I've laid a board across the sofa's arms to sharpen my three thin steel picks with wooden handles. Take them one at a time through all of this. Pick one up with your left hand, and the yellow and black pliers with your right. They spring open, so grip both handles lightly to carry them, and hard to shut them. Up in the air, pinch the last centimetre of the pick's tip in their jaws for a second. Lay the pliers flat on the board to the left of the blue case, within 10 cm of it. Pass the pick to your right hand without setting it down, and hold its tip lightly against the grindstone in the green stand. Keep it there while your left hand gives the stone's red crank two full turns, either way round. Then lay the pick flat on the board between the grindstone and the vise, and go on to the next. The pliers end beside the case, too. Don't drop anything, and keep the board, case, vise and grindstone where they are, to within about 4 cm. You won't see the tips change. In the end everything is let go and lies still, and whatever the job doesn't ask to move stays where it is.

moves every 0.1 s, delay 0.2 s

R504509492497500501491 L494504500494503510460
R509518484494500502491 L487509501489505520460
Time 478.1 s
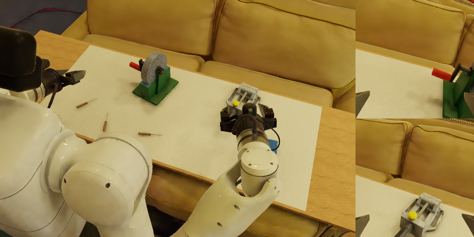C551 R547687411505534594599487499085e486688295 L412700461547535581587468463086e332675337

R512524480492501503495 L488505506490507522460
R512524480492501503500 L494511504489509522471
R511523480492500502500 L496515503488510521483
R512523480492500502500 L497517503487510520495e484470569
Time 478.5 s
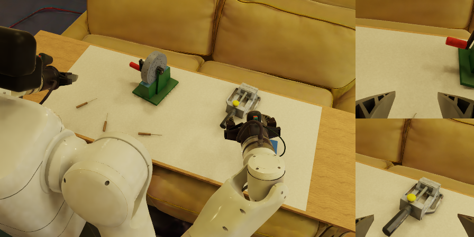C551 R551696404504544590600491500077e489685291 L408708460538567564589490456026e328671355

R512523480492500503500 L496518503486511520500e472441581
R511524479492501503500 L491521503486512522500
R511524479492501503500 L491521504485512521500
R511524480492500503500 L493522502484513520500e513425568
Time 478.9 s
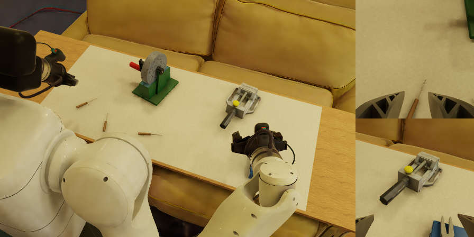C551 R555704397502553585600494501077e492683288 L407714459528585544583502444023e325659377

R512523480492500502500 L488523503482515520500e527413567
R511523479492501502500 L483526503479516522500e546402567
R511523480492501503500 L474528506476518525500e570391566
R511523480492500503500 L464526512475519527500e592395561
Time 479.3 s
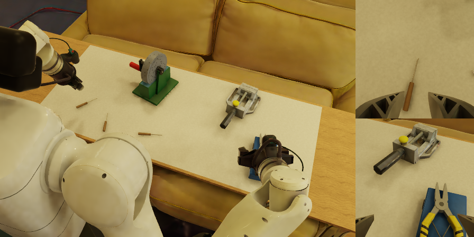C551 R559713389501562578600497501077e496680286 L413721457521595524571501429023e332638399

R506514488495500502500 L451514523484512525500e575414542
R501505495 L443499535493505521500e552434524
R499501499 L452490536500499514500e527460509
L478494518502498506500
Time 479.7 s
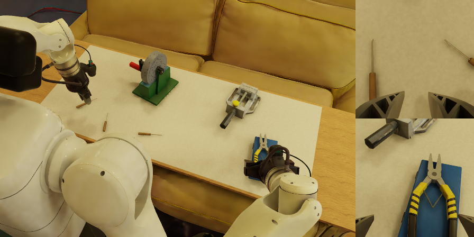C551 R562719384499567574600500501077e499678285 L409729455505600498557496418023e348620413

L497502499
hold
hold
hold
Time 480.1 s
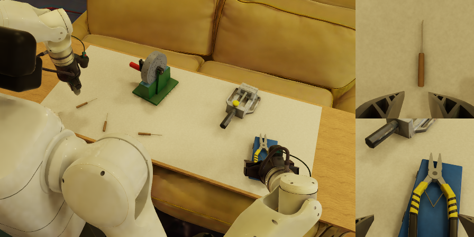C551 R562719384499567574600500501077e499678285 L404728460500600500558500419023e354613415

hold
R504506505500502500500 L506512502
R506510509501504500500 L511522504
R506509510501504500500 L512523504
R505507509 L509517505e520500505
R503504507500502500500 L507511504e518494504
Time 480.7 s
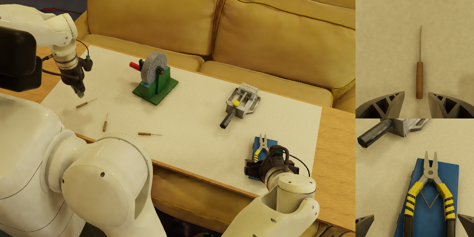C551 R564722386502567574600500497077e499679286 L407735461499600500558500418023e358615417

R504505507500503500500 L498504504
R504506508 L498500503
R504506507501502500500 L501498502e508489500
R504505506 L501499501e510487500
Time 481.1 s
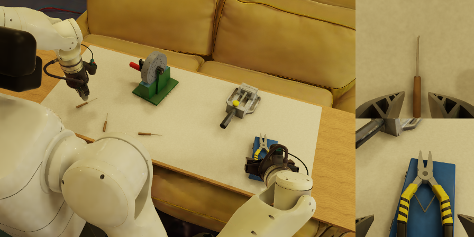C551 R566724389504568574600500494077e499681289 L408738461499600500558500419023e364615418

R503504506500502500500 L497499503
R503504506 L497500501
R503504506501502500500
R503503504 Le512487500
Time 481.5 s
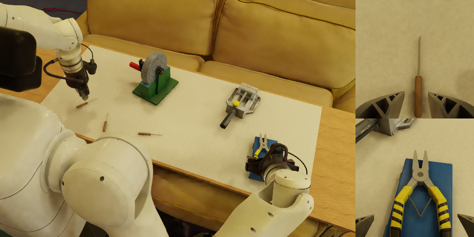C551 R567726391507567574600500491077e498682291 L409737461499600500558500419023e366612418

R501501503 Le512487500
L497499502
hold
hold
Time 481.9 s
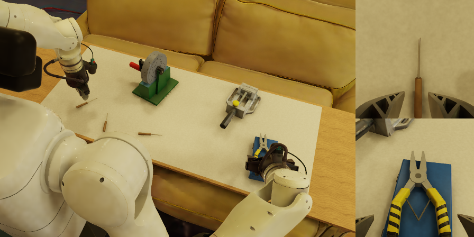C551 R567727391507567574600500490077e498682292 L408737462499600500558501419023e368610418

hold
hold
hold
hold
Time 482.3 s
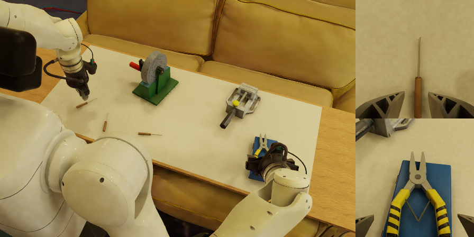C551 R568727392507567574600500490077e498682292 L409737462499600500558500419023e368610418

hold
hold
R500502502 L500502500500500499500
R501504503 L501504501
R501505504 L500505500
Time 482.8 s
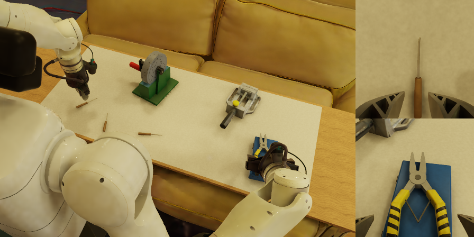C551 R568727392507567574600500490077e498682292 L409737462500600500558500419023e369610418

R501505504 L500506500e509498501
R501505504500501499500 L501506501500501500500e511497501
R501505503 L498505503
R500505504 L497505503
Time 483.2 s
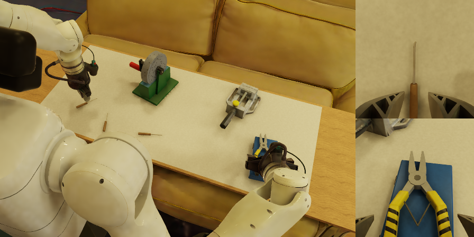C551 R568730394508567574599499489077e498683293 L410740462501600500558499418023e371610418

R501505503 L499506500
R500506502 L499506500500501500500
R500506502 L500506500
R500507502 L499506500e508500500
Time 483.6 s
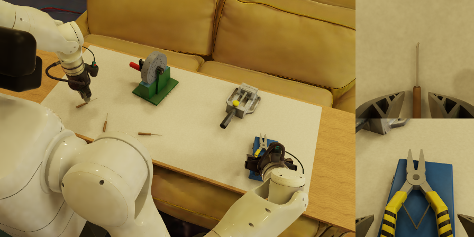C551 R569732395509567574599499489077e498683294 L410741462501600500557499418023e373611418

R500506502 L499506500e508499500
R500504501 L497505501
L498505501
L499506500
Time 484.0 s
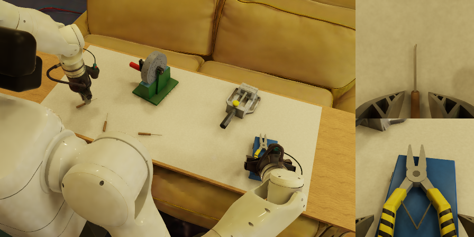C551 R568734395509567574599499489077e498684295 L410743462501600500557500418023e375612419

L499505500
L499505500
L500500500
L500500500
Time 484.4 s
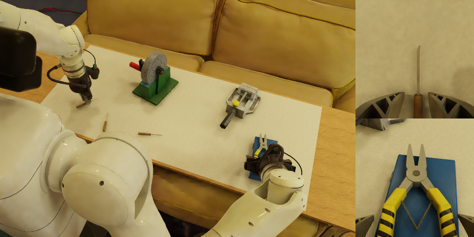C551 R569734395509567574599499489077e498684295 L410744463501600500557500418023e375612419

hold
hold
hold
hold
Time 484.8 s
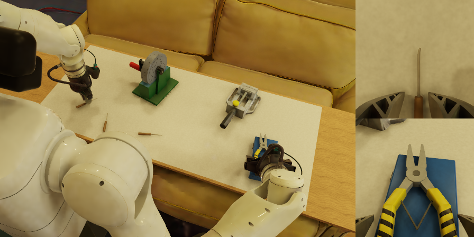C551 R569734395509567574599499489077e498684295 L410744463501600500557500418023e375612419

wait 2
L498500499
L497500497
R500500500500500500480 L497500498500500500478
R500500500500500500480 L498500499500500500478
R500500500500500500489 L499500500500500500491
L499500500500499500495
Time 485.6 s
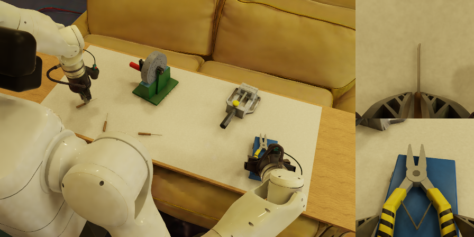C551 R569734395509567574599499489061e498684295 L409744462501600500557500418007e375612419

L499500500500499500495
L499500500500500499495
R500500500500500500506
hold
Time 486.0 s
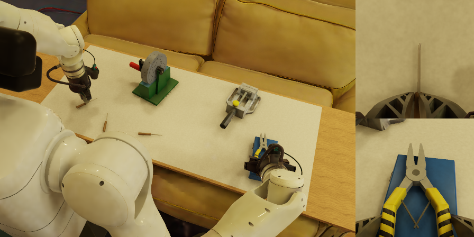C551 R569734395509567574599499489061e498684295 L409744462501600500557499418007e374612419

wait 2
R500495500 L500494500
R500490500 L500488500
R500472500 L513473497506501490495
R500458500 L524462492511502480495
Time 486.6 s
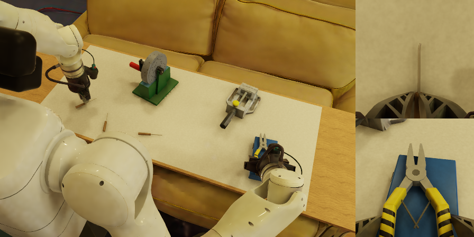C551 R568733396508567574599500489061e499683295 L409742462501600500557499418007e370609417

R488458501501496499500 L531457484511503476495
R473466500500492499500 L534458482511503476495
R463478499500491499500 L537465481511503477495
R459483501500491499500 L540471479511503477495e456511482
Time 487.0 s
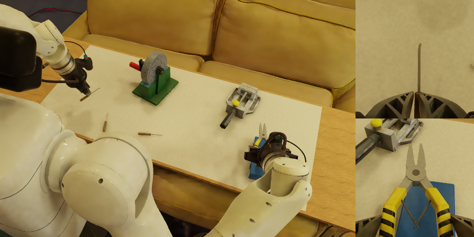C551 R562718396504567574600500495061e499681292 L419726460532593517554497416007e353602412

R455489500500491500500 L544479476512503477495e465522488
R454490501500491500500 L548484476512502476495
R454492501500491500500 L548490473511502477495
R454491501500490500500 L546495475512502478495
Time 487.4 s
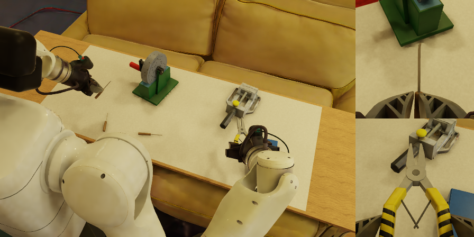C551 R542712396493567574600500509061e496680286 L439716451564569534550496413007e340609408

R454492500500490500500 L546500475512502478495
R454492500500491500500 L547503475511502478495e522552514
R453492501500491500500 L545504477512501478495e528560511
R453491501500491500500 L545503480512500477495
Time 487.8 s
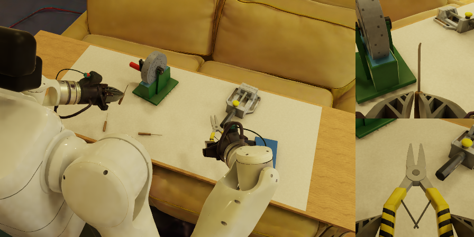C551 R526709396484567573598500521061e493679282 L456714443581541541546498411007e345623411

R453491501500491500500 L545505479512500478495
R453492501500491500500 L544505481513500478495
R454493505500490500500e505495496 L525505490507500488495e513549483
R455493509500490500500e510497501 L505505502501499497495e490523486
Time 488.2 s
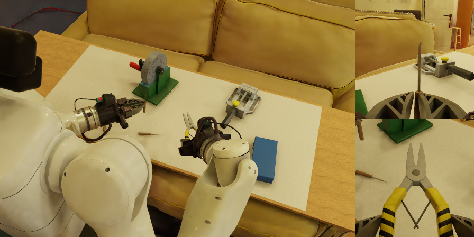C551 R507705397475567570594500534061e491678280 L476714433590503544544500410007e357645412

R463495521500492500500 L498497509
R470496533500494500500 L501496502
R484497522 L500498501
R494499507 Le496503497
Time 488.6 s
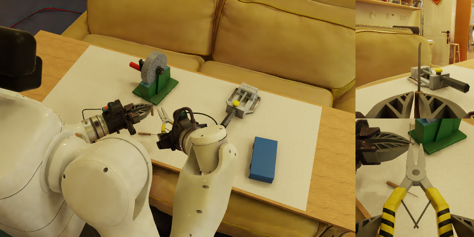C551 R492704405467567567590500544061e494679282 L477715434589500545545499411007e359655408

Le496503497
hold
hold
hold
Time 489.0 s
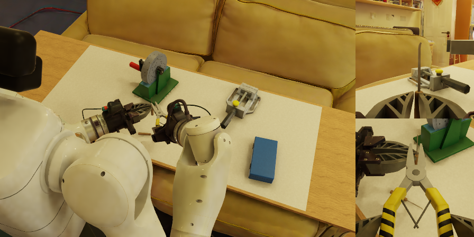C551 R490704406466567566589500545061e497680287 L477715434589500545545499411007e358655408

R500499504
R499499508
R498498509
R497498509
R497499508
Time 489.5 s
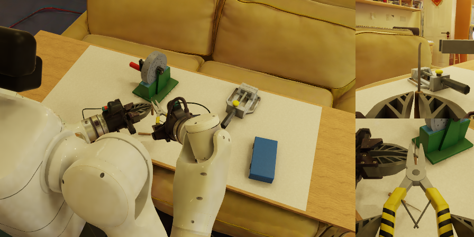C551 R490703409467567566589500545060e498681288 L477715434589500545545499411007e358655408

R497500507
R498500506
R497500506
R497500506
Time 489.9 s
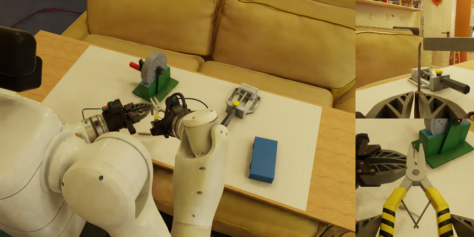C551 R489703412466567566589500545060e499682292 L477715434589500545545499411007e358655408

R497500505
R499500503500500500490e495504504
Re495503502
R499499500500500501470
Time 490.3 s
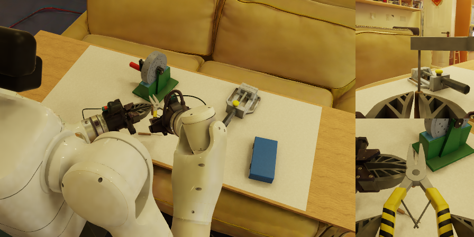C551 R488703413467567566589500545058e500682293 L477715434589500545545499411007e358655408

R500499500500500500472
R501500500500501500478
R501500500501501500478
R501500501501501500478
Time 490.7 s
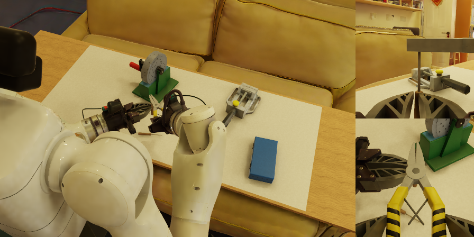C551 R487703413466567566589501545050e499683294 L477715434589500545545499411007e358655408

hold
hold
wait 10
R502500499500500499509
R502500498
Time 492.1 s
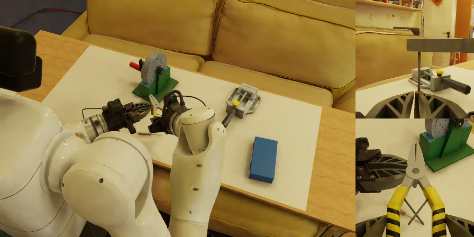C551 R487703414466566567590501544050e498683294 L477715434589500545545499411007e358655408

R504500495
R505501491 Le493506494
R517505480499506500500 Le492507493
R529509472499511500500 L498500504
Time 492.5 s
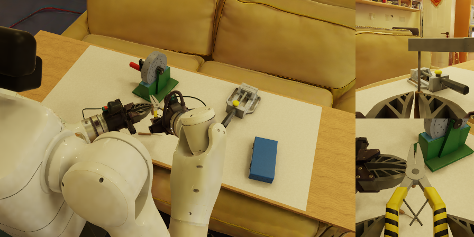C551 R489703412467566567590500544053e496683291 L478715433590500544544500410007e358655408

R539517479499517500500 L501499503493499502494
R540522490499519501500e463507494 L502499501486499504494
R539524495499519502500 L504495497484500504494e482489500
R539524497500520502500 L504495496483500503494e482491498
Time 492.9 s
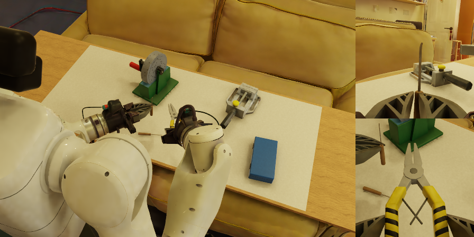C551 R505708405484567572597499522054e486683285 L477716435588508547547491412007e355654407

R540524498500520501500 L504492498483498502494
R539524499500520501500 L505492498483498502494
R539524499500520501500 L506492497483498502494
R539524499500520502500 L505491498484498503495
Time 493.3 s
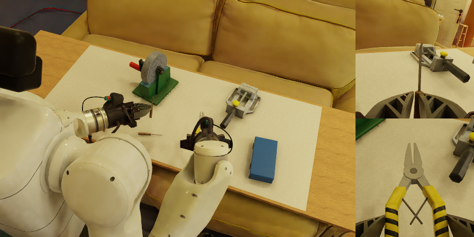C551 R524718404508567573600498491054e473687289 L477717435585526545552472419007e350649408

R537527500500519502500 L506490498484497503495
R534530501501518501500e474508536 L506490499485496502495
R519540501501510502500e479505526 L506491499485496502495e496499498
R506547502501502502500 L504492501485495503495e497500498
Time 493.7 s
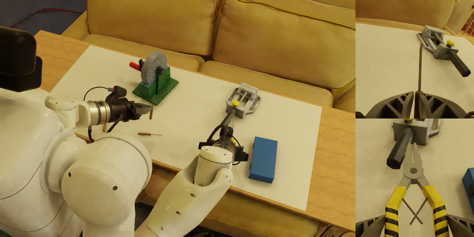C551 R542729403529567568593497462054e465690298 L477717434580542542559457432007e349645409

R500534500 L505490501485494502495
R495516501 L506490500485493502495
R496505503 L507489500486493503495
R496506503 L507489500486493503495
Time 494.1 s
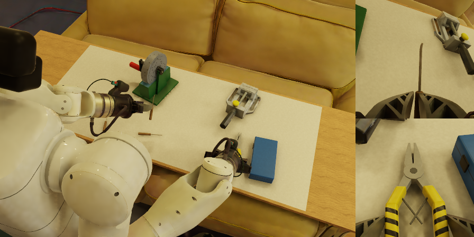C551 R544741403531567567592498460054e461691303 L477718434572558539569447450007e349644410

R496504502500499502524 L508489501486493502495
R496502502500499502524 L507490502487492502495
R493479498501499501511 L506491504488491503495
R491458494 L507491503487490503495
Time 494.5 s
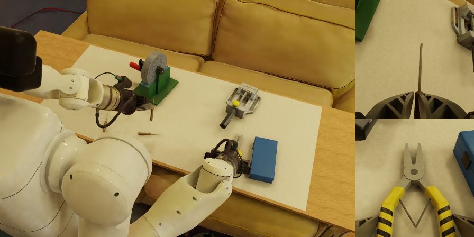C551 R544742403530568567592499460076e461691303 L477717433562571533578444471007e354643412

R479452498503491500500 L507490504488490503495e517507502
R467458504504483500500e507495480 L507490505489489503495e518508502
R456471508504480500460e504495482 L507492503488489504495
R452478512505480500460 L507493504488489504495
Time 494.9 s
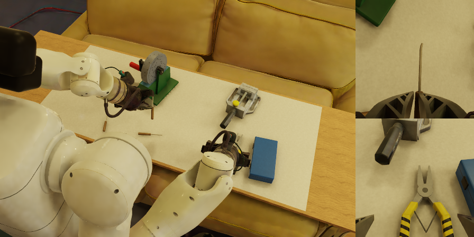C551 R536726402521566572596501471076e462690298 L477716433551582527586449495007e361643414

R447484514505480501464 L507491507489488504495
R447484514505479501483 L507492507490487504495
R445483514505479501494 L507492506491487504495
R446483514505479501500 L506493506491487504495
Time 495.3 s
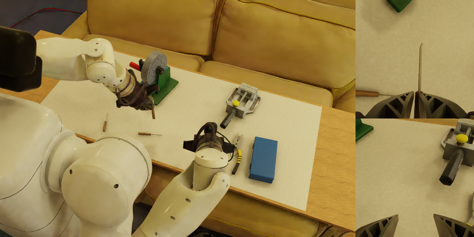C551 R517717408500560580600501499027e465688292 L478716433537591520590459518007e371643416

R445483515505479501500 L507493506491486505495
R447484516504479501500 L507494506491486505495
R452489526505479501500 L507495506495492502495
R459497535505479501500 L505496507499497498495
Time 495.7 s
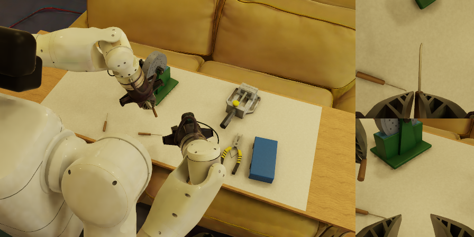C551 R496710414476554581596501528026e471688292 L478715432523596513588474540007e380641416

R475501522503487501500 L505497503
R490501506501495501500 L505497502
R495502499 L505497502
R495501499 L505497503
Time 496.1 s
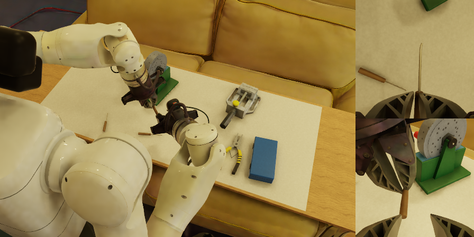C551 R487709423463550578590498544026e478690298 L478715433522597513587475542007e383641416

R495501499 L503498502
R495501499 L502499501
R497501499
hold
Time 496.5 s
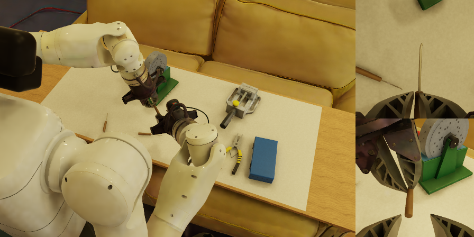C551 R487709423462550578589499545026e478690298 L479714434524596512586473542007e383641416

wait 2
R495504505500501500500
R492507510500502501500
R493505508
R495504507500501500500
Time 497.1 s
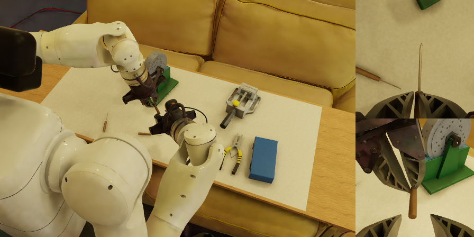C551 R484710424462550578590500544026e477690299 L479714434524596512586473542007e383641416

R495505508500502500500
R494504508
R496503505
R498502505
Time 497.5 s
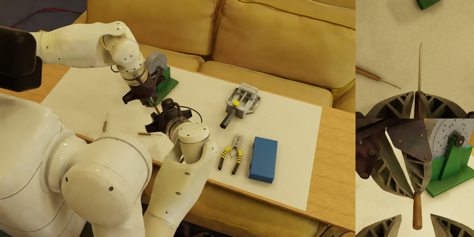C551 R482712427463550578590500543026e475691300 L479714434524596512586473542007e383641416

R498503506
R499502505
R498502505
R498503506
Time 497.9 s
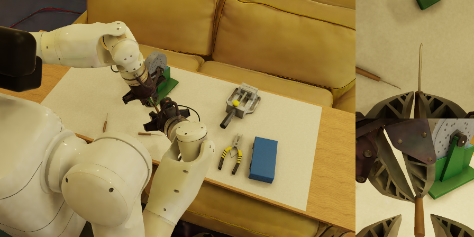C551 R481713429463550578590500543026e475691302 L479714434524596512586473542007e383641416

R498503505
R500501503500501500473
R500500501500501500473
R500499500500500500488
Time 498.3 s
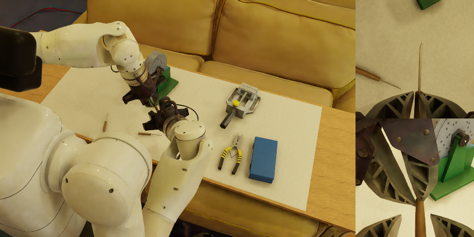C551 R481715430464550579591500542012e474691303 L479714434524596512586473542007e383641416

R499499500500500500492
R498499500500500500492
R498499500500500500492
hold
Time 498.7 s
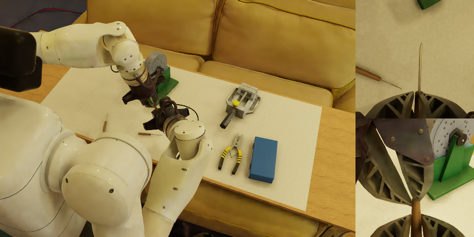C551 R481715430464550579591500542008e474691303 L479714434524596512586473542007e383642416

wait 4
L500500501500500500519
L500500501501500500519
L500500500500500500512
R505502500
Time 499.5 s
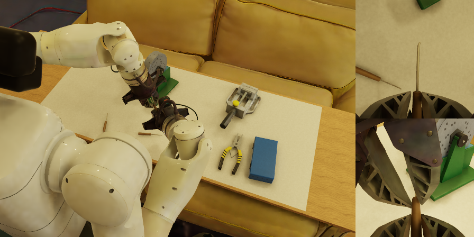C551 R480714431463550578591500542008e474691303 L480714434525596513586472542023e383642416

R504502500
R503501500
R502501500 L497494499
R502501500 L496487498
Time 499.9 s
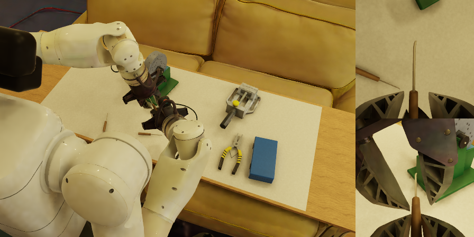C551 R480714431464550579591500542008e474691303 L480714434525596513586472542024e382641416

L490473504503498494521
L484463509505495488521
R496501505500503500492 L479480524505495485510
R492501511500507500492 L479501534505496485500
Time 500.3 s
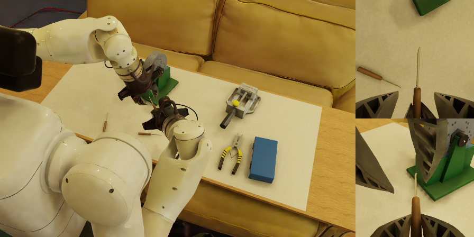C551 R481714430464550579591500542008e472691303 L474705437531594517582465545043e373641416

R485500512500508501492 L474515540504494486500
R485500512500507501492 L476514540504494486500e458527477
R486500512501507501492 L474515541504494486500e463527474
R486500512501508501492 L475516541503494485500
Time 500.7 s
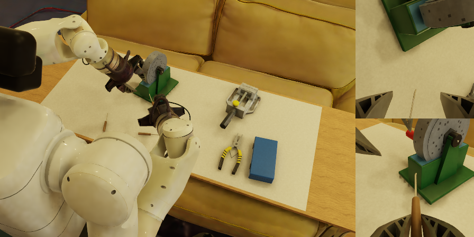C551 R477716436475551582596500529008e464691304 L464707455551581528567442547044e352647409

R485500512500508501492 L473516545504494486500
R485500513500508501492 L473517544504493486500
R490499507500504501492e492499500 L482512526502495492500e490511487
R494500501e508501496 L491507507e498507494
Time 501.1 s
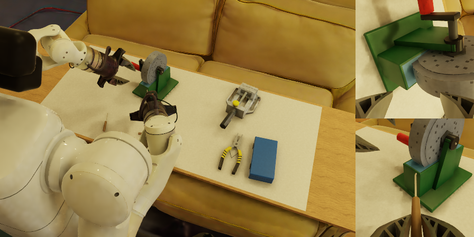C551 R474716441484550585598500518008e458691305 L456712471563568537550427547044e342653402

R495501505500503500492 L491504518502498493500
R493500505501503500492e497499499 L491505518502498494500e497505494
R492500502e506501497 L489509509e499503497
R494503504499503500492 L491505519502498494500
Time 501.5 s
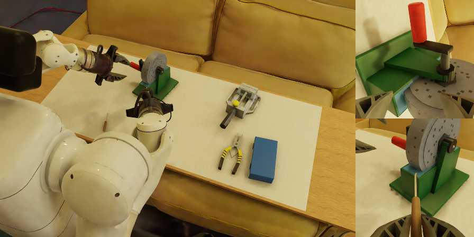C551 R471716442487550586599500515008e456690305 L451715478566563540544424547044e340655399

R494502505499503500492e497500502 L491506518502498494500e499505496
R493499503e505501499 L490509508499497499500e499503497
R495500506500504500492 L494507519501498494500
R494500506500503500492e497500502 L495507519502498494500e505507499
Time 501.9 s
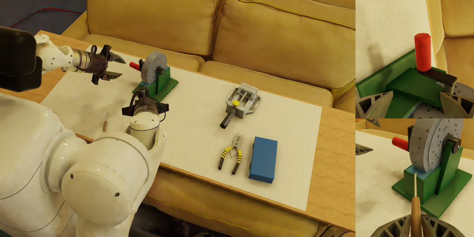C551 R471717444491551586599500510008e457691305 L448716484570558543538420546044e340657397

R492499503e507501499 L492509509e502503499
R495500506500504500492 L494508519501498495500
R494500506501503500492e496500502 L495507519501498495500e509507501
R492499503e506501499 L493507510e504504500
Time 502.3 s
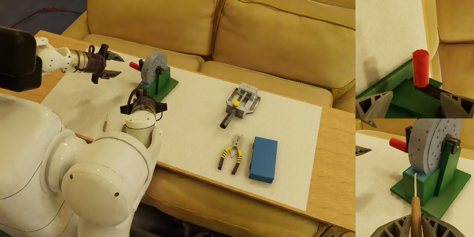C551 R470717445496551586600499506008e458691305 L447718489572552545532417545044e341659397

Re513502498 Le501501500
R494500506500504500492 L515512511
R494500505500504500492e496500504 L515512511e522507508
R492499503e506501501 L505506504e509503503
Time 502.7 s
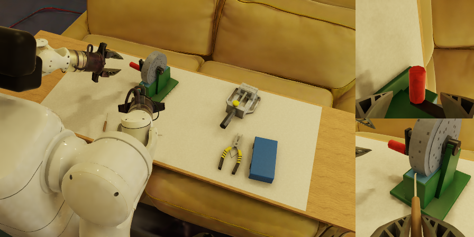C551 R469717447498550587600499502008e459691305 L447722494572552547530416546044e344660398

Re512502500 L496502503e500500500
R494500506500503500492 L513512513
R494500505e496500505 L513512513e523504508
R493499503e505501502 L505505504e509501503
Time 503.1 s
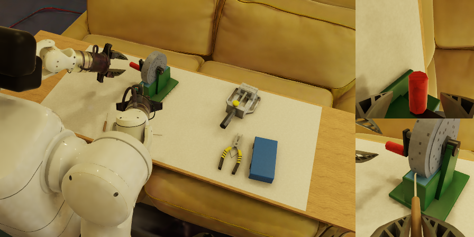C551 R468717448501550587600499499008e459691306 L450725497572552547530416546044e349662400

Re511502500 L496502503e499499500
R494500506500503500492 L505504504
R494500506e496500505 L505504504e508501502
R493499503e505501502 L503502500e504501501
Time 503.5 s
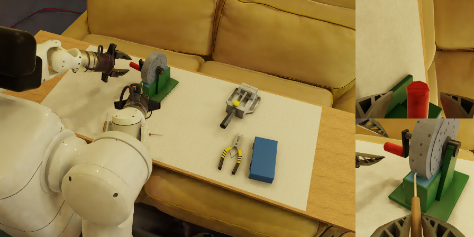C551 R467717449504550586600499496008e460692307 L452727499572552547530417546044e354663402

Re511502500 Le500500500
Re511502500 Le500500500
R494500506500503500492 L506504504
R494500508 L507505505
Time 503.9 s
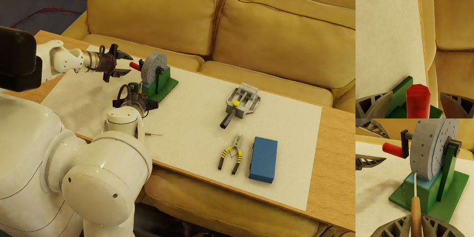C551 R465717450504550586600500496008e460692309 L453727499572552547530417546044e357663402

R494499507 L507504502
R501499506 L503504503
R501500506 L505503502
R500500504 L503502501
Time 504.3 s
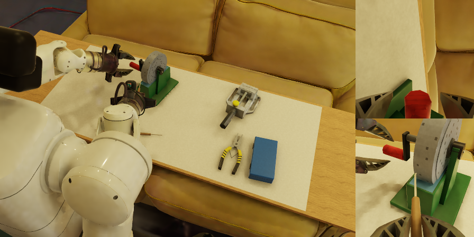C551 R464717453506550586600500493008e459692311 L455729501572552547530417546044e359663403

R500500501
hold
L502500499
hold
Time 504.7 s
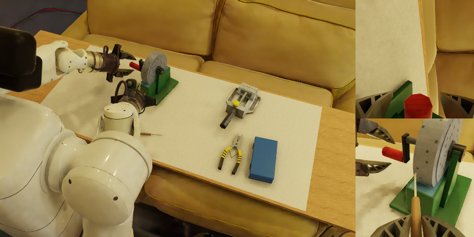C551 R464717453506550586600500493008e459692312 L456729501572552547530417546044e361663403

hold
hold
hold
R500499502
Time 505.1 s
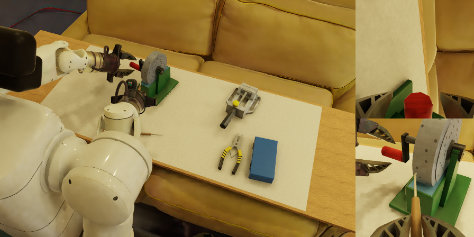C551 R464718453506550586600500493008e460692312 L456729501572552547530417546044e361663403

R500499502
hold
hold
hold
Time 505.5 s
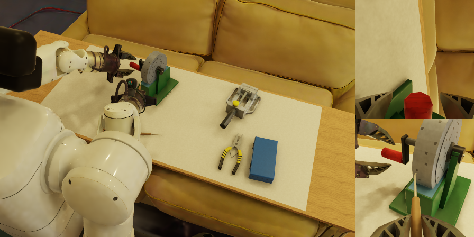C551 R464717454506550586600500493008e460692313 L456729501572552547530417546044e361663404

R500501502
R500501503
R500500504
R500499503
Re500500496
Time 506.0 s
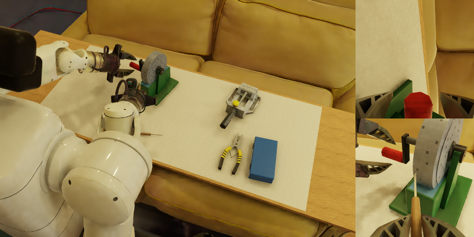C551 R464718455506550586600500493008e460692313 L456729501572552547530417546044e361663404

R501500501e500500494
Re500500494
hold
R500500502
R500500502
hold
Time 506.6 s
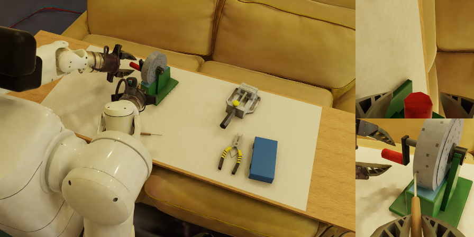C551 R464717456506550586600500493008e460692314 L456729501572552547530417546044e361663404

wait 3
R501500502
R501500504
R501500503
hold
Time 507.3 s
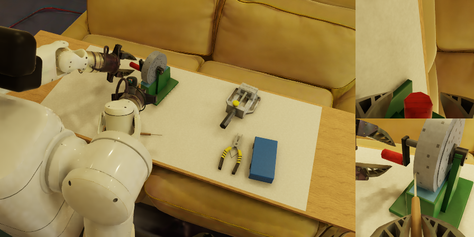C551 R464718456506550586600500493008e460692315 L456729501572552547530417546044e361663404

hold
hold
L500501500500500500495
L500501499500500500495
L499501499500500500491
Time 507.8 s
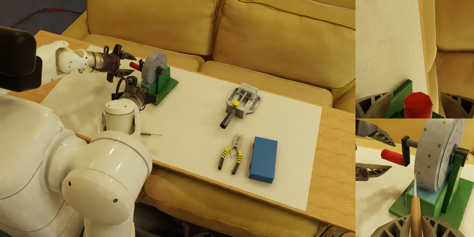C551 R464718457506550586600500493008e460692315 L456729501572552547530417546042e361663403

L499501500500500500491
L498501500500500500491
L498501500500500500491
L499501500500500500491
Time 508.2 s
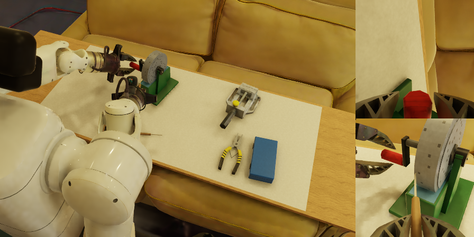C551 R464718457506550586600500493008e460692315 L456729501572552547530416546030e361663403

L500501500500500500491
L500500500500500500491
L500500500500500500491
R500500501 L500500500500500500495
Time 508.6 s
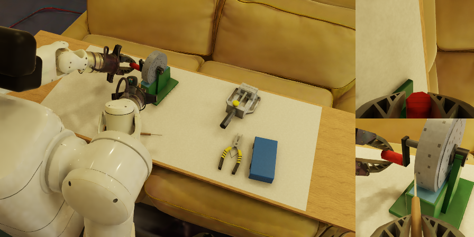C551 R464718457506550586600500493008e460692315 L456729501572552547530417546022e361663403

L500500500500500500495
L495499493500500500495
L491498486500500500506
L489493483
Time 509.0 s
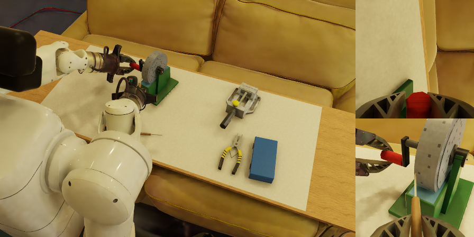C551 R464718457506550586600500493008e460692316 L455729500572552547530416546022e358663403

L490489484
L492485487
L494483489
L496480493
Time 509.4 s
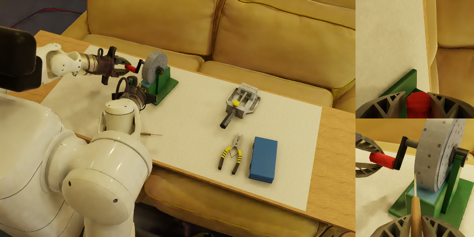C551 R464718457506550586600500493008e460692316 L451725494572552547530416546022e350663400

R500500499 L498479496
L501479500
L503477504
L507476509e505501503
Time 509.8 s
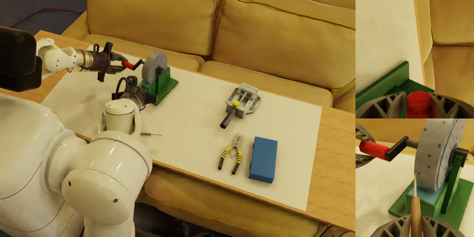C551 R464718457506550586600500493008e460692316 L450719492571553546531417547022e346661399

L509474514e510502504
L513475519
R500500500 L514481520
L512490519
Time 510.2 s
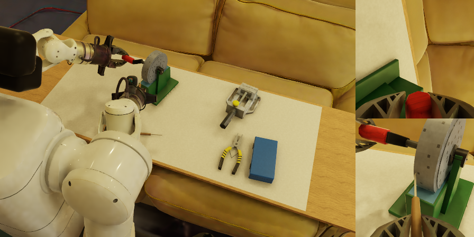C551 R464717457506550586600500493008e460692315 L453711496572552546531417547020e349660401

L512495519
L512502518
L511506518
L509511516
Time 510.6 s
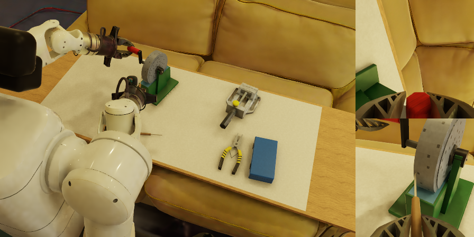C551 R464717457506550586600500493008e460692315 L458710503572552546530417546021e357659405

L508515514
L505518510
R500500501 L503520507
L501522503
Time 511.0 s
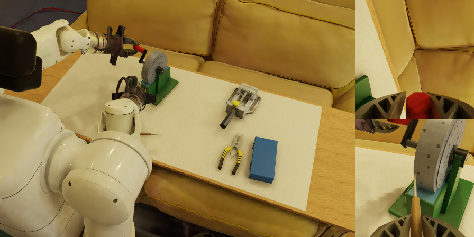C551 R464717457506550586600500493008e460692316 L462716509572551546530416546021e367659408

L498524500
L495524495
L493525491
L489525486
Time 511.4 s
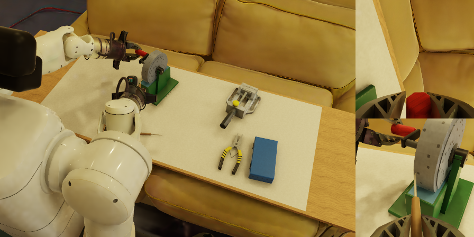C551 R464717457506550586600500493008e460692316 L462722509573550547528415545021e369661407

L486526481498501503500
L486517480
L487509481e478513486
L488503481e476512485
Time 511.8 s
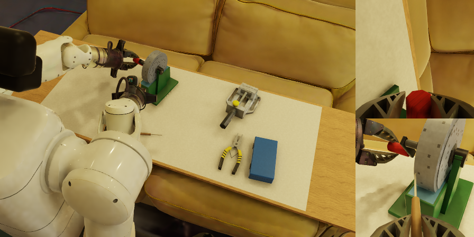C551 R464717457506550586600500493008e460692316 L458729504572552547530416546022e365664404

R500500499 L488498482
L489493483
L490490484
L492485487
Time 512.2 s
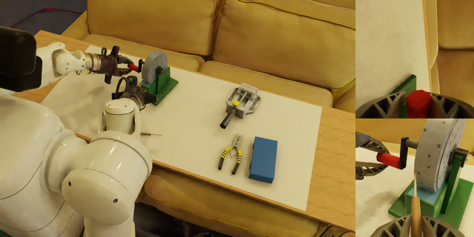C551 R464717457506550586600500493008e460692316 L453728496572552546531417546022e356666399

L493482489
L496480493
L498478496
L501477501
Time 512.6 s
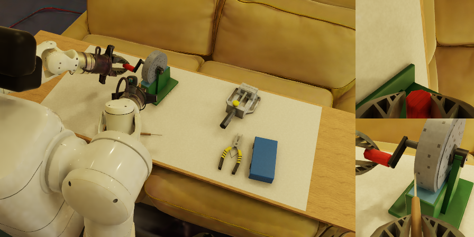C551 R464717457506550586600500493008e460692316 L450722492572552546531417546022e349665397

R500500500 L503477504
L507476509
R500500501 L510474514
L513474519502499497500
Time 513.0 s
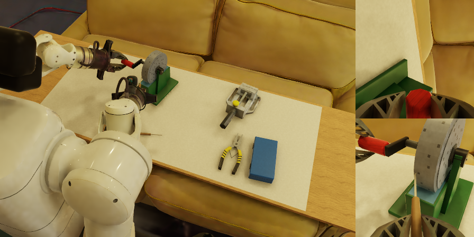C551 R464717457506550586600500493008e460692316 L450717492571555545533418548022e348663398

Re505501500 L510482513502499498500e511501505
L508490511
L511492516
L513495520
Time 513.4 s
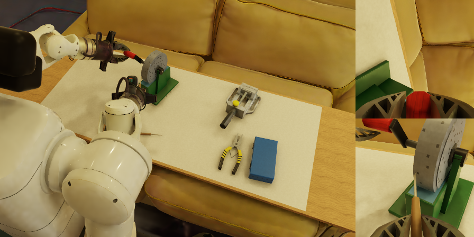C551 R464717457506550586600500493008e461692316 L454710498571553546531417546021e353662401

L512501519
L511506518
L509511515
L508515514
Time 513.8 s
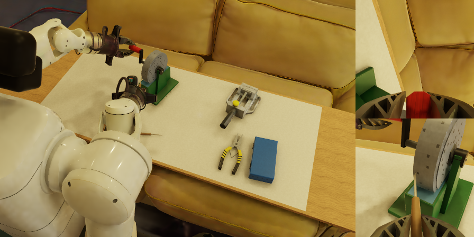C551 R464717457506550586600500493008e461692316 L459710505572552547531417546021e361661405

L506519510
L503521507
L500522503
L498524500
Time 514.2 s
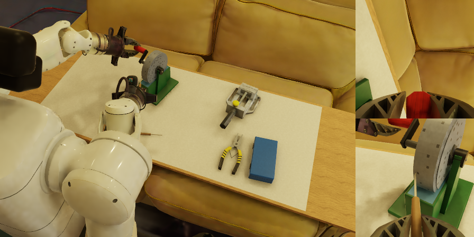C551 R464717457506550586600500493008e461693316 L462716509572551547530416545021e368661407

L495524495
L492525491
L489525486
L486526481
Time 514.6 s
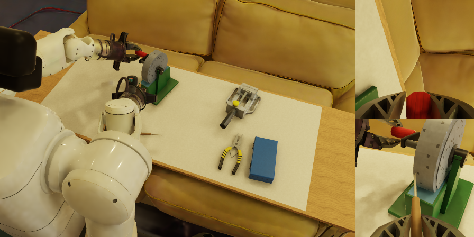C551 R464717457506550586600500493008e461693316 L461724508572550548529415545021e369663405

L487517480
L487509481
L488503481
L488499481
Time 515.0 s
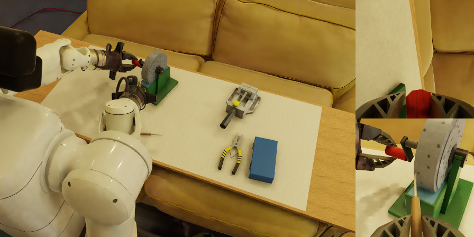C551 R464717457506550586600500493008e461693316 L457729502572552547530416546022e363666402

L489493482
L490490483
L492486487
L493483489
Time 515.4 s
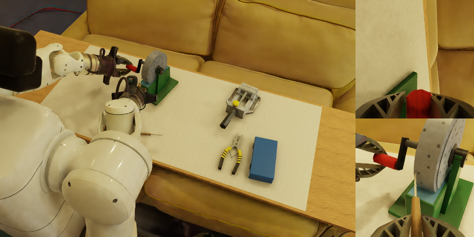C551 R464717457506550586600500493008e461693316 L452727495571552547530416546022e354667398

L496480493
L499479497
L500486499
L501493500
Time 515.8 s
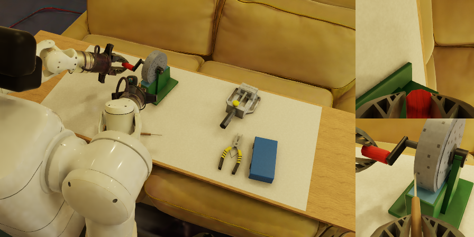C551 R464717457506550586600500493008e461693316 L450720492571552547531417546022e348666396

L501496500
L501497500
L501497500
L501497500
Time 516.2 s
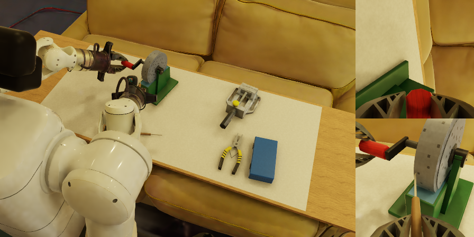C551 R464717457506550586600500493008e461693316 L450719492571552547531417546022e348665396

L501497500
L501498500
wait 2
R500500493 L501499500500500499523
R499500487 L501499500500500499523
R512501483 L499501501500500500514
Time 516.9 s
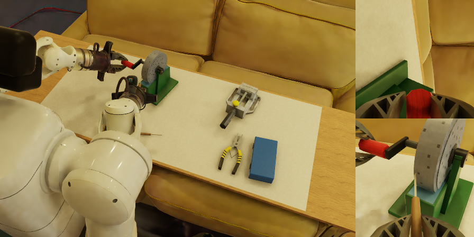C551 R464717456506550586600500493008e462692314 L451718492572552547530416546031e347665396

R525501484499500501492 L499502501
R529500486 L499502501
R528503494499501501492 L489493493
R530508500498501502492 L478485486
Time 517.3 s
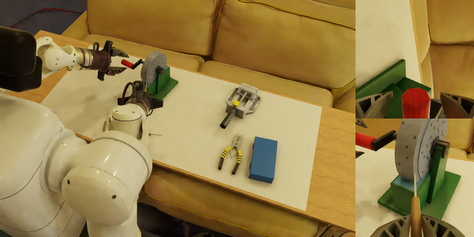C551 R472717451506551586600500493008e465693311 L451718492572552547530416546044e346665395

R530509502 L476484486
R529510508499501500492 L489492485500502504478
R528513513499501501492 L496499484500503507478
R526512513 L499500487500503507489
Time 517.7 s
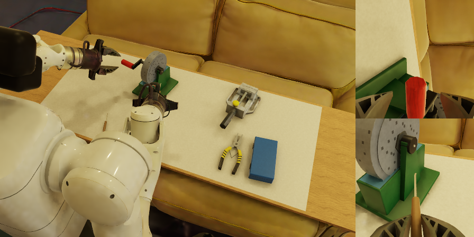C551 R484721452506552585600502491008e471693312 L443713487571553546532417546034e339662393

R526513513498501501492 L498500487500503507500
R527514515e509500520 L497500486500504508500
R525512514499501501492e508499518 L497500487500503507500
R524515513498502501492 L497500488500503507500
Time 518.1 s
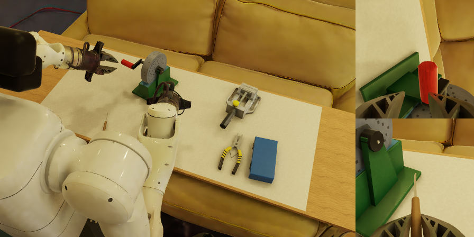C551 R495725458507554584600502491008e476693319 L442713481567561543543421545023e337660393

R524517516 L497501486500504508500
R522515515499501501492 L497500488500504507500
R514523514 L497500488500504507500
R507529517 L496501487500504508500
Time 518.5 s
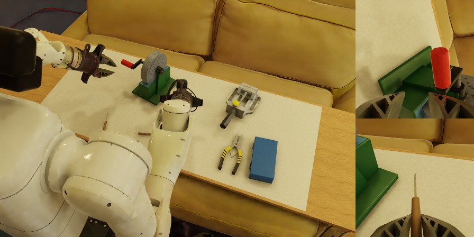C551 R506732465509555583599503488008e480692327 L441713476562568539554427542023e335657394

R503529514 L498501488500503507500
R499518507 L497502486500504508500
R497510502 L495503483499505510500
R496507500 L495504482499506511500e504500503
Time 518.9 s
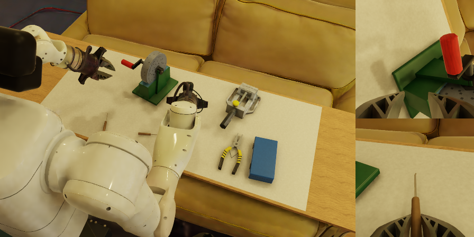C551 R509740469509555583599503488008e482691332 L440714471556574536563433540023e336656395

R496506500 L496505482499506510500e506502503
R497504500499499501514 L499505481498507509500
R497502500499499501509 L497506483498507510500
R498501501500500500506 L497508483499507510500
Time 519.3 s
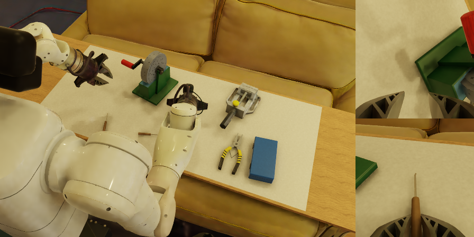C551 R508743469508556583599504488011e482691332 L438716464547583530575445535023e337656396

R497502500 L497509483499507509500
R496495497 L498510483498507509500
R497487493 L497510484497507510500
R498477487500501500500 L497510486497506509500
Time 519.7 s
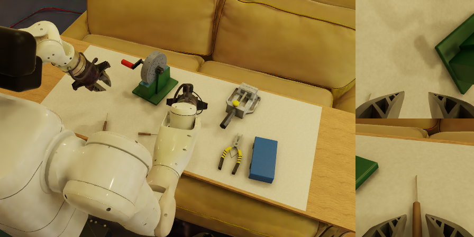C551 R508742469508556582599504488018e481691332 L436719457538589524585456529023e340655399

R499472481499503500500 L497509489498505507500
R499471480499503500500 L497509490498504506500
R503476476499503500540 L497509491498504506500
R509483471499504500540 L497509491498505507500e507491509
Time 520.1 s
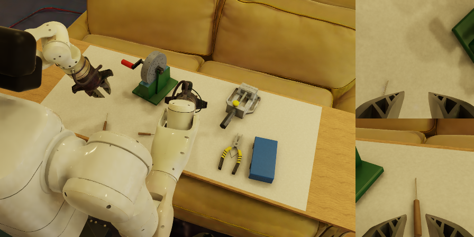C551 R507732462510558581599503485018e480692326 L435723451529594518591467523023e344655402

R511487470499504500540 L497509491498505507500e506489510
R514492470499503500528 L496509492498505506500
R517497469499503500515 L496510490497505506500
R518500469498504500505 L497509490497505506500
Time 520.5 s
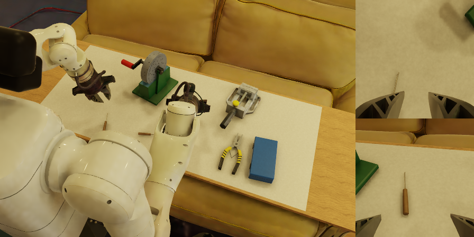C551 R511726451514559580598503481074e478693318 L434726448522597514595476517023e347653405

R517501469498504500500 L497509490498505506500e508490509
R518501469499503500500 L496510491498505506500e508487510
R518503469498503500500 L495510492498505507500
R519502469498504500500 L496510491497505507500
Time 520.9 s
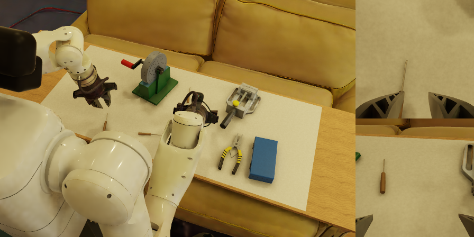C551 R519727438517561577597503476078e478692309 L433730444515598509598484511023e350652407

R518502468498504500500 L497509490496505506500
R518503469498503500500 L496509492497504505500e509488509
R518503469498503500500 L496509492497504506500e510484510
R520502468498504500500 L494509493497505507500
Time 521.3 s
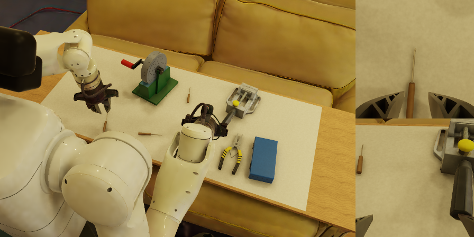C551 R526728426521563575596502471079e478690300 L433733439508600503600492505023e355650410

R519502469499504500500 L496509491497505506500
R518502469499503499500 L497506495498502503500
R517504470498503499500 L498502499e502487506
R516503474498503500500 L498501501e501484506
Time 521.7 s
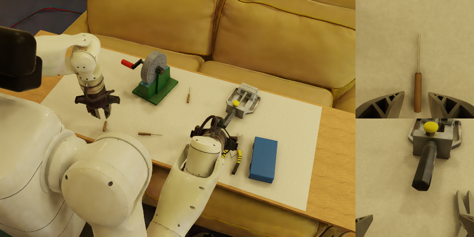C551 R533729414524564572594502467078e478688292 L432736436501600499600499499023e358646412

R511502482 L495501503
R509505486499502500500 L497501501
R506509489 L498501501
R505510490499502500500
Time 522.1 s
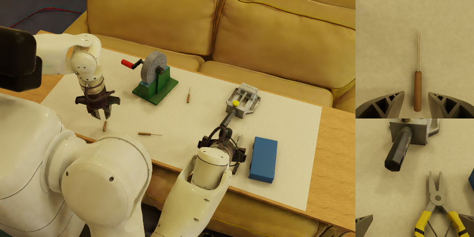C551 R539730406527566570593501464079e477686287 L432736436501600499600499499023e359643414

R504510491 Le502488504
R504508493 Le502487505
R503507493499502500500 L497500502
R503506494
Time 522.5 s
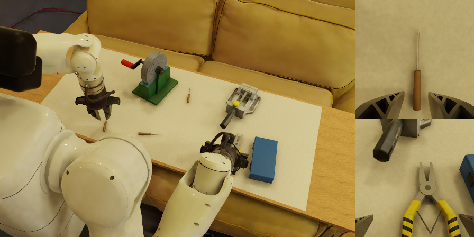C551 R540733403528566570593501462079e476685286 L431736437501600499600499499023e359642414

R502506494
R503507494
R502505495
R501503497
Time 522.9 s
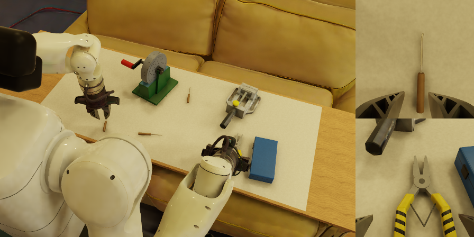C551 R541735401529567569592500461078e476685285 L431736437500600499600500499023e359641414

Le502494502
Le502494502
hold
hold
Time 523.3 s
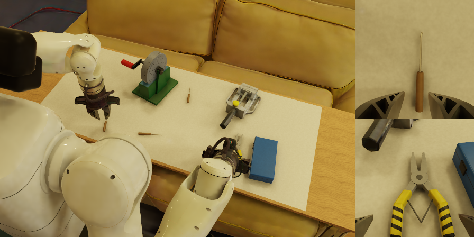C551 R542736401529567569592500461079e476685285 L431736437500600499600500499023e359639415

hold
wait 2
R501502501 L502502501
R503504503 L502504502
R503504504 L501505502
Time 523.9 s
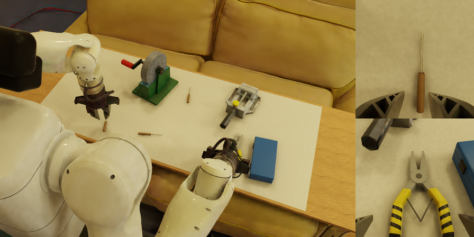C551 R542737400529567568592500461079e476685285 L432737437501600499600499499023e359639415

R502503505 L500507502501501501500
R502504505499499500500 L500507503
R503503505 L500506502
R502504504 L499507502
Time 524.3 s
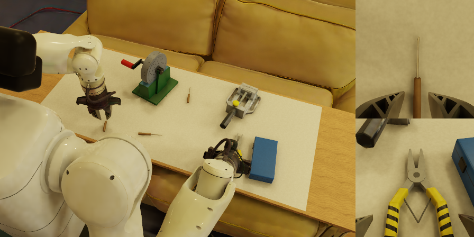C551 R543739401529567568592500461079e477685286 L432738438500600500600500498023e361640415

R501506504 L500508501
R501505504500499500500 L499507501
R501504503e506499500 L499506501
R501505502 L499507501
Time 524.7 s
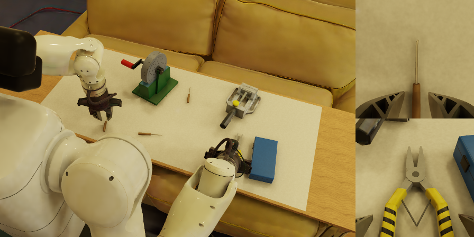C551 R544741402528568568592500462079e479686287 L432741438500600500600500498023e362641415

R499506501 L499507500
R499506500 L499506500
R499505501 L499506500
R499505501 L499506500
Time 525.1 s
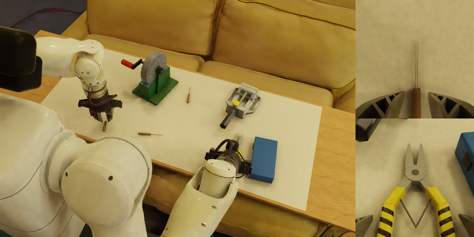C551 R544742403528567568593500462079e480685287 L432743438500600500600500498023e362642415

R499504501 L499506500
R500500500 L500500500
R500500500 L500500500
hold
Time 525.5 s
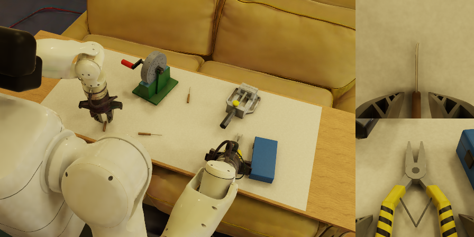C551 R544743403528567569593500462079e480685287 L432744438500600500600500498023e363642415

hold
hold
L499502501
L499504501
L498505500
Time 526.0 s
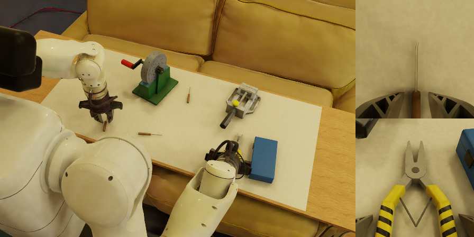C551 R544743403528567568593500462079e480686287 L432744439500600500600500498023e363642415

L500500500
L500500500
hold
hold
hold
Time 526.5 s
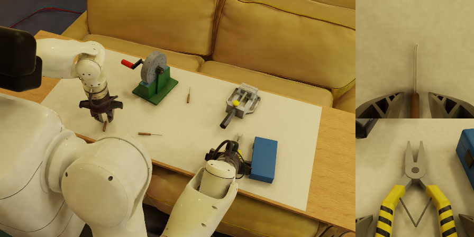C551 R544743403528568568593500462079e480686287 L433744439500600500600500498023e363642415

L498500499
L496500498
R500500500500500500477 L497500499500500500477
R500500500500500500477 L498500500500500500477
R500500500500500500488 L499500500500500500491
L499500500500500500494
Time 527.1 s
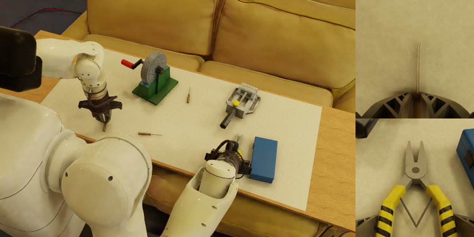C551 R544743403528568568593500462060e480686287 L432744438500600500600500498007e362642415

L499500500500500500494
L499500500500500500494
R500495500501500500506 L500494500
R500490500 L500488500
R500473500500498500500 L507477501506508490494
R500458501500497499500 L514469502512515480494
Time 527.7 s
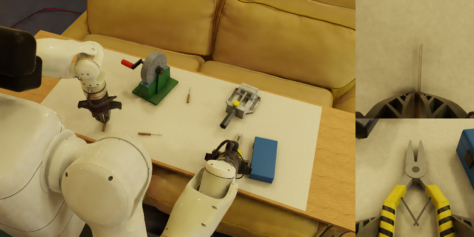C551 R544742403528568568593500462060e481685287 L432742438500600500600500498007e358641414

R492453502502491498500 L517465497514518478494
R479459501502485499500 L520464494515519478494
R472468498500483499500 L521466494517518479494
R466472498500483499500 L521469493518517480494
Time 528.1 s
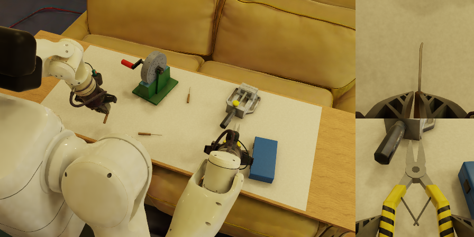C551 R538725403516567572597501478060e487681282 L439727440535591520590472468007e340637407

R462476498500483499500 L526475491519516481494
R461478498501483499500 L528480492520515482494
R461479498501483500500 L531488490521514483494e490516487
R460479497500483500500e520479488 L531493492522512484494e498522491
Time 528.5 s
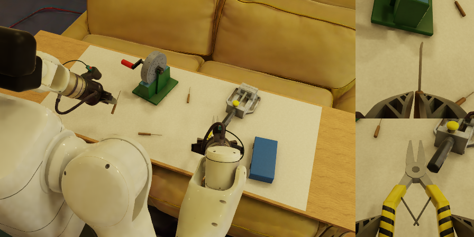C551 R522716402498567574600501502060e494673275 L450716440565568534570465438007e331638400

R460478499501483499500e522480491 L533499492522510484494
R459480499501483499500 L534502495523509484494
R460481503500483499500 L532508494524507485494
R460481508500483500500 L531509497525505485494
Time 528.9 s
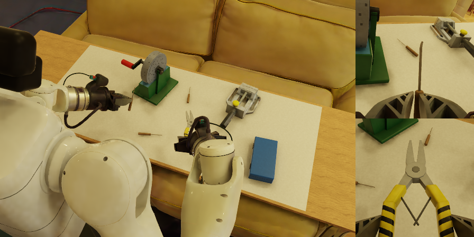C551 R507710401482567572597501523060e502668273 L464713438582540541553474419007e333647398

R465486522501485500500 L531511497525503486494
R472493532501488500500 L530511500526501487494
R486497521501494500500 L516510501514500493494e526530491
R496498507e508497507 L501510504503499499494e505512493
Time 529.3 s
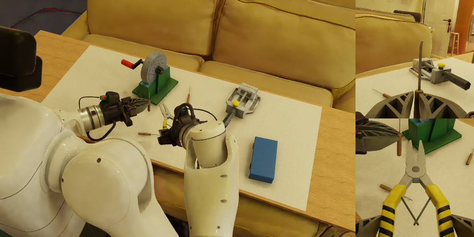C551 R493705408468567566590501543060e511666279 L479713436590501544544498410007e345660398

Re504496500 L497500506
L500498502
hold
hold
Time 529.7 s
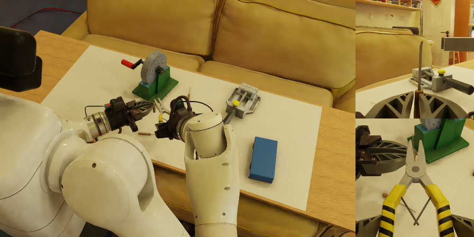C551 R492704410467567567590500544060e515666284 L479715437590500544544500410007e349666397

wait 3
R497498504
R495497508
R497497506
R498498505
R498499506e509495506
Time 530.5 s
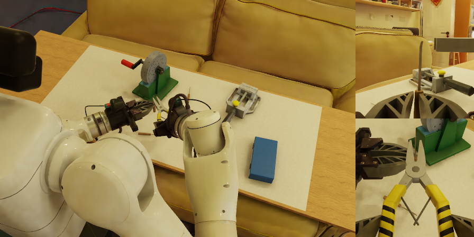C551 R491704412467567566590500544060e516666285 L479715437590499544544500410007e349666397

R498499507e511494507
R498500506
R497500507
R497500507
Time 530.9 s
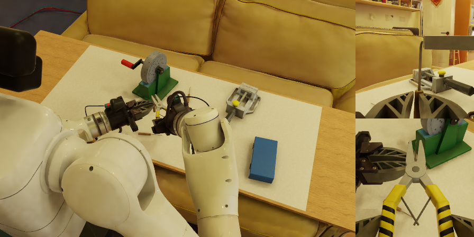C551 R490704414467567566590500544060e518665287 L479715437590499544544500410007e349666397

R499499505
R500499502500500500490e507494502
Re507493500
R501501500499500499470
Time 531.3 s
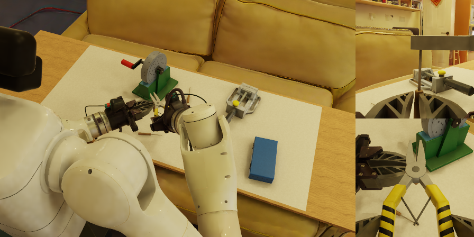C551 R489703416467567567590500544058e519666289 L479715437590499544544500410007e349666397

R500501500500500500472
R500500500500500500478
R500500500500500500478
R500500500500500500478
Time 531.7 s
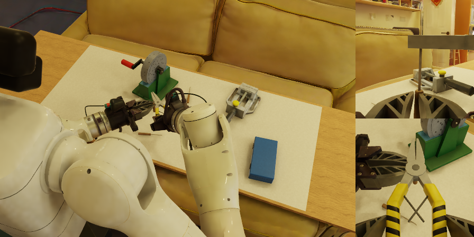C551 R489704416467567566590500545050e520664289 L479715437590499545545500410007e349666397

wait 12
R500500499500500500509
R501500499
R503500495
R504499491
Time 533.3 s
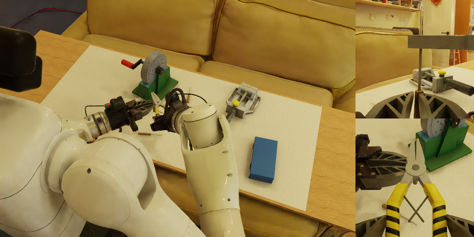C551 R489704415467567566590500544052e520664288 L479715437590499544544500410007e349666397

R517504481500506500500e493486474
R529507472500512500500e481486461
R538516478499517499500 L500500500492499502495
R543520490499520499500 L500500500485499504495
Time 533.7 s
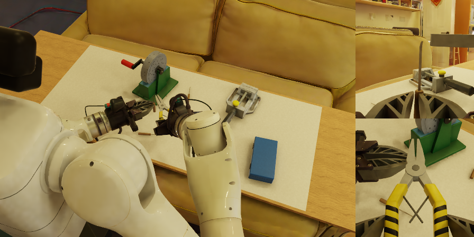C551 R496705408472567569593500537053e516662281 L479715437590499544544500410007e349665397

R543523494500521500500 L501496500483499504495
R545525494500521501500 L502495500483499503495
R543525495499521501500 L502495499483498503495
R544523497499521500500 L501495500483497504495
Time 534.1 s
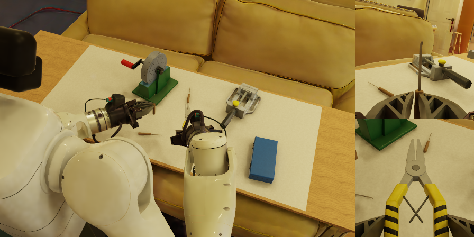C551 R514714406494567574600500508053e505666274 L479716437588516544547480414007e346661399

R542523497500521501500e483516506 L501494500484497504495
R543524496500521501500e484516509 L501494501484496503495e495496499
R540527496500520500500 L500496501484495504495e497499499
R537530497500520500500 L500497501484494504495
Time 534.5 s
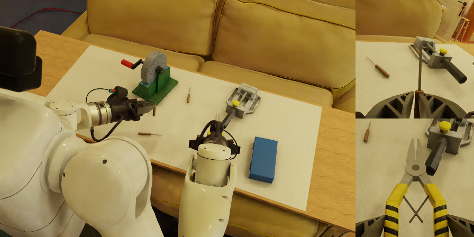C551 R533723404518567572597500477053e497673276 L480716436585533542552462424007e344658400

R522539499500511501500 L500496502484494504495
R509546500 L501495502484494504495
R503534497 L502494501485493504495
R501516498 L502495501486493504495
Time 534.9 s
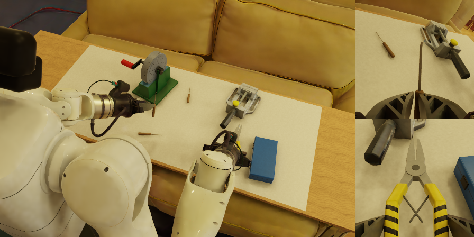C551 R543740403529567568592500460053e491679281 L479716436577551538563448443007e345657401

R501504502 L502496501486492505495
R501505500 L501496502486491505495
R501504500500500500525 L502495501486491505495
R501502500500500500525 L501497502486491505495
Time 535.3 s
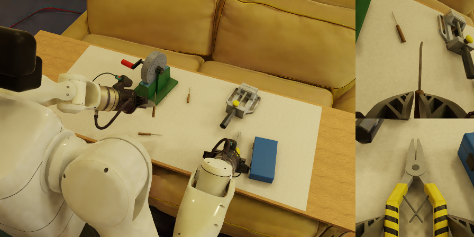C551 R543743403529567568592500460053e492679281 L479716435569563535572443461007e349657403

R498478496500500500511 L501497504487490505495e519506504
R495457491 L500498504487489506495e521507503
R483451497503492499500 L501498502487489506495
R470458502504484499500 L500498504487489506495
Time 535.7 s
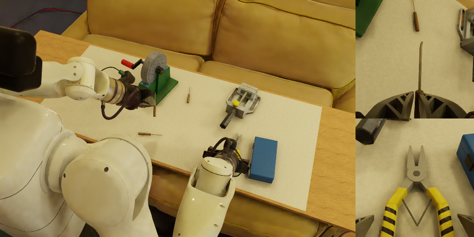C551 R540732402527567569593501463076e493676278 L480715434557577528582444487007e358658406

R460470506504481499460 L500497505488488506495
R455477512505481500460 L500498505489487507495
R452483512504481500464 L500499502489487507495
R451484513504480500483 L500499503489487507495
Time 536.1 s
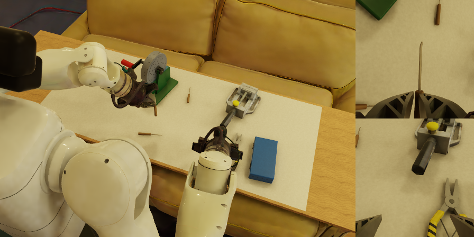C551 R526721405510562578599502485043e497670273 L480715434547585523587451508007e367658408

R450484513504480500493 L499499503489487508495
R452483513505480500500 L499498503490486508495
R451484514505480500500 L500498503491486508495e525479510
R452484516505481499500 L500499503491486508495e524475511
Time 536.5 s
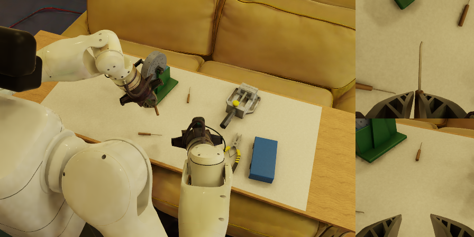C551 R503712412483556581598503518026e506666275 L480714434532594515587465534007e379654411

R457490526505480500500 L497500506496492506495
R463496535505480500500 L497502503499497503495
R484501523502489499500 L497503501
R496502507 Le498492504
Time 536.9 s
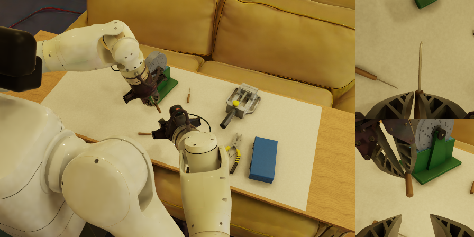C551 R487709421463550578591500542026e513665281 L480714435525596512585473545007e384649413

R501503500e497503500 Le498492504
R501502499 L497501504
R502500500
hold
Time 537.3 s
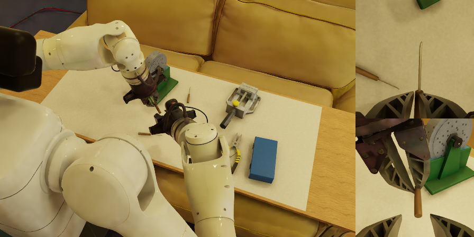C551 R486709423461550577589500545026e517667287 L480714435524596512585473545007e384648414

hold
hold
hold
hold
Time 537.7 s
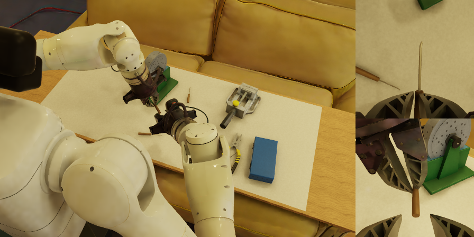C551 R486709423461550577589500545026e516667287 L480714435524596512585473545007e384648414

hold
R497505506
R494508512
R494505509
R495504508
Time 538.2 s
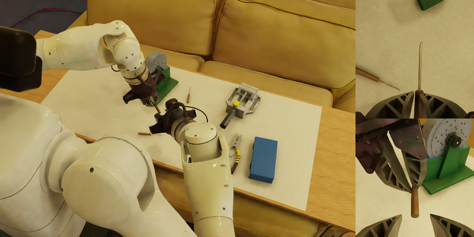C551 R485711425461550577589500545026e516668288 L480714435524596512585473545007e384648414

R495506509
R495506508
R497504505
R497503505
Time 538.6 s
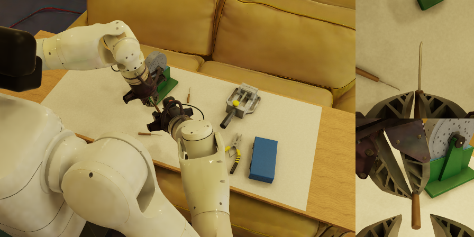C551 R483713428461550577589500545026e516671292 L480714435524596512585473545007e384648414

R497503506
R497502504
R498503504
R497504505
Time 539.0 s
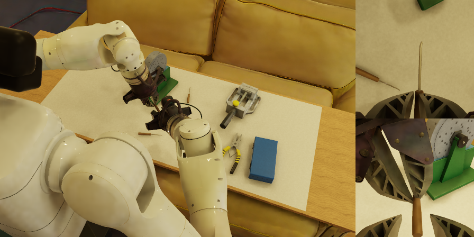C551 R482714430461550577589500545026e515672294 L480714435524596512585473545007e384648414

R498503505
R499501503500500501474
R499500501500500501474
R499500500500500500488
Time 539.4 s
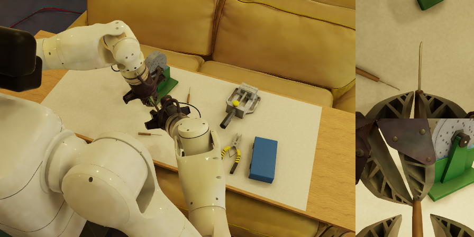C551 R482715432461550577589500545012e515673295 L480714435524596512585473545007e384648414

R499499500500500500492
R499499500500500500492
R499499500500500500492
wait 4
L500500500500500500519
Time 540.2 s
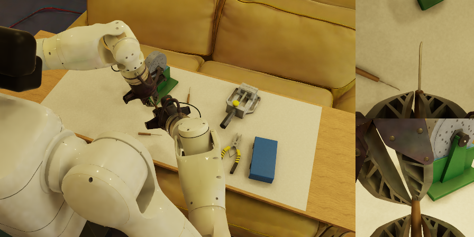C551 R482715432461551577589500545008e515673296 L480714435524596512585473545007e384647414

L500500499500500500519
L500500499500500500513
hold
hold
hold
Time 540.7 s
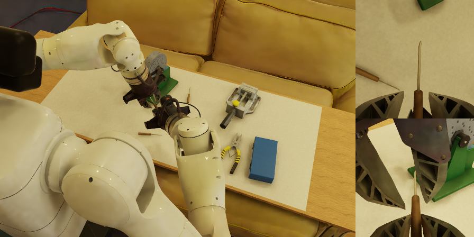C551 R481715432461550577589500545008e515673296 L480714435524596512585473545024e383647414

hold
L498493499
L497486499
L490471504503498492520
L482460509505495485520e446489505
R496501506501504500492 L474476523506495483510e436497496
R491502512501509500492 L471494535507496484500
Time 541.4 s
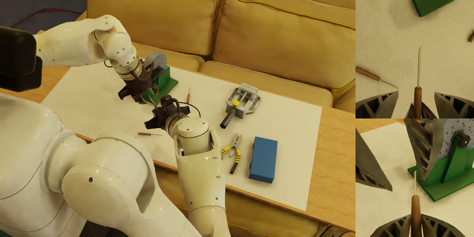C551 R481715432462550578590500544008e513675296 L473703439536591518578460548043e369647413

R486502513500510501492 L465507538505494484500
R486500514500509501492 L467506539505494483500
R487500515500509500492 L467508540505495484500
R486499515501510500492 L467508541505494484500e462516468
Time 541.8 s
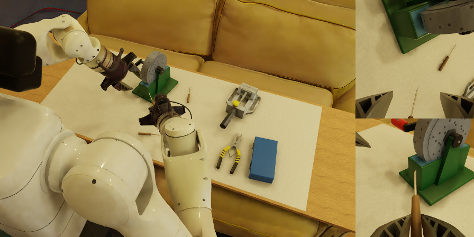C551 R478716437473550582595500532008e506680298 L461704454553580529564440548044e348649407

R486500514501510500492 L465508542505493484500e469516469
R486501513500510501492 L463508544504493484500
R487501514500510501492 L465511547504493484500
R487502514500509500492 L468514549505493485500
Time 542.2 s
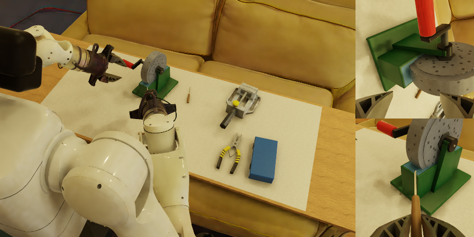C551 R473716443486550586599500516008e495687302 L448706471568562539544423547044e335654396

R487503514500509500492 L493523542502495492500
R487503514500510500492 L517530537500497498500e541528512
R487503513500510501492 L526519522e537523511
R487503513500510501492 L512513516
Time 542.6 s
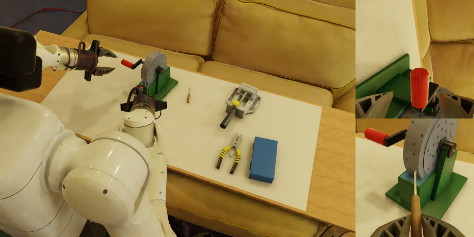C551 R469717449499549587600499502008e483691308 L446714487573551546531416544044e337658394

R493502510500506500492 L506506510
R496501507 L506503504
R502501506 L504503503
R502500506 L505503503
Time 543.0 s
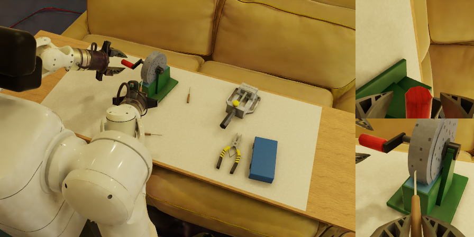C551 R465718453506549587600500493008e474693312 L449718492572551547530416546044e345663397

R502500503 L504501502
L502500500
hold
hold
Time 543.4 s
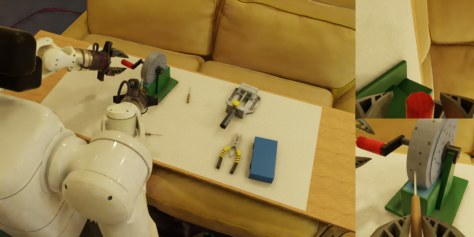C551 R466717454506549587600500493008e474693314 L450719493572551547530416546044e347663397

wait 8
R500500502
hold
hold
hold
hold
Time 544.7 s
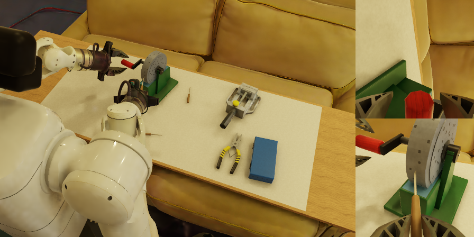C551 R466718455506549587600500493008e474693314 L450719492572551547530416546044e347663397

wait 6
R500500501
L500500500500500500495
L500500500500500500495
L500500500500500500491
L500500500500500500491
L501500500500500500491
L500500500500500500491
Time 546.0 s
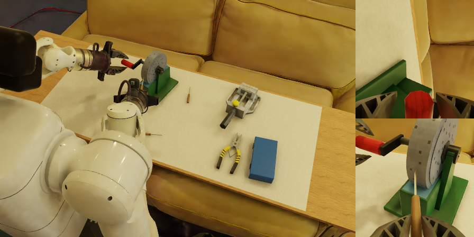C551 R466718455506549587600500493008e474693314 L450719492572551547530416546033e347663397

R500500501 L500500500500500501491
L499501501500500501491
L499500501500500500491
L500499501500500500491
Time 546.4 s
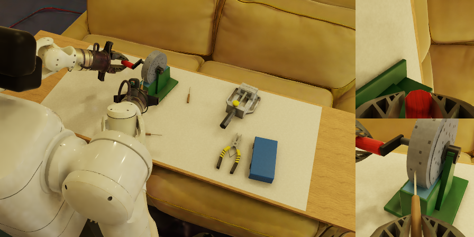C551 R466718455506549587600500493008e474693314 L451719492572551546530416546022e347663397

L500499501500500500495
L500500501500500500495
L500491502500500500495
L501483503500500500506
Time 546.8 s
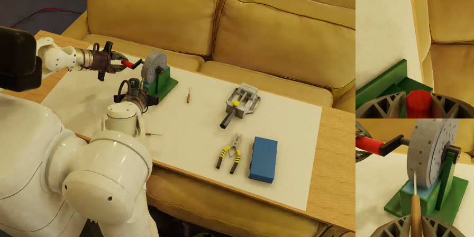C551 R466718455506549587600500493008e474693315 L451719492572552546531417546022e347663398

L504478507
L507477511
L510478516
R500500501 L512479519
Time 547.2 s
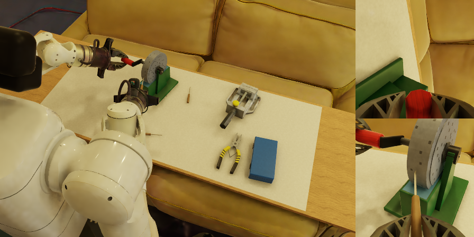C551 R466718455506549587600500493008e474693315 L451715493572553545532417547022e348662399

L511489518
L511494518
L511500519500500500506
L511504518
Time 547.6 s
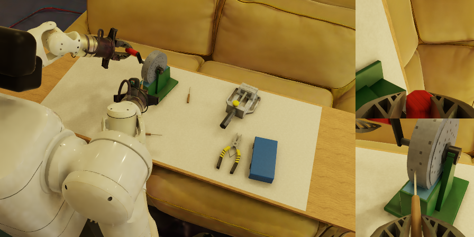C551 R466718455506549587600500493008e474693315 L457709502573552546531417546020e356660404

L509509517
L508513515
L506516512
L504519509
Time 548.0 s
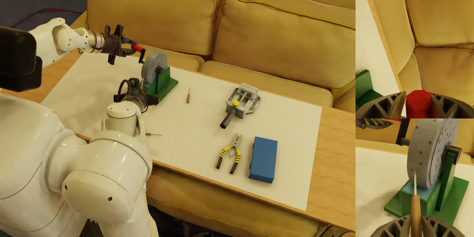C551 R466718455506549587600500493008e474693315 L461712507573552545531416546020e364659407

L501520505
L499521502
L497522498
L494523495
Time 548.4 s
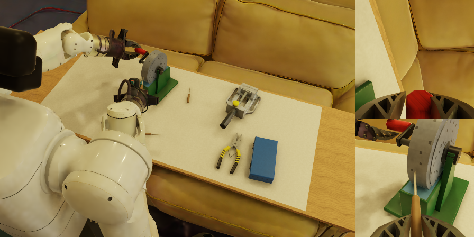C551 R466718456506549587600500493008e474693315 L462719509573551546530416545021e370660408

L491523490
R500500500 L488525485e489515488
R501500501 L485524480e482516486
L486517479
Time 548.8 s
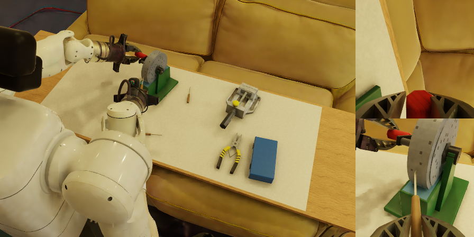C551 R466718456506549587600500493008e474693315 L461725507573550547530415544021e369662406

L487507481
R500500500 L487502481
R500500499 L488496482
L489492483
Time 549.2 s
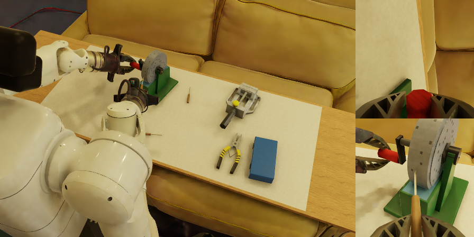C551 R466718456506549587600500493008e474693315 L455729499572551546530416546021e360666400

L490488485
R501500500 L492484487
L494481491
L496479494
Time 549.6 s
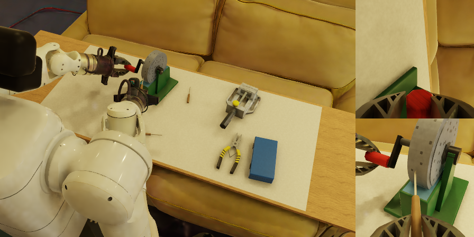C551 R466718456506549587600500493008e474693315 L451725494572552546531417546021e352667397

L499478498
R500500499 L501477501
L504477506
L506476509
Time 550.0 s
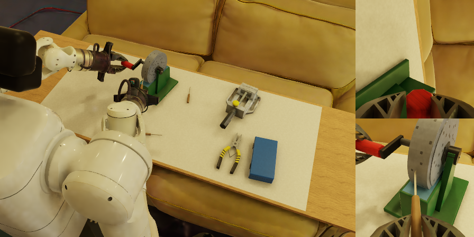C551 R466718456506549587600500493008e474693315 L450718492572552546531417546021e348665397

L510477515e511500506
L512477519502499498500e516500508
L513484519
R501500500 L512491518
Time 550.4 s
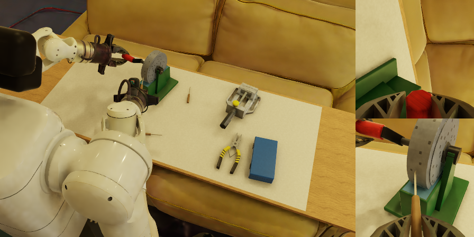C551 R466718456506549587600500493008e474693315 L453711497572552546531417546022e352664399

R501500501 L512498518
L512502518
L511507517
L509511515
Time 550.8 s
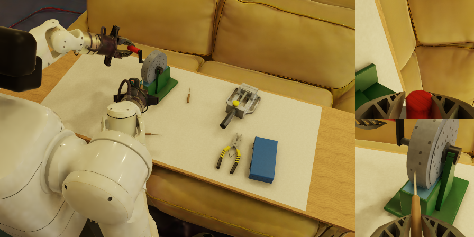C551 R466718455506549587600500493008e474693315 L458710504572552546531416546022e360662403

R501500502 L507515512
L506518510
L503521506
L501522503
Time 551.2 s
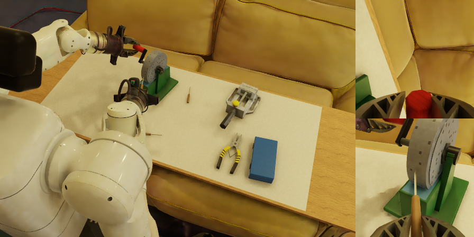C551 R466718456506549587600500493008e474693315 L462715509572551546530416545022e368661406

R500500500 L498523499
L496523496
R500500499 L493523491
L490524487
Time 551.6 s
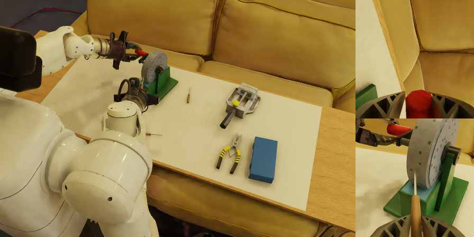C551 R466718456506549587600500493008e474693315 L462722509573550547529416545022e372662406

L487524481
R499500499 L485522478
R499500498 L486512479
R500500498 L487506480
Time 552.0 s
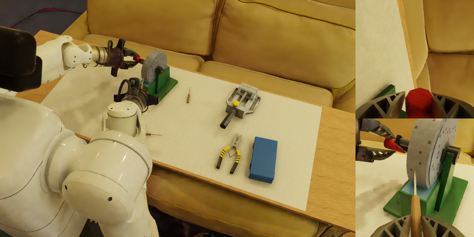C551 R466718456506549587600500493008e474693315 L458728504572551547530416545022e367665403

L488499481e478510484
L488495481e478509485
L490490484
R500500500 L491486486
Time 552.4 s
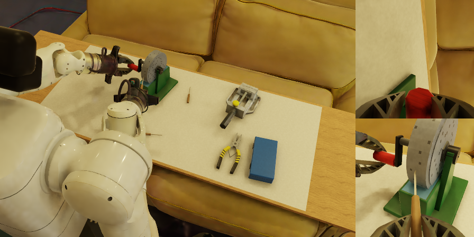C551 R466718455506549587600500493008e474693315 L453728497572551547530416546022e358669398

L494483489
L496480492
R500500501 L499478496
L501475500
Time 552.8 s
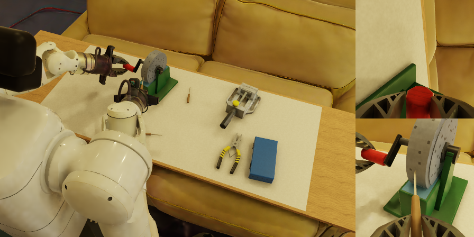C551 R466718455506549587600500493008e474693315 L450723492572552546531417546021e351669395

L504473505
L507471509
L511471515502500497500
R500500501 L515471519503500497500
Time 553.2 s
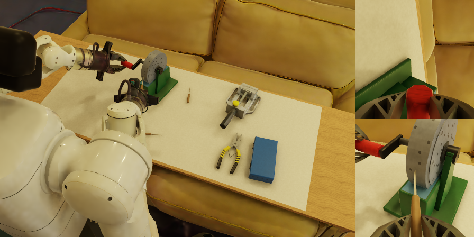C551 R466718455506549587600500493008e474693315 L450718492571555545533418548020e350667396

R499500501 L511481512
L505493504
R499500501 L503497500
L502497500
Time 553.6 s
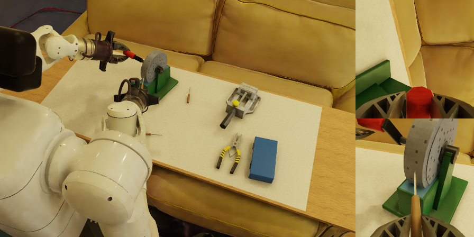C551 R466718456507549587600500493008e474693315 L453711497572552546531416546022e352666398

L502498499
L502498499
L502498500
L502498500
R499500494 L502498499500500499523
R499500487 L502498499500500499523
R518501480499500500492 L499502500500500501514
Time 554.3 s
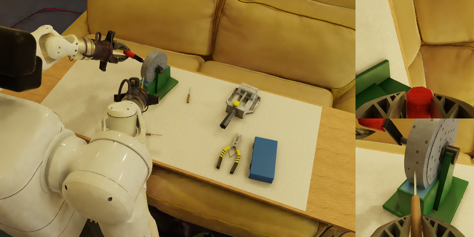C551 R466718455506549587600500493008e475693314 L454710497572551547530416545031e352666398

R538502478498501501492 L498504500
R551506489498502501492 L483493491
R550510500498502501492 L470482481
R550514510498502500492 L482486478505505508478
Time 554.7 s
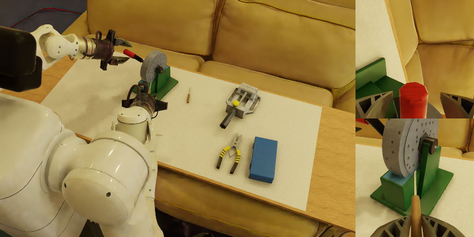C551 R477719449506551586600502492008e480692310 L452709495573551546530416545044e350665398

R548516517498502500492 L504495473509512515478
R547518519497502500492 L513499471510515518489
R546518519497501501492 L510499474511514519500
R545519520498501501492 L511499473510515518500
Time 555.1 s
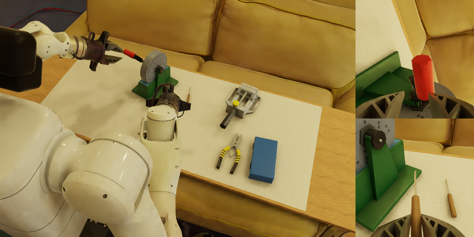C551 R496725455507554584599503490008e488691315 L449706486568560543550420532023e343662396

R545522521498502500492 L511500472509516517500
R530532522 L510501474509516517500
R519540523 L510502474509516517500e511497508
R505531511 L512503473508517517500e513498509
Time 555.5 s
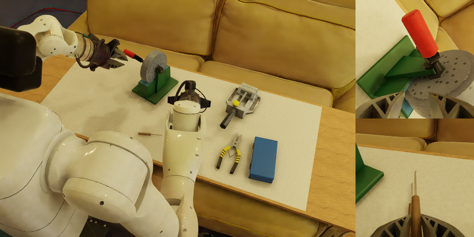C551 R513733465508555583599503488008e495689324 L452706475560571538574433508023e345658400

R501516501 L511504474507518516500
R499507500 L510506476507519516500
R499506500 L509508476507519516500
R499504499500500500514 L510510475506519515500
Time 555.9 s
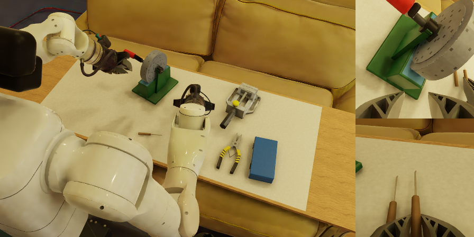C551 R514742468508556583599503488008e495688330 L457708465550581531587454480023e350656404

R499502499500500500509 L509511476505519515500
R499502499499500500506 L508513478505520515500
R499502499 L507514480504520514500
R499494497 L506516480503520514500
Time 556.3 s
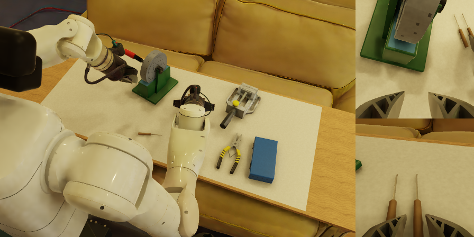C551 R514743468508556582599503488018e495688330 L461712454540588525584476451023e358654408

R499487494 L506517481503521514500
R500471481499502500500 L505518482503521513500
R499460469498505500500 L505518482502521513500e522478512
R505464460499505500540e490505466 L505519482500521512500e524454520
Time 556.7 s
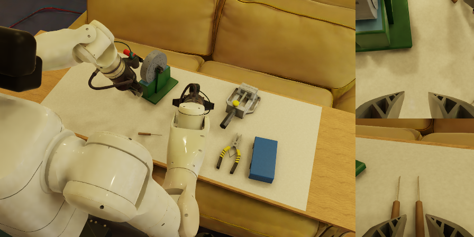C551 R514737464509558581599503487018e495689326 L464718445529594518568493427023e368649413

R512475454499505500540 L503519486501522513500
R521491448497506500540 L499520488501522514500
R523497448497506500528 L500520486500522513500
R526503447497506500515 L498520491500522512500
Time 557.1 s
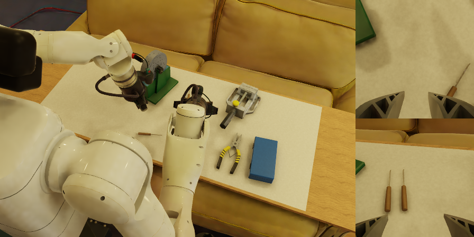C551 R518727446515560579598503479064e492689311 L469726435518598508540500408023e380634417

R526504448497506500505 L499520489499522511500
R526504448497506500500 L500518489499521510500
R525503448497505500500e501484460 L502518487497521510500e545489484
R526504448496505500500e501482461 L501511494498512506500e532487487
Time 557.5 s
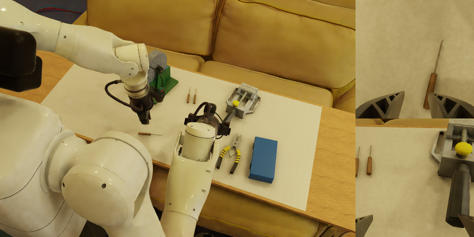C551 R529728425521563575596503471079e491686295 L471733428505600502506501400023e397621416

R527506448496506499500 L497503507502502502500
R522516456497506499500 L496500509
R517527462497506500500 L498500502e507490496
R508521478497503501500 L498500501e507490496
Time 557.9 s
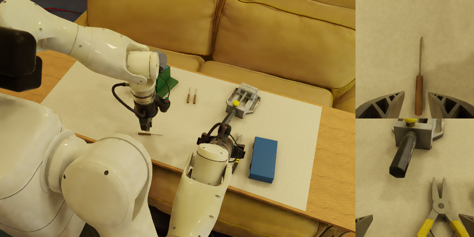C551 R539731406528565570593500463079e490681283 L471736427500600500496500400023e406618413

R503509491 L497500503
hold
hold
hold
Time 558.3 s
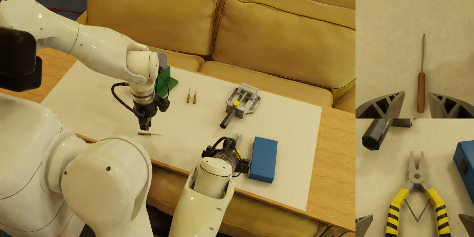C551 R541736401529567568592500461079e488679279 L471736427499600500496500400023e407616412

hold
hold
hold
hold
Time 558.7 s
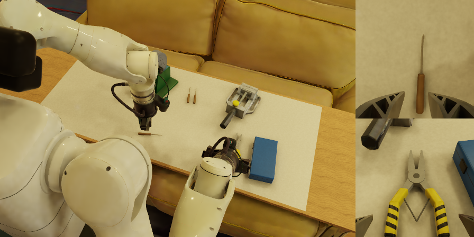C551 R541736400529567568592500461079e488679279 L471736427500600500496500400023e408616412

hold
R500502502 L501503500
R501504503 L502506499
R501504504 L501507499500501500500e511496494
R502504504 L501507500e513494493
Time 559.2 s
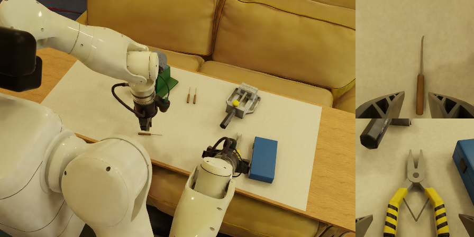C551 R542737401529568568592500461079e488679279 L471737426500600500496500400023e409616411

R502505505 L499505504
R501505504 L500506503
R500505503 L502507499499501500500
R500506503 L501507498e508501495
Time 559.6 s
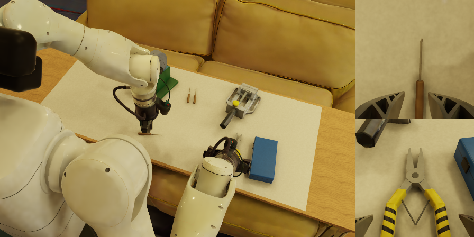C551 R542739402529568568592500461079e489680281 L472739426500600500495500400023e412615410

R500506503 L501507500e508499495
R500505503 L499506503
R500505503 L499506502
R500505503 L500507499
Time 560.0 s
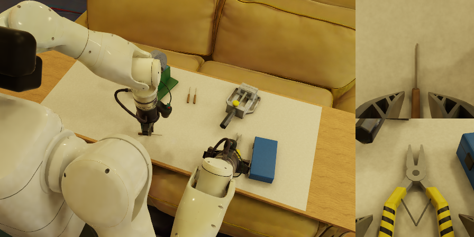C551 R543742403529568568592500461079e489680282 L472742426500600500494500400023e414616408

R500503502 L500506500
L500505501
L500505501
Re504497498 L500505500
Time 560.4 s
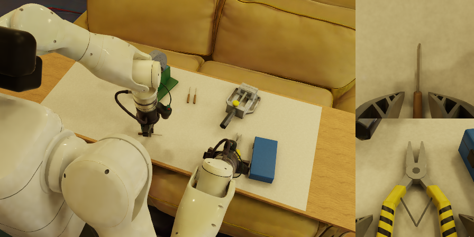C551 R543743403529568568592500461079e490681282 L472744426500600500494500400023e415618408

R500500500 L500500500
R500500500 L500500500
hold
hold
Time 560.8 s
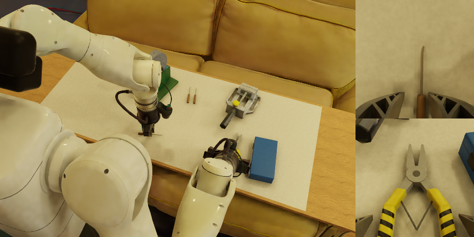C551 R543743404529567568592500461079e490680282 L473744426500600500494500400023e415618408

hold
hold
L498500499
L497500498
R500500500500500500477 L497500498500500500478
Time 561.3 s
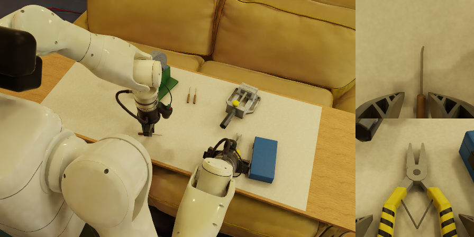C551 R543743404529568568592500461079e491680282 L473744427500600500494500400023e415618408

R500500500500500500477 L499500498500500500478
R500500500500500500488 L500500499500499499491
L500500499500499499495
L500500499499500500495
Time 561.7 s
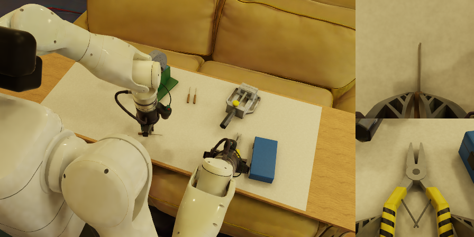C551 R543743404529568568592500461060e491680282 L472744426500600500494500400007e415618408

L500500499499500500495
R500495500500500500506 L500494501
R500490500 L500488501
R501473501501499500500 L502482502505496490495
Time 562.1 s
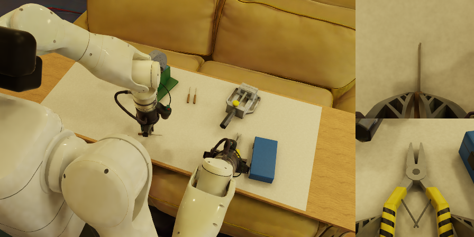C551 R543742404528568568592500461060e491680282 L472744426500600499495499400007e412616410

R501460500501497500500 L504480502509493479495
R492456500501491499500 L500479495509493476495
R482461499500485499500 L502480490508493476495
R472469497500483499500 L501480492506493476495
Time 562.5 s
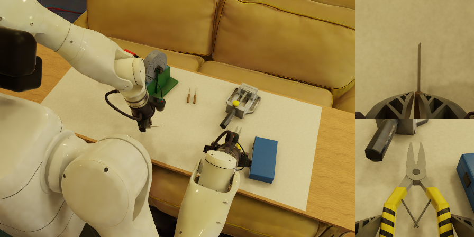C551 R541729404523568570594501467060e494677279 L473736430524596514506513401007e398611415

R468473497500483498500 L501480493506494476495
R463478496500483499500e521471483 L499481496506494475495
R463479497501483499500e521471486 L498484494505494475495
R462482496500483500500 L497485496504494475495
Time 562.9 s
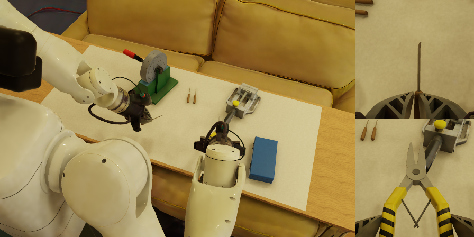C551 R527718403506567574600501492060e502668274 L475726430556578528522519404007e380612418

R462481496500483500500 L499485497504495475495
R462480498500483499500 L499486501504495475495
R462481498500483499500 L500487503503496475495e477540496
R462482503500483499500 L501492510503496475495e482547493
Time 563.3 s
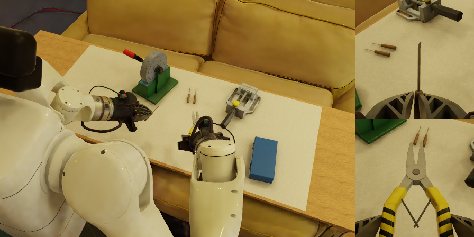C551 R511710402487567573599501517060e510658271 L476717430578548539536515408007e368623418

R462483507500483499500 L503495516503496473495
R467488520501485500500 L505502518503497473495
R474494531501488500500e539490541 L505508520504498474495
R489498521500494499500e526492527 L503507513503499486495e500540484
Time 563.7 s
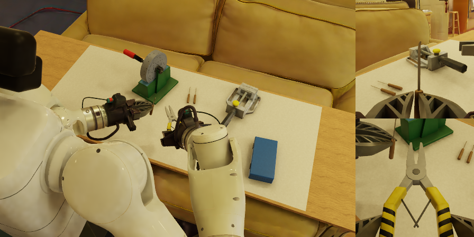C551 R495704405470567567592501540060e518654276 L478713434589512544544503410007e364640415

R498500506 L499506508e492516492
L500498504
L500498501
hold
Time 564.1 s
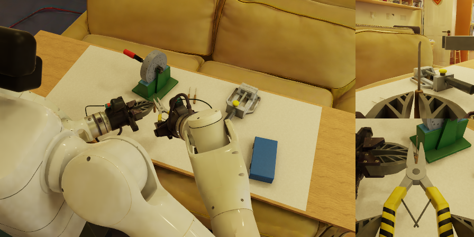C551 R492703410467568566589500545060e526652284 L479715437589500545545500411007e365652411

hold
hold
hold
hold
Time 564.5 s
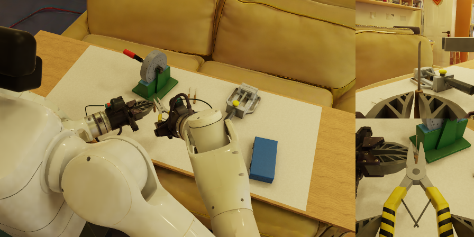C551 R492703410467568566589500545060e526652284 L479715437589500545545500411007e364652411

R499499504
R498499509
R498499506
R498500505
R497500506
R497499506e509491508
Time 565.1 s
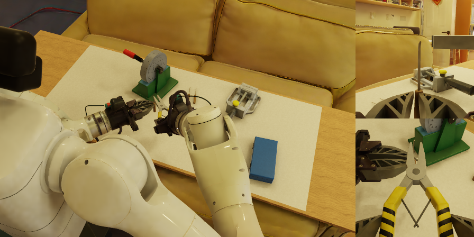C551 R491703413467568566589500545060e528652287 L479715437589500545545500411007e364652411

R496500505e509490507
R496501505
R496500506
R498500504
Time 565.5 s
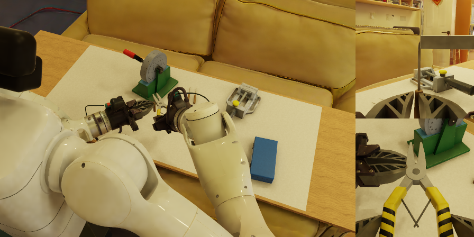C551 R490703416467568566589500545060e530650290 L479715437589500545545500411007e364652411

R499500502500500501490
Re503494501
R499500500500500500470e503494501
R500501499500500499472
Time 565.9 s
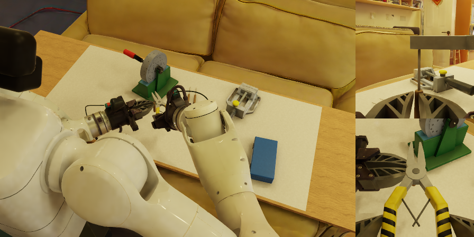C551 R489703417466567566589501545053e531650291 L479715438589500545545500411007e364652411

R501501500500500500478
R501500500500500500478
R500500500500500500478
hold
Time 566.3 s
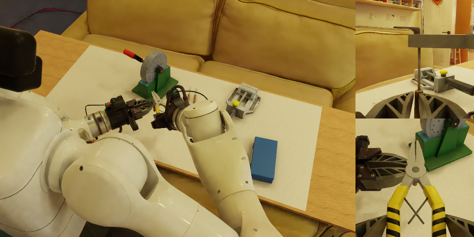C551 R489703417466567566589501545050e531649291 L479715438589500545545500411007e364652411

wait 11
R501500499500500500508
hold
R503500495
R504500491 Le488509493
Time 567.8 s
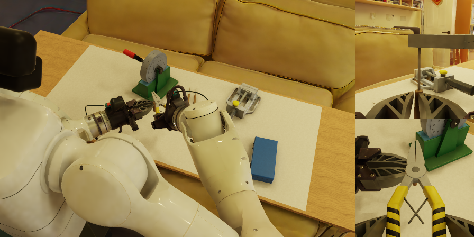C551 R489703417466567566589501545052e531649290 L479715437589500545545500411007e364652411

R517504481500506500500 L500501502e485511491
R528508472500512500500e472504458 L498499505
R538516478499518500500 L499499504493499502494
R539520488500520500500 L500500501485499504494
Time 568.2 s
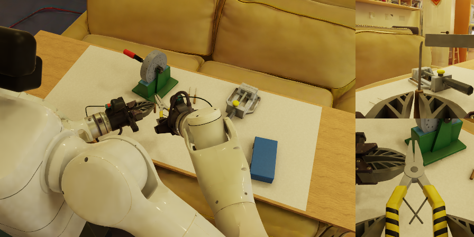C551 R499706409475567570594500533052e524651282 L479716438589502545545498411007e360653410

R540523493500520501500 L503496497483500504494e477492497
R540525493500520501500 L504495495483500503494e476495495
R540525494500521501500 L504493498483498502494
R539524495500521501500 L505492497483499502494
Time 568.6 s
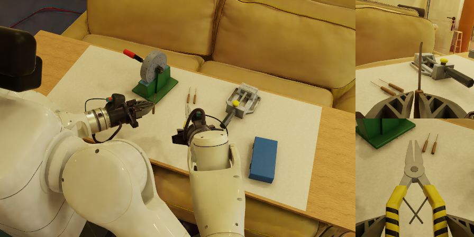C551 R515714406495567574600499507052e515656274 L478717438587517546548481415007e356649411

R539524495500520502500 L505491498483498502494
R539524495500520502500 L504491498483497503494
R538527496500520501500 L505490497484497502494
R534530497500520501500 L506489498484497502494
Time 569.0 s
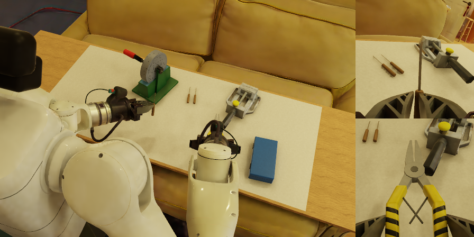C551 R533723404518567572597499476052e507665275 L478718437583535544555463425007e352644411

R520539499500511501500 L506490498484496502494
R507546501 L506488500485495502495e494501497
R501534498 L505489499485495502495e495503497
R499515498 L505489500485494501495
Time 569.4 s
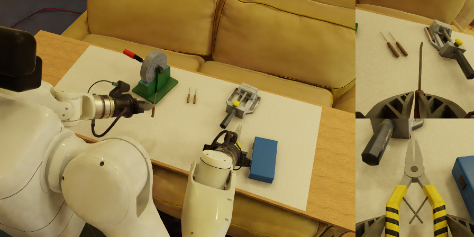C551 R543738404530567568592499460052e502672278 L478718437576551540564451440007e352641412

R499505501 L505489501485493502495
R498505500 L507488501485493502495
R498504500500500500525 L509487500486493502495
R498502501501500501525 L507488502487492502495
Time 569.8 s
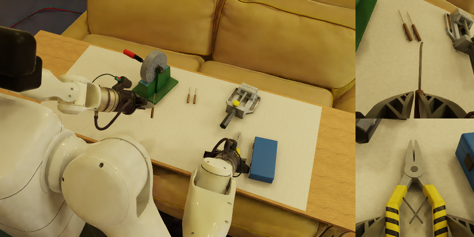C551 R544743403530567567592499460052e502673279 L478718436567565535574445461007e353641413

R495479496501499501512 L508487503487491502495
R493458491 L508488504487491502495
R481451498502492500500 L509487504488490502495e513507501
R468457504504484500500 L507488505488489502495e514508501
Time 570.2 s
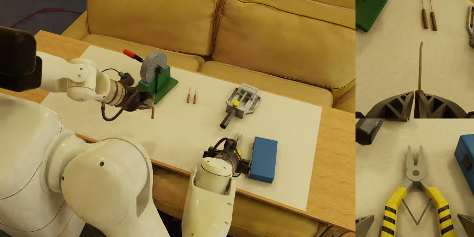C551 R542735402530567568592500460076e503670277 L478718435556577529583446484007e359640415

R458470509505480500460 L508489504488489502495
R452478512505480500460 L507490506489488503495
R449483513504480501464e508490497 L509489507490488502495
R449482514505480501483e509493502 L509490507490488502495
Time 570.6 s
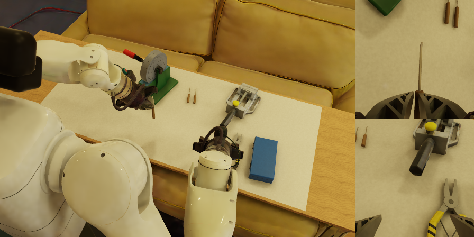C551 R527721405511562577599501485043e506663272 L478717434543587523589454508007e367640416

R450482515505480501493 L508490507490487503495
R449483514504480500500 L508490507490487503495
R450483516505480500500 L508491508491486504495e523509497
R449482517505479501500 L508492508492486504495e525509496
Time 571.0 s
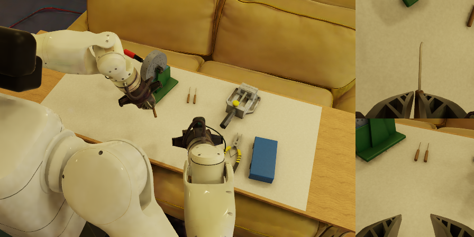C551 R506714412488557581599502513026e513659274 L478716433530594516589467530007e377640417

R456491526505480501500 L509494505495492499495
R463498535505480500500e523513544 L506495508499497497495
R481502521502488500500e511511529 L505496507500499496495
R495500507 L507496507500499496495
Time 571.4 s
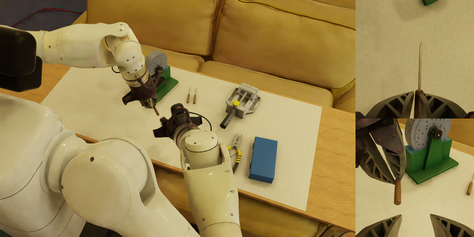C551 R488709422464550578591500542026e521659283 L478715434521597512587476543007e384640416

R498501499 L507496506500500496495
R498501499 L506496506500500496495
R498501499 L503498505500499497495
R498501499 L502499502
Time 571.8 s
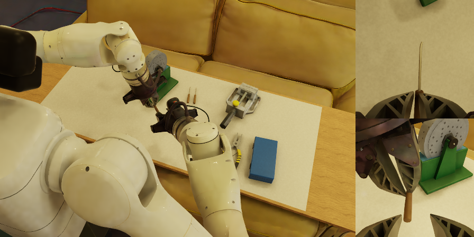C551 R487709424462550578590499545026e523661289 L479715435523597512586474543007e384641416

L502499501
hold
hold
hold
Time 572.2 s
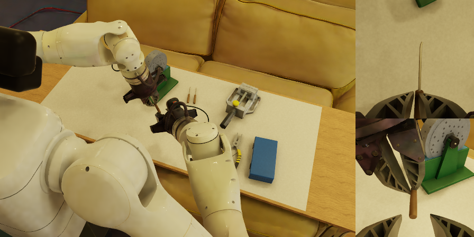C551 R486709424461550577589500545026e523662289 L480714435524596512586473543007e384641416

hold
R497503505
R493507510500501500500
R495505508
R495504507
R496505508
R495505508
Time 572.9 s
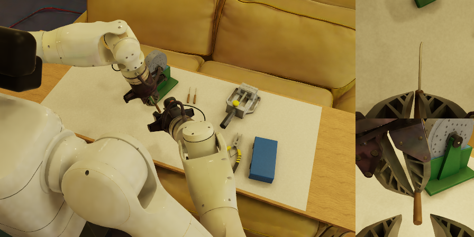C551 R484711427462550578590500544026e522664292 L480714435524596512586473544007e384641416

R498503505
R499502504
R498503505
R498503504
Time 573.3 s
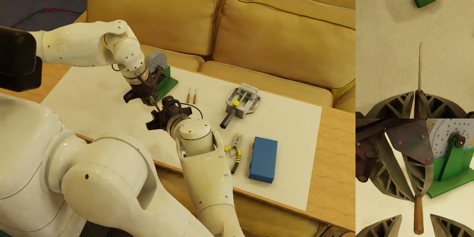C551 R483713430462550578590500544026e521667294 L480714435524596512586473544007e384641416

R498503504
R498503505
R499503505
R500501503500501500474
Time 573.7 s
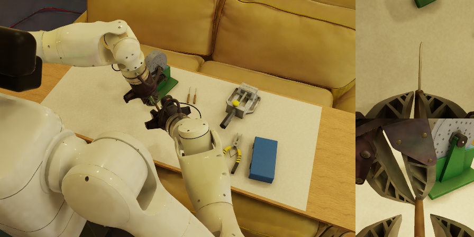C551 R481714431462550578590500544026e520668296 L480714435524596512586473544007e384641416

R500500501500501500474
R499499500500500500488
R499499500500500500492
R499499499500500500492
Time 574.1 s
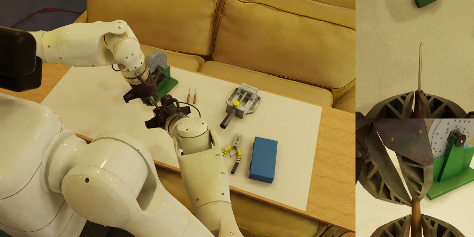C551 R482715432463550578590500543008e520669296 L480714435524596512586473544007e384641416

R499499500500500500492
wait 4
L500500500500500500519
L500500500500500500519
L499500500500500500513
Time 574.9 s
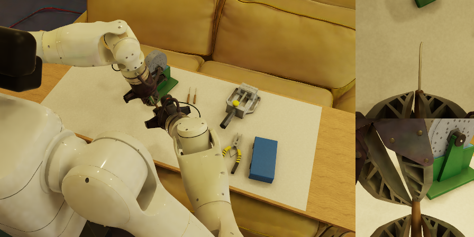C551 R482714432462550578590500543008e520669296 L480714435524596512586473544011e384641416

hold
hold
hold
hold
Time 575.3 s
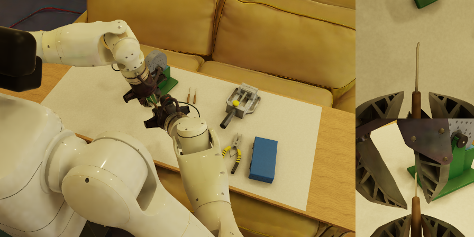C551 R481714432462550578590500543008e520669296 L480714435524596512586473544024e382641416

L498493498
L497487498
L491471502503498494520
L485460505505496487520
R496501505500503500492 L479472519507496485510
R491502510500507500492 L476489529507496485500
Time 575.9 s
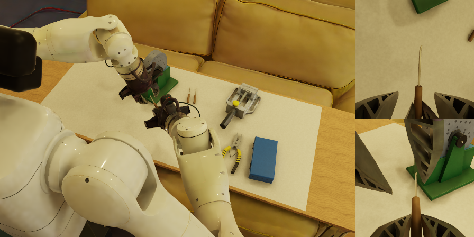C551 R481714432462550578590500543008e519670297 L475704437532593517581464546043e373641416

R485500512501508500492 L471500535506495486500e447523480
R485499512501508500492 L472500537506495486500e452524476
R486500512500508501492 L473501537505495485500
R486500512500508501492 L472501539505495485500
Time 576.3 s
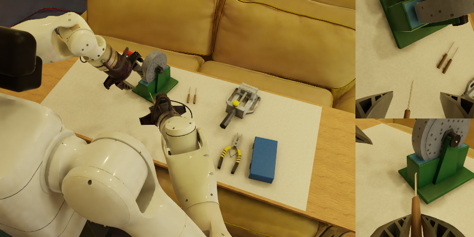C551 R478716438474551582595499530008e512677299 L463701454552580531566440545044e350645409

R486499512501508500492 L471503539505494486500
R486499512501507500492 L471504540506494486500e472512475
R486500512500508501492 L470504540506494486500e477513475
R488501513500508501492 L468504541505493486500
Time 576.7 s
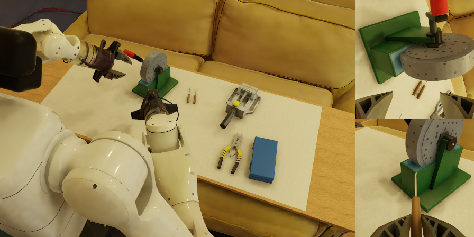C551 R474716442483550585598499520008e504683303 L454701469564566541550425543044e337649400

R486502512500508501492 L473506544505494487500
R488502512500508500492 L477510545505495488500
R486502512500508500492 L499518540502496494500
R488502512500508500492 L519525534e539524514
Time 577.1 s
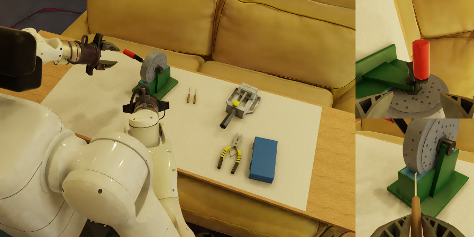C551 R470717447494550586600500507008e493689308 L444702486572547551530413539044e335654395

R487503512500508501492 L525517521e535519512
R488503512500509500492 L512512516
R491502509500504500492 L505506510
R495500506 L506504504
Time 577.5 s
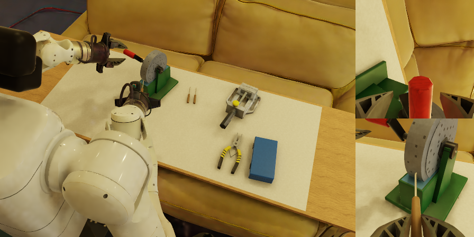C551 R466718452506550587600499493008e483692313 L451709496571547552529413540044e344660398

R502500506 L504504503
R502500506 L505503502
R501500503 L503502502
L502501500
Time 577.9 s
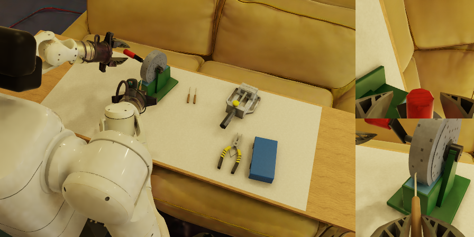C551 R465717455506550587600499493008e480693316 L452711498571547552529413540044e347661400

hold
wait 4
R500501501
R500500502
hold
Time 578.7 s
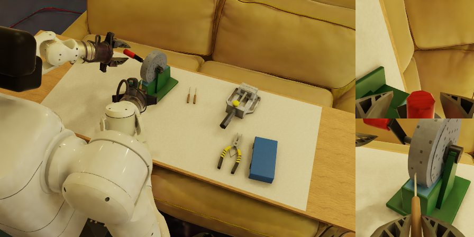C551 R465718455506550587600500493008e480693316 L453711498571547552529413540044e348661400

hold
hold
R500500502
R500500503
R500500504
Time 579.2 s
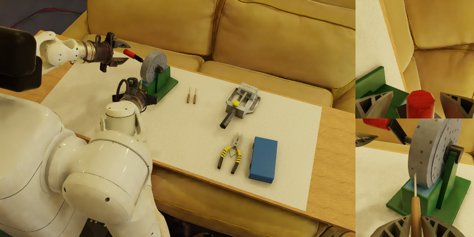C551 R465718456506550587600500493008e480693317 L453711498571547552529413540044e348661400

R500500503
hold
hold
hold
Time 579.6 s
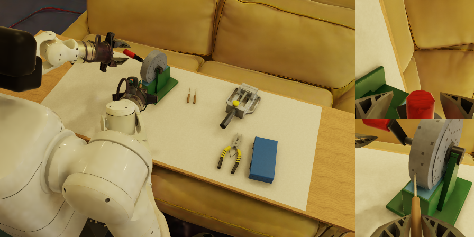C551 R465718457506550587600500494008e480693318 L453711498571547552529413540044e348661400

R501500501 L500500500500500500495
L501499501500500500495
L501499501500500500491
R500499501 L500500500500500500491
L499501499500500500491
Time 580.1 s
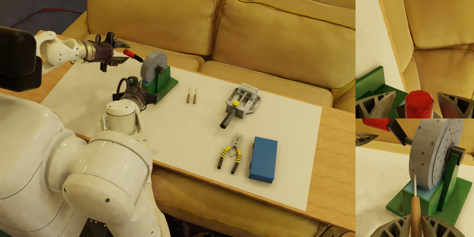C551 R465718457506550587600500494008e480693318 L453710498571547552529413539036e348661400

L499501499500500500491
L499501500500500500491
L499500500500500500491
L499500500500500500491
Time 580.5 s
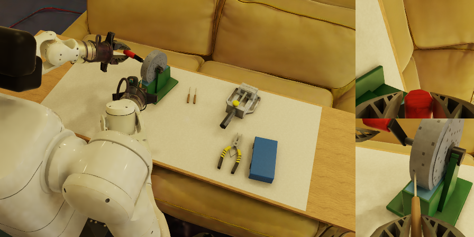C551 R465718457506550587600500494008e480693318 L453711498571547552529413539023e348661400

L499499501500500500491
R501500501 L499499501500500500495
L499500500500500500495
L504495507500500500495
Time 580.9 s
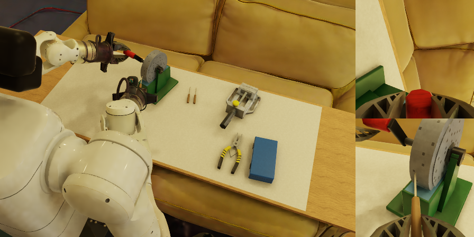C551 R465718457506550587600500494008e480693318 L453711498571547552529413539022e348661400

L508491513500500500506
L512493518
L513497519
L512502518
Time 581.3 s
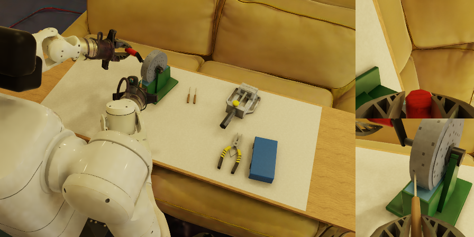C551 R465718457506550587600500494008e480693318 L456709502572547551529413540022e352660402

L511506518
L510511516
L509515514
L506518510
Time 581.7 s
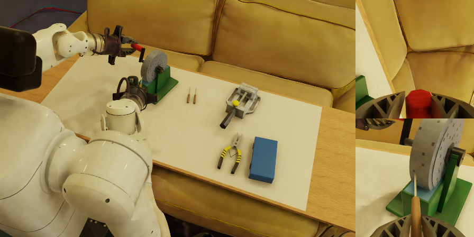C551 R465718457506550587600500494008e480693318 L460711508572547551529413539022e361660406

L504520508
L501522504
L498523500
L495523496
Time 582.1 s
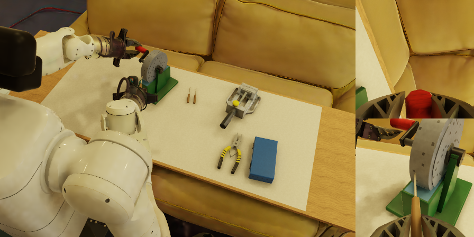C551 R465718457506550587600500493008e480693318 L463718511572546552528412539022e368660407

L493525492
L489527486
L487526483
L488515483
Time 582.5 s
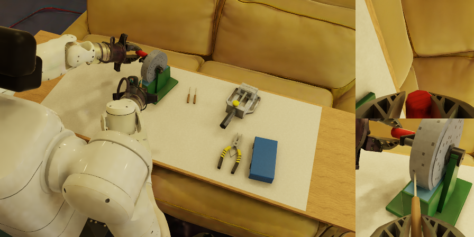C551 R465718457506550587600500493008e480693318 L461725509572546552528412539021e368662405

L487510482
L487504482e478510486
L488500482e478509486
L489494484
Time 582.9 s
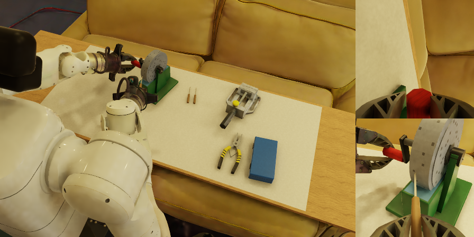C551 R465718457506550587600500493008e480693318 L456729502571547552529413539021e360665401

L489491485
L491487487
L493484489
L496481493
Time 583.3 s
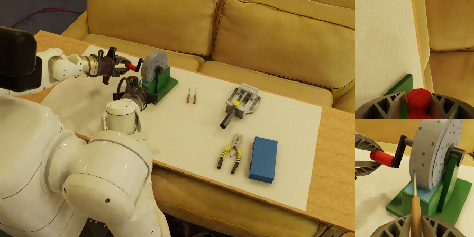C551 R465718457506550587600500493008e480693318 L451725496571547552529413539021e352666397

L498480496
L501479500
L503478503
R500500501 L506477508
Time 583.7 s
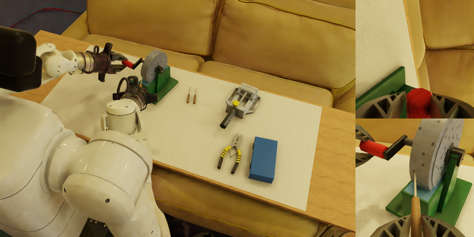C551 R465718457506550587600500493008e480693318 L450719494571548552529413540022e347664396

L509475512
L513474518
L516476520
L515487518
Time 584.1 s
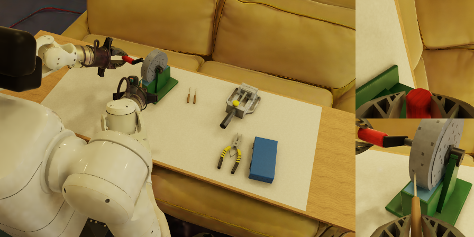C551 R465718457506550587600500493008e480693318 L452712497571548551530413540021e349663399

L514494518500500499506e523502509
L513500518e525502508
L513505517
L511510515
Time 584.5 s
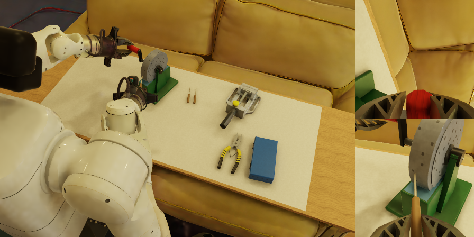C551 R465718457506550587600500493008e480693318 L457709505572547551529413539021e357662403

L510513514
L508518511
L506520508
L502522504
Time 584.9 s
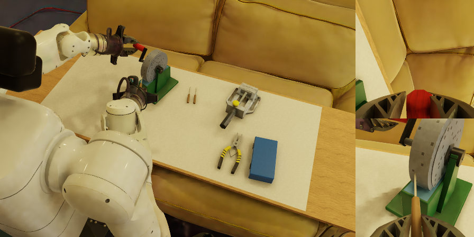C551 R465718457506550587600500493008e480693318 L462714510572546552528412539021e366662405

L500524501
L497525497
L494526493
L491526489
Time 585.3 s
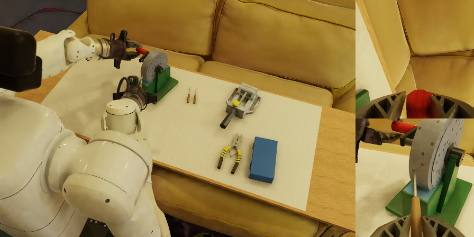C551 R465718457506550587600500493008e480693318 L463720511572545552527412538021e370663406

L488529484498500503500
L486525480498500503500
L487516481
L487507481
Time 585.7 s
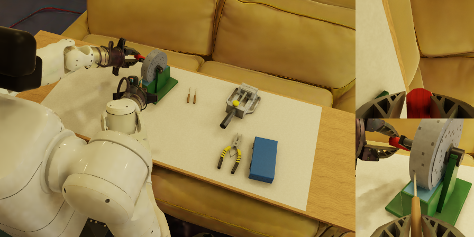C551 R465718457506550587600500493008e480693318 L459727507571547552528413539021e367665403

L487502481
L489497482e478508486
L489493484e479506486
L491488486
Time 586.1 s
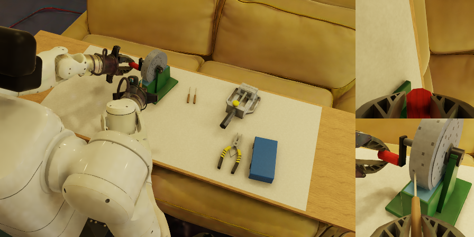C551 R465718457506550587600500493008e480693318 L454728500571547552529413539021e357668398

L492485487
L495482491
L497481494
L500480498
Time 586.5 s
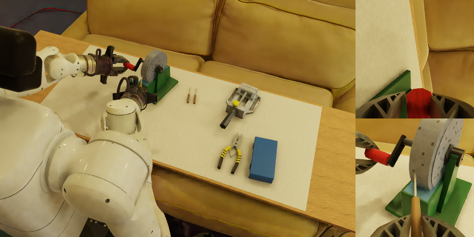C551 R465718457506550587600500493008e480693318 L450722495571547552529413540021e350668395

L502478501
L505478505
L508477509
L511476514
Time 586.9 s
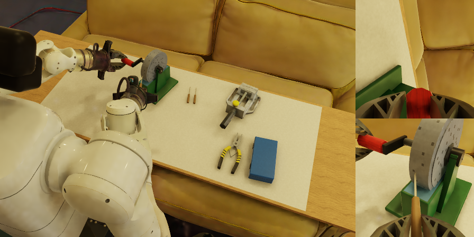C551 R465718457506550587600500493008e480693318 L450717494570549551530414541022e348666395

L515475518502500497500
L515482517
L512492514
L510495511
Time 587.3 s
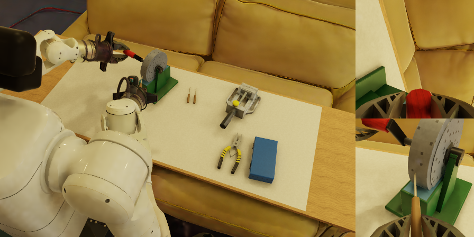C551 R465718457506550587600500493008e480693318 L454710500571547552529413540022e351665398

L507498506
L506500505
L506501506
L506502506
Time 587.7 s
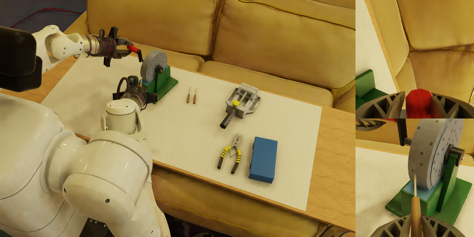C551 R465718457506550587600500493008e480693318 L456709503572547552529413540022e356664401

L506503506
L506503506
L505503504
L503502502
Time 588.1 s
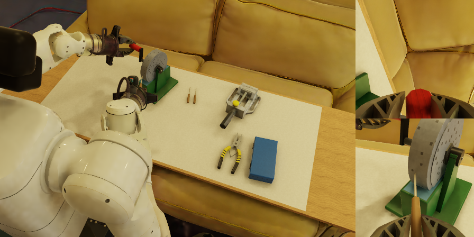C551 R465718457506550587600500493008e480693318 L458709506572547552528413539022e358664402

L502502500
R500500501
hold
hold
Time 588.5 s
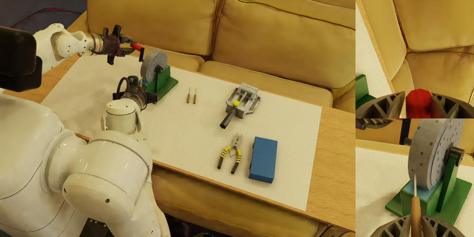C551 R465718458506550587600500493008e480693318 L459709507572547552528413539022e360664403

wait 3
R499500493 L500501499500500501523
R498500486 L500501499500500501523
R513501482499501501492 L501499500500500500514
R525502483
R534502484499501501492
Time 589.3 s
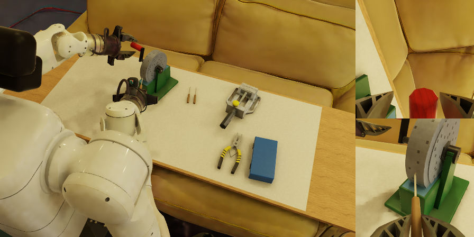C551 R466717454506550586600500493008e481692315 L459710506571547552529413540044e360664403

R520501490 L499499501
R521503497499501500492 L489493494
R527507500 L480487487
R536510501498501501492 L476484485
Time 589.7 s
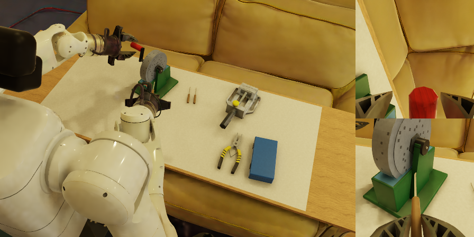C551 R477718450506551586600501492008e487691310 L458709505571547552529413540044e358664402

R522506501 L489489489
R522507504 L493489492
R526511507499500501492 L491488490
R536512509498502500492 L486485491
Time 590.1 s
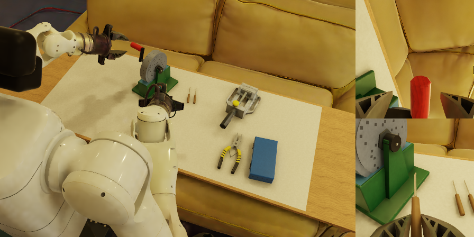C551 R487721451506552585600502491008e491690311 L451704500571548552529413540044e349663399

R521507506 L492490494
R521507506 L493490494
R526511507499500501492 L490488492
R535512508498501501492 L486485492
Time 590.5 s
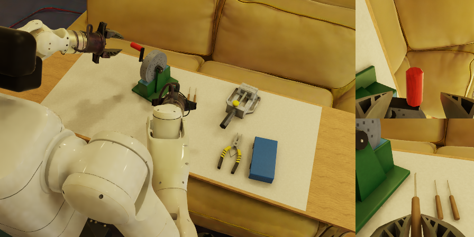C551 R498724455507553584599502490008e496689314 L447700497571547552529413540044e343661397

R521507505 L492490494
R521508506 L498497497
R525513509499500501492
R534515510498502501492
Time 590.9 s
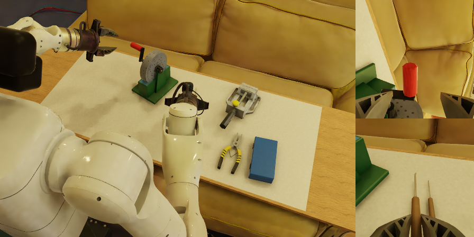C551 R509728458507554584599503489008e500687318 L444696495571547552529413540044e340660395

R521509506
R511516508
R508526514
R509532515
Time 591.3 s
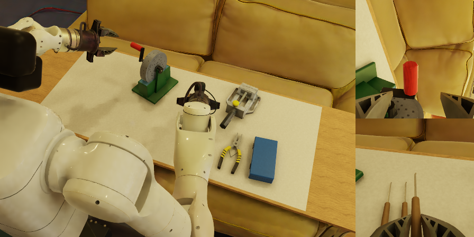C551 R519732462509555583599504487008e503686323 L444696495571547552529413540044e340660395

R505522508
R500513501
R498508500
R497507500
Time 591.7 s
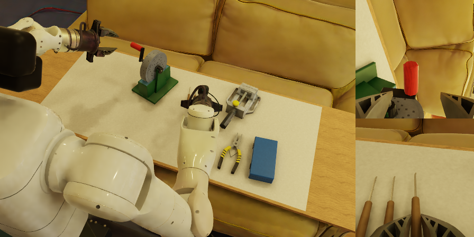C551 R521741466509556583599504487008e503685328 L444696495571547552529413540044e340660395

R498504499499499500514
R498502499499499500509
R499501499500500500506
R498502499
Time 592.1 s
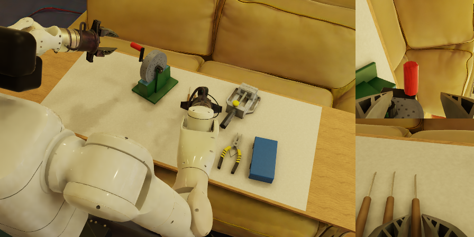C551 R521742466508556582599504488018e502685328 L444696495571547552529413540044e340660395

R498502499
R498502499
R499501499
hold
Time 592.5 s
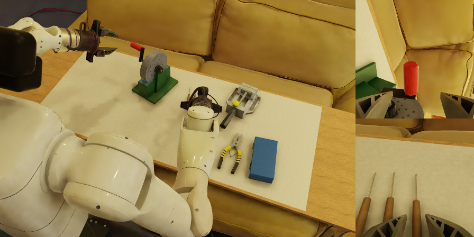C551 R521742466509556583599504487018e502685328 L444696495571547552529413540044e340660395

R499493497
R498486494
R500478486
R499474479
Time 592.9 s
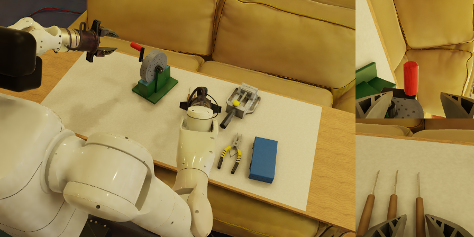C551 R520740465508556582599504488018e503685326 L444696495571547552529413540044e340660395

R499474479
R499482487
R500485489
R500486488
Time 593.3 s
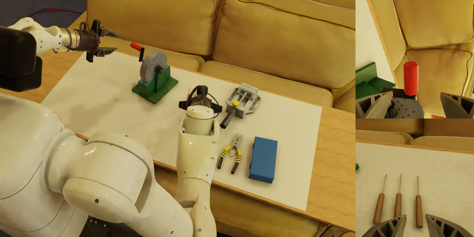C551 R519732457508556582599504488018e504685318 L444696495571547552529413540044e340660395

R500486490
R500489492
R501491493
R501493494
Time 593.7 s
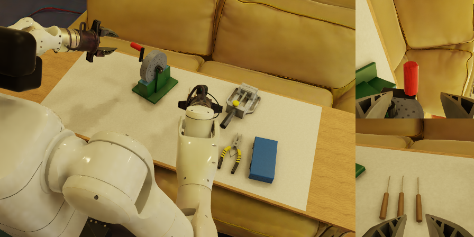C551 R519727453508556582599504488018e504685314 L444696495571547552529413540044e340660395

R501494495
R501494495
R501494495
R501494495
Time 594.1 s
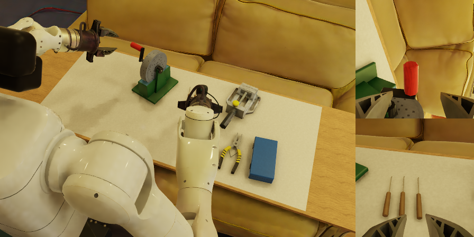C551 R519725451508556582599504488018e505684312 L444696495571547552529413540044e340660395

R501496497
R502498499
hold
hold
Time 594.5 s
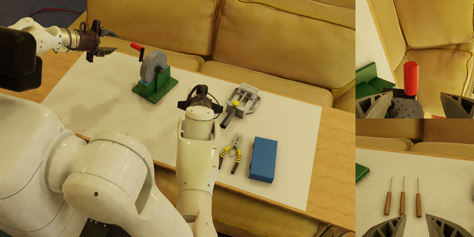C551 R518723450508556583599504488018e505684310 L444696495571547552529413540044e340660395

hold
hold
hold
hold
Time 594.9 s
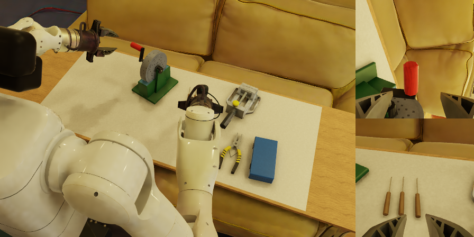C551 R519723450508556583599504488018e505684310 L444696495571547552529413540044e340660395

hold
hold
hold
hold
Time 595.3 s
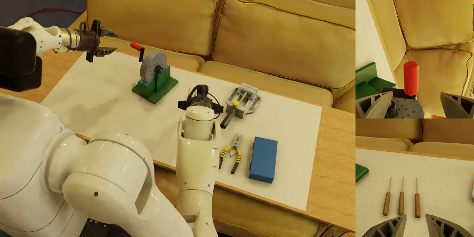C551 R519723450508556583599504487018e505684310 L444696495571547552529413540044e340660395

hold
hold
hold
hold
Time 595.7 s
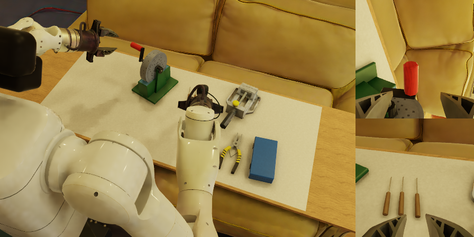C551 R519723450508556583599504487018e505684310 L444696495571547552529413540044e340660395

done
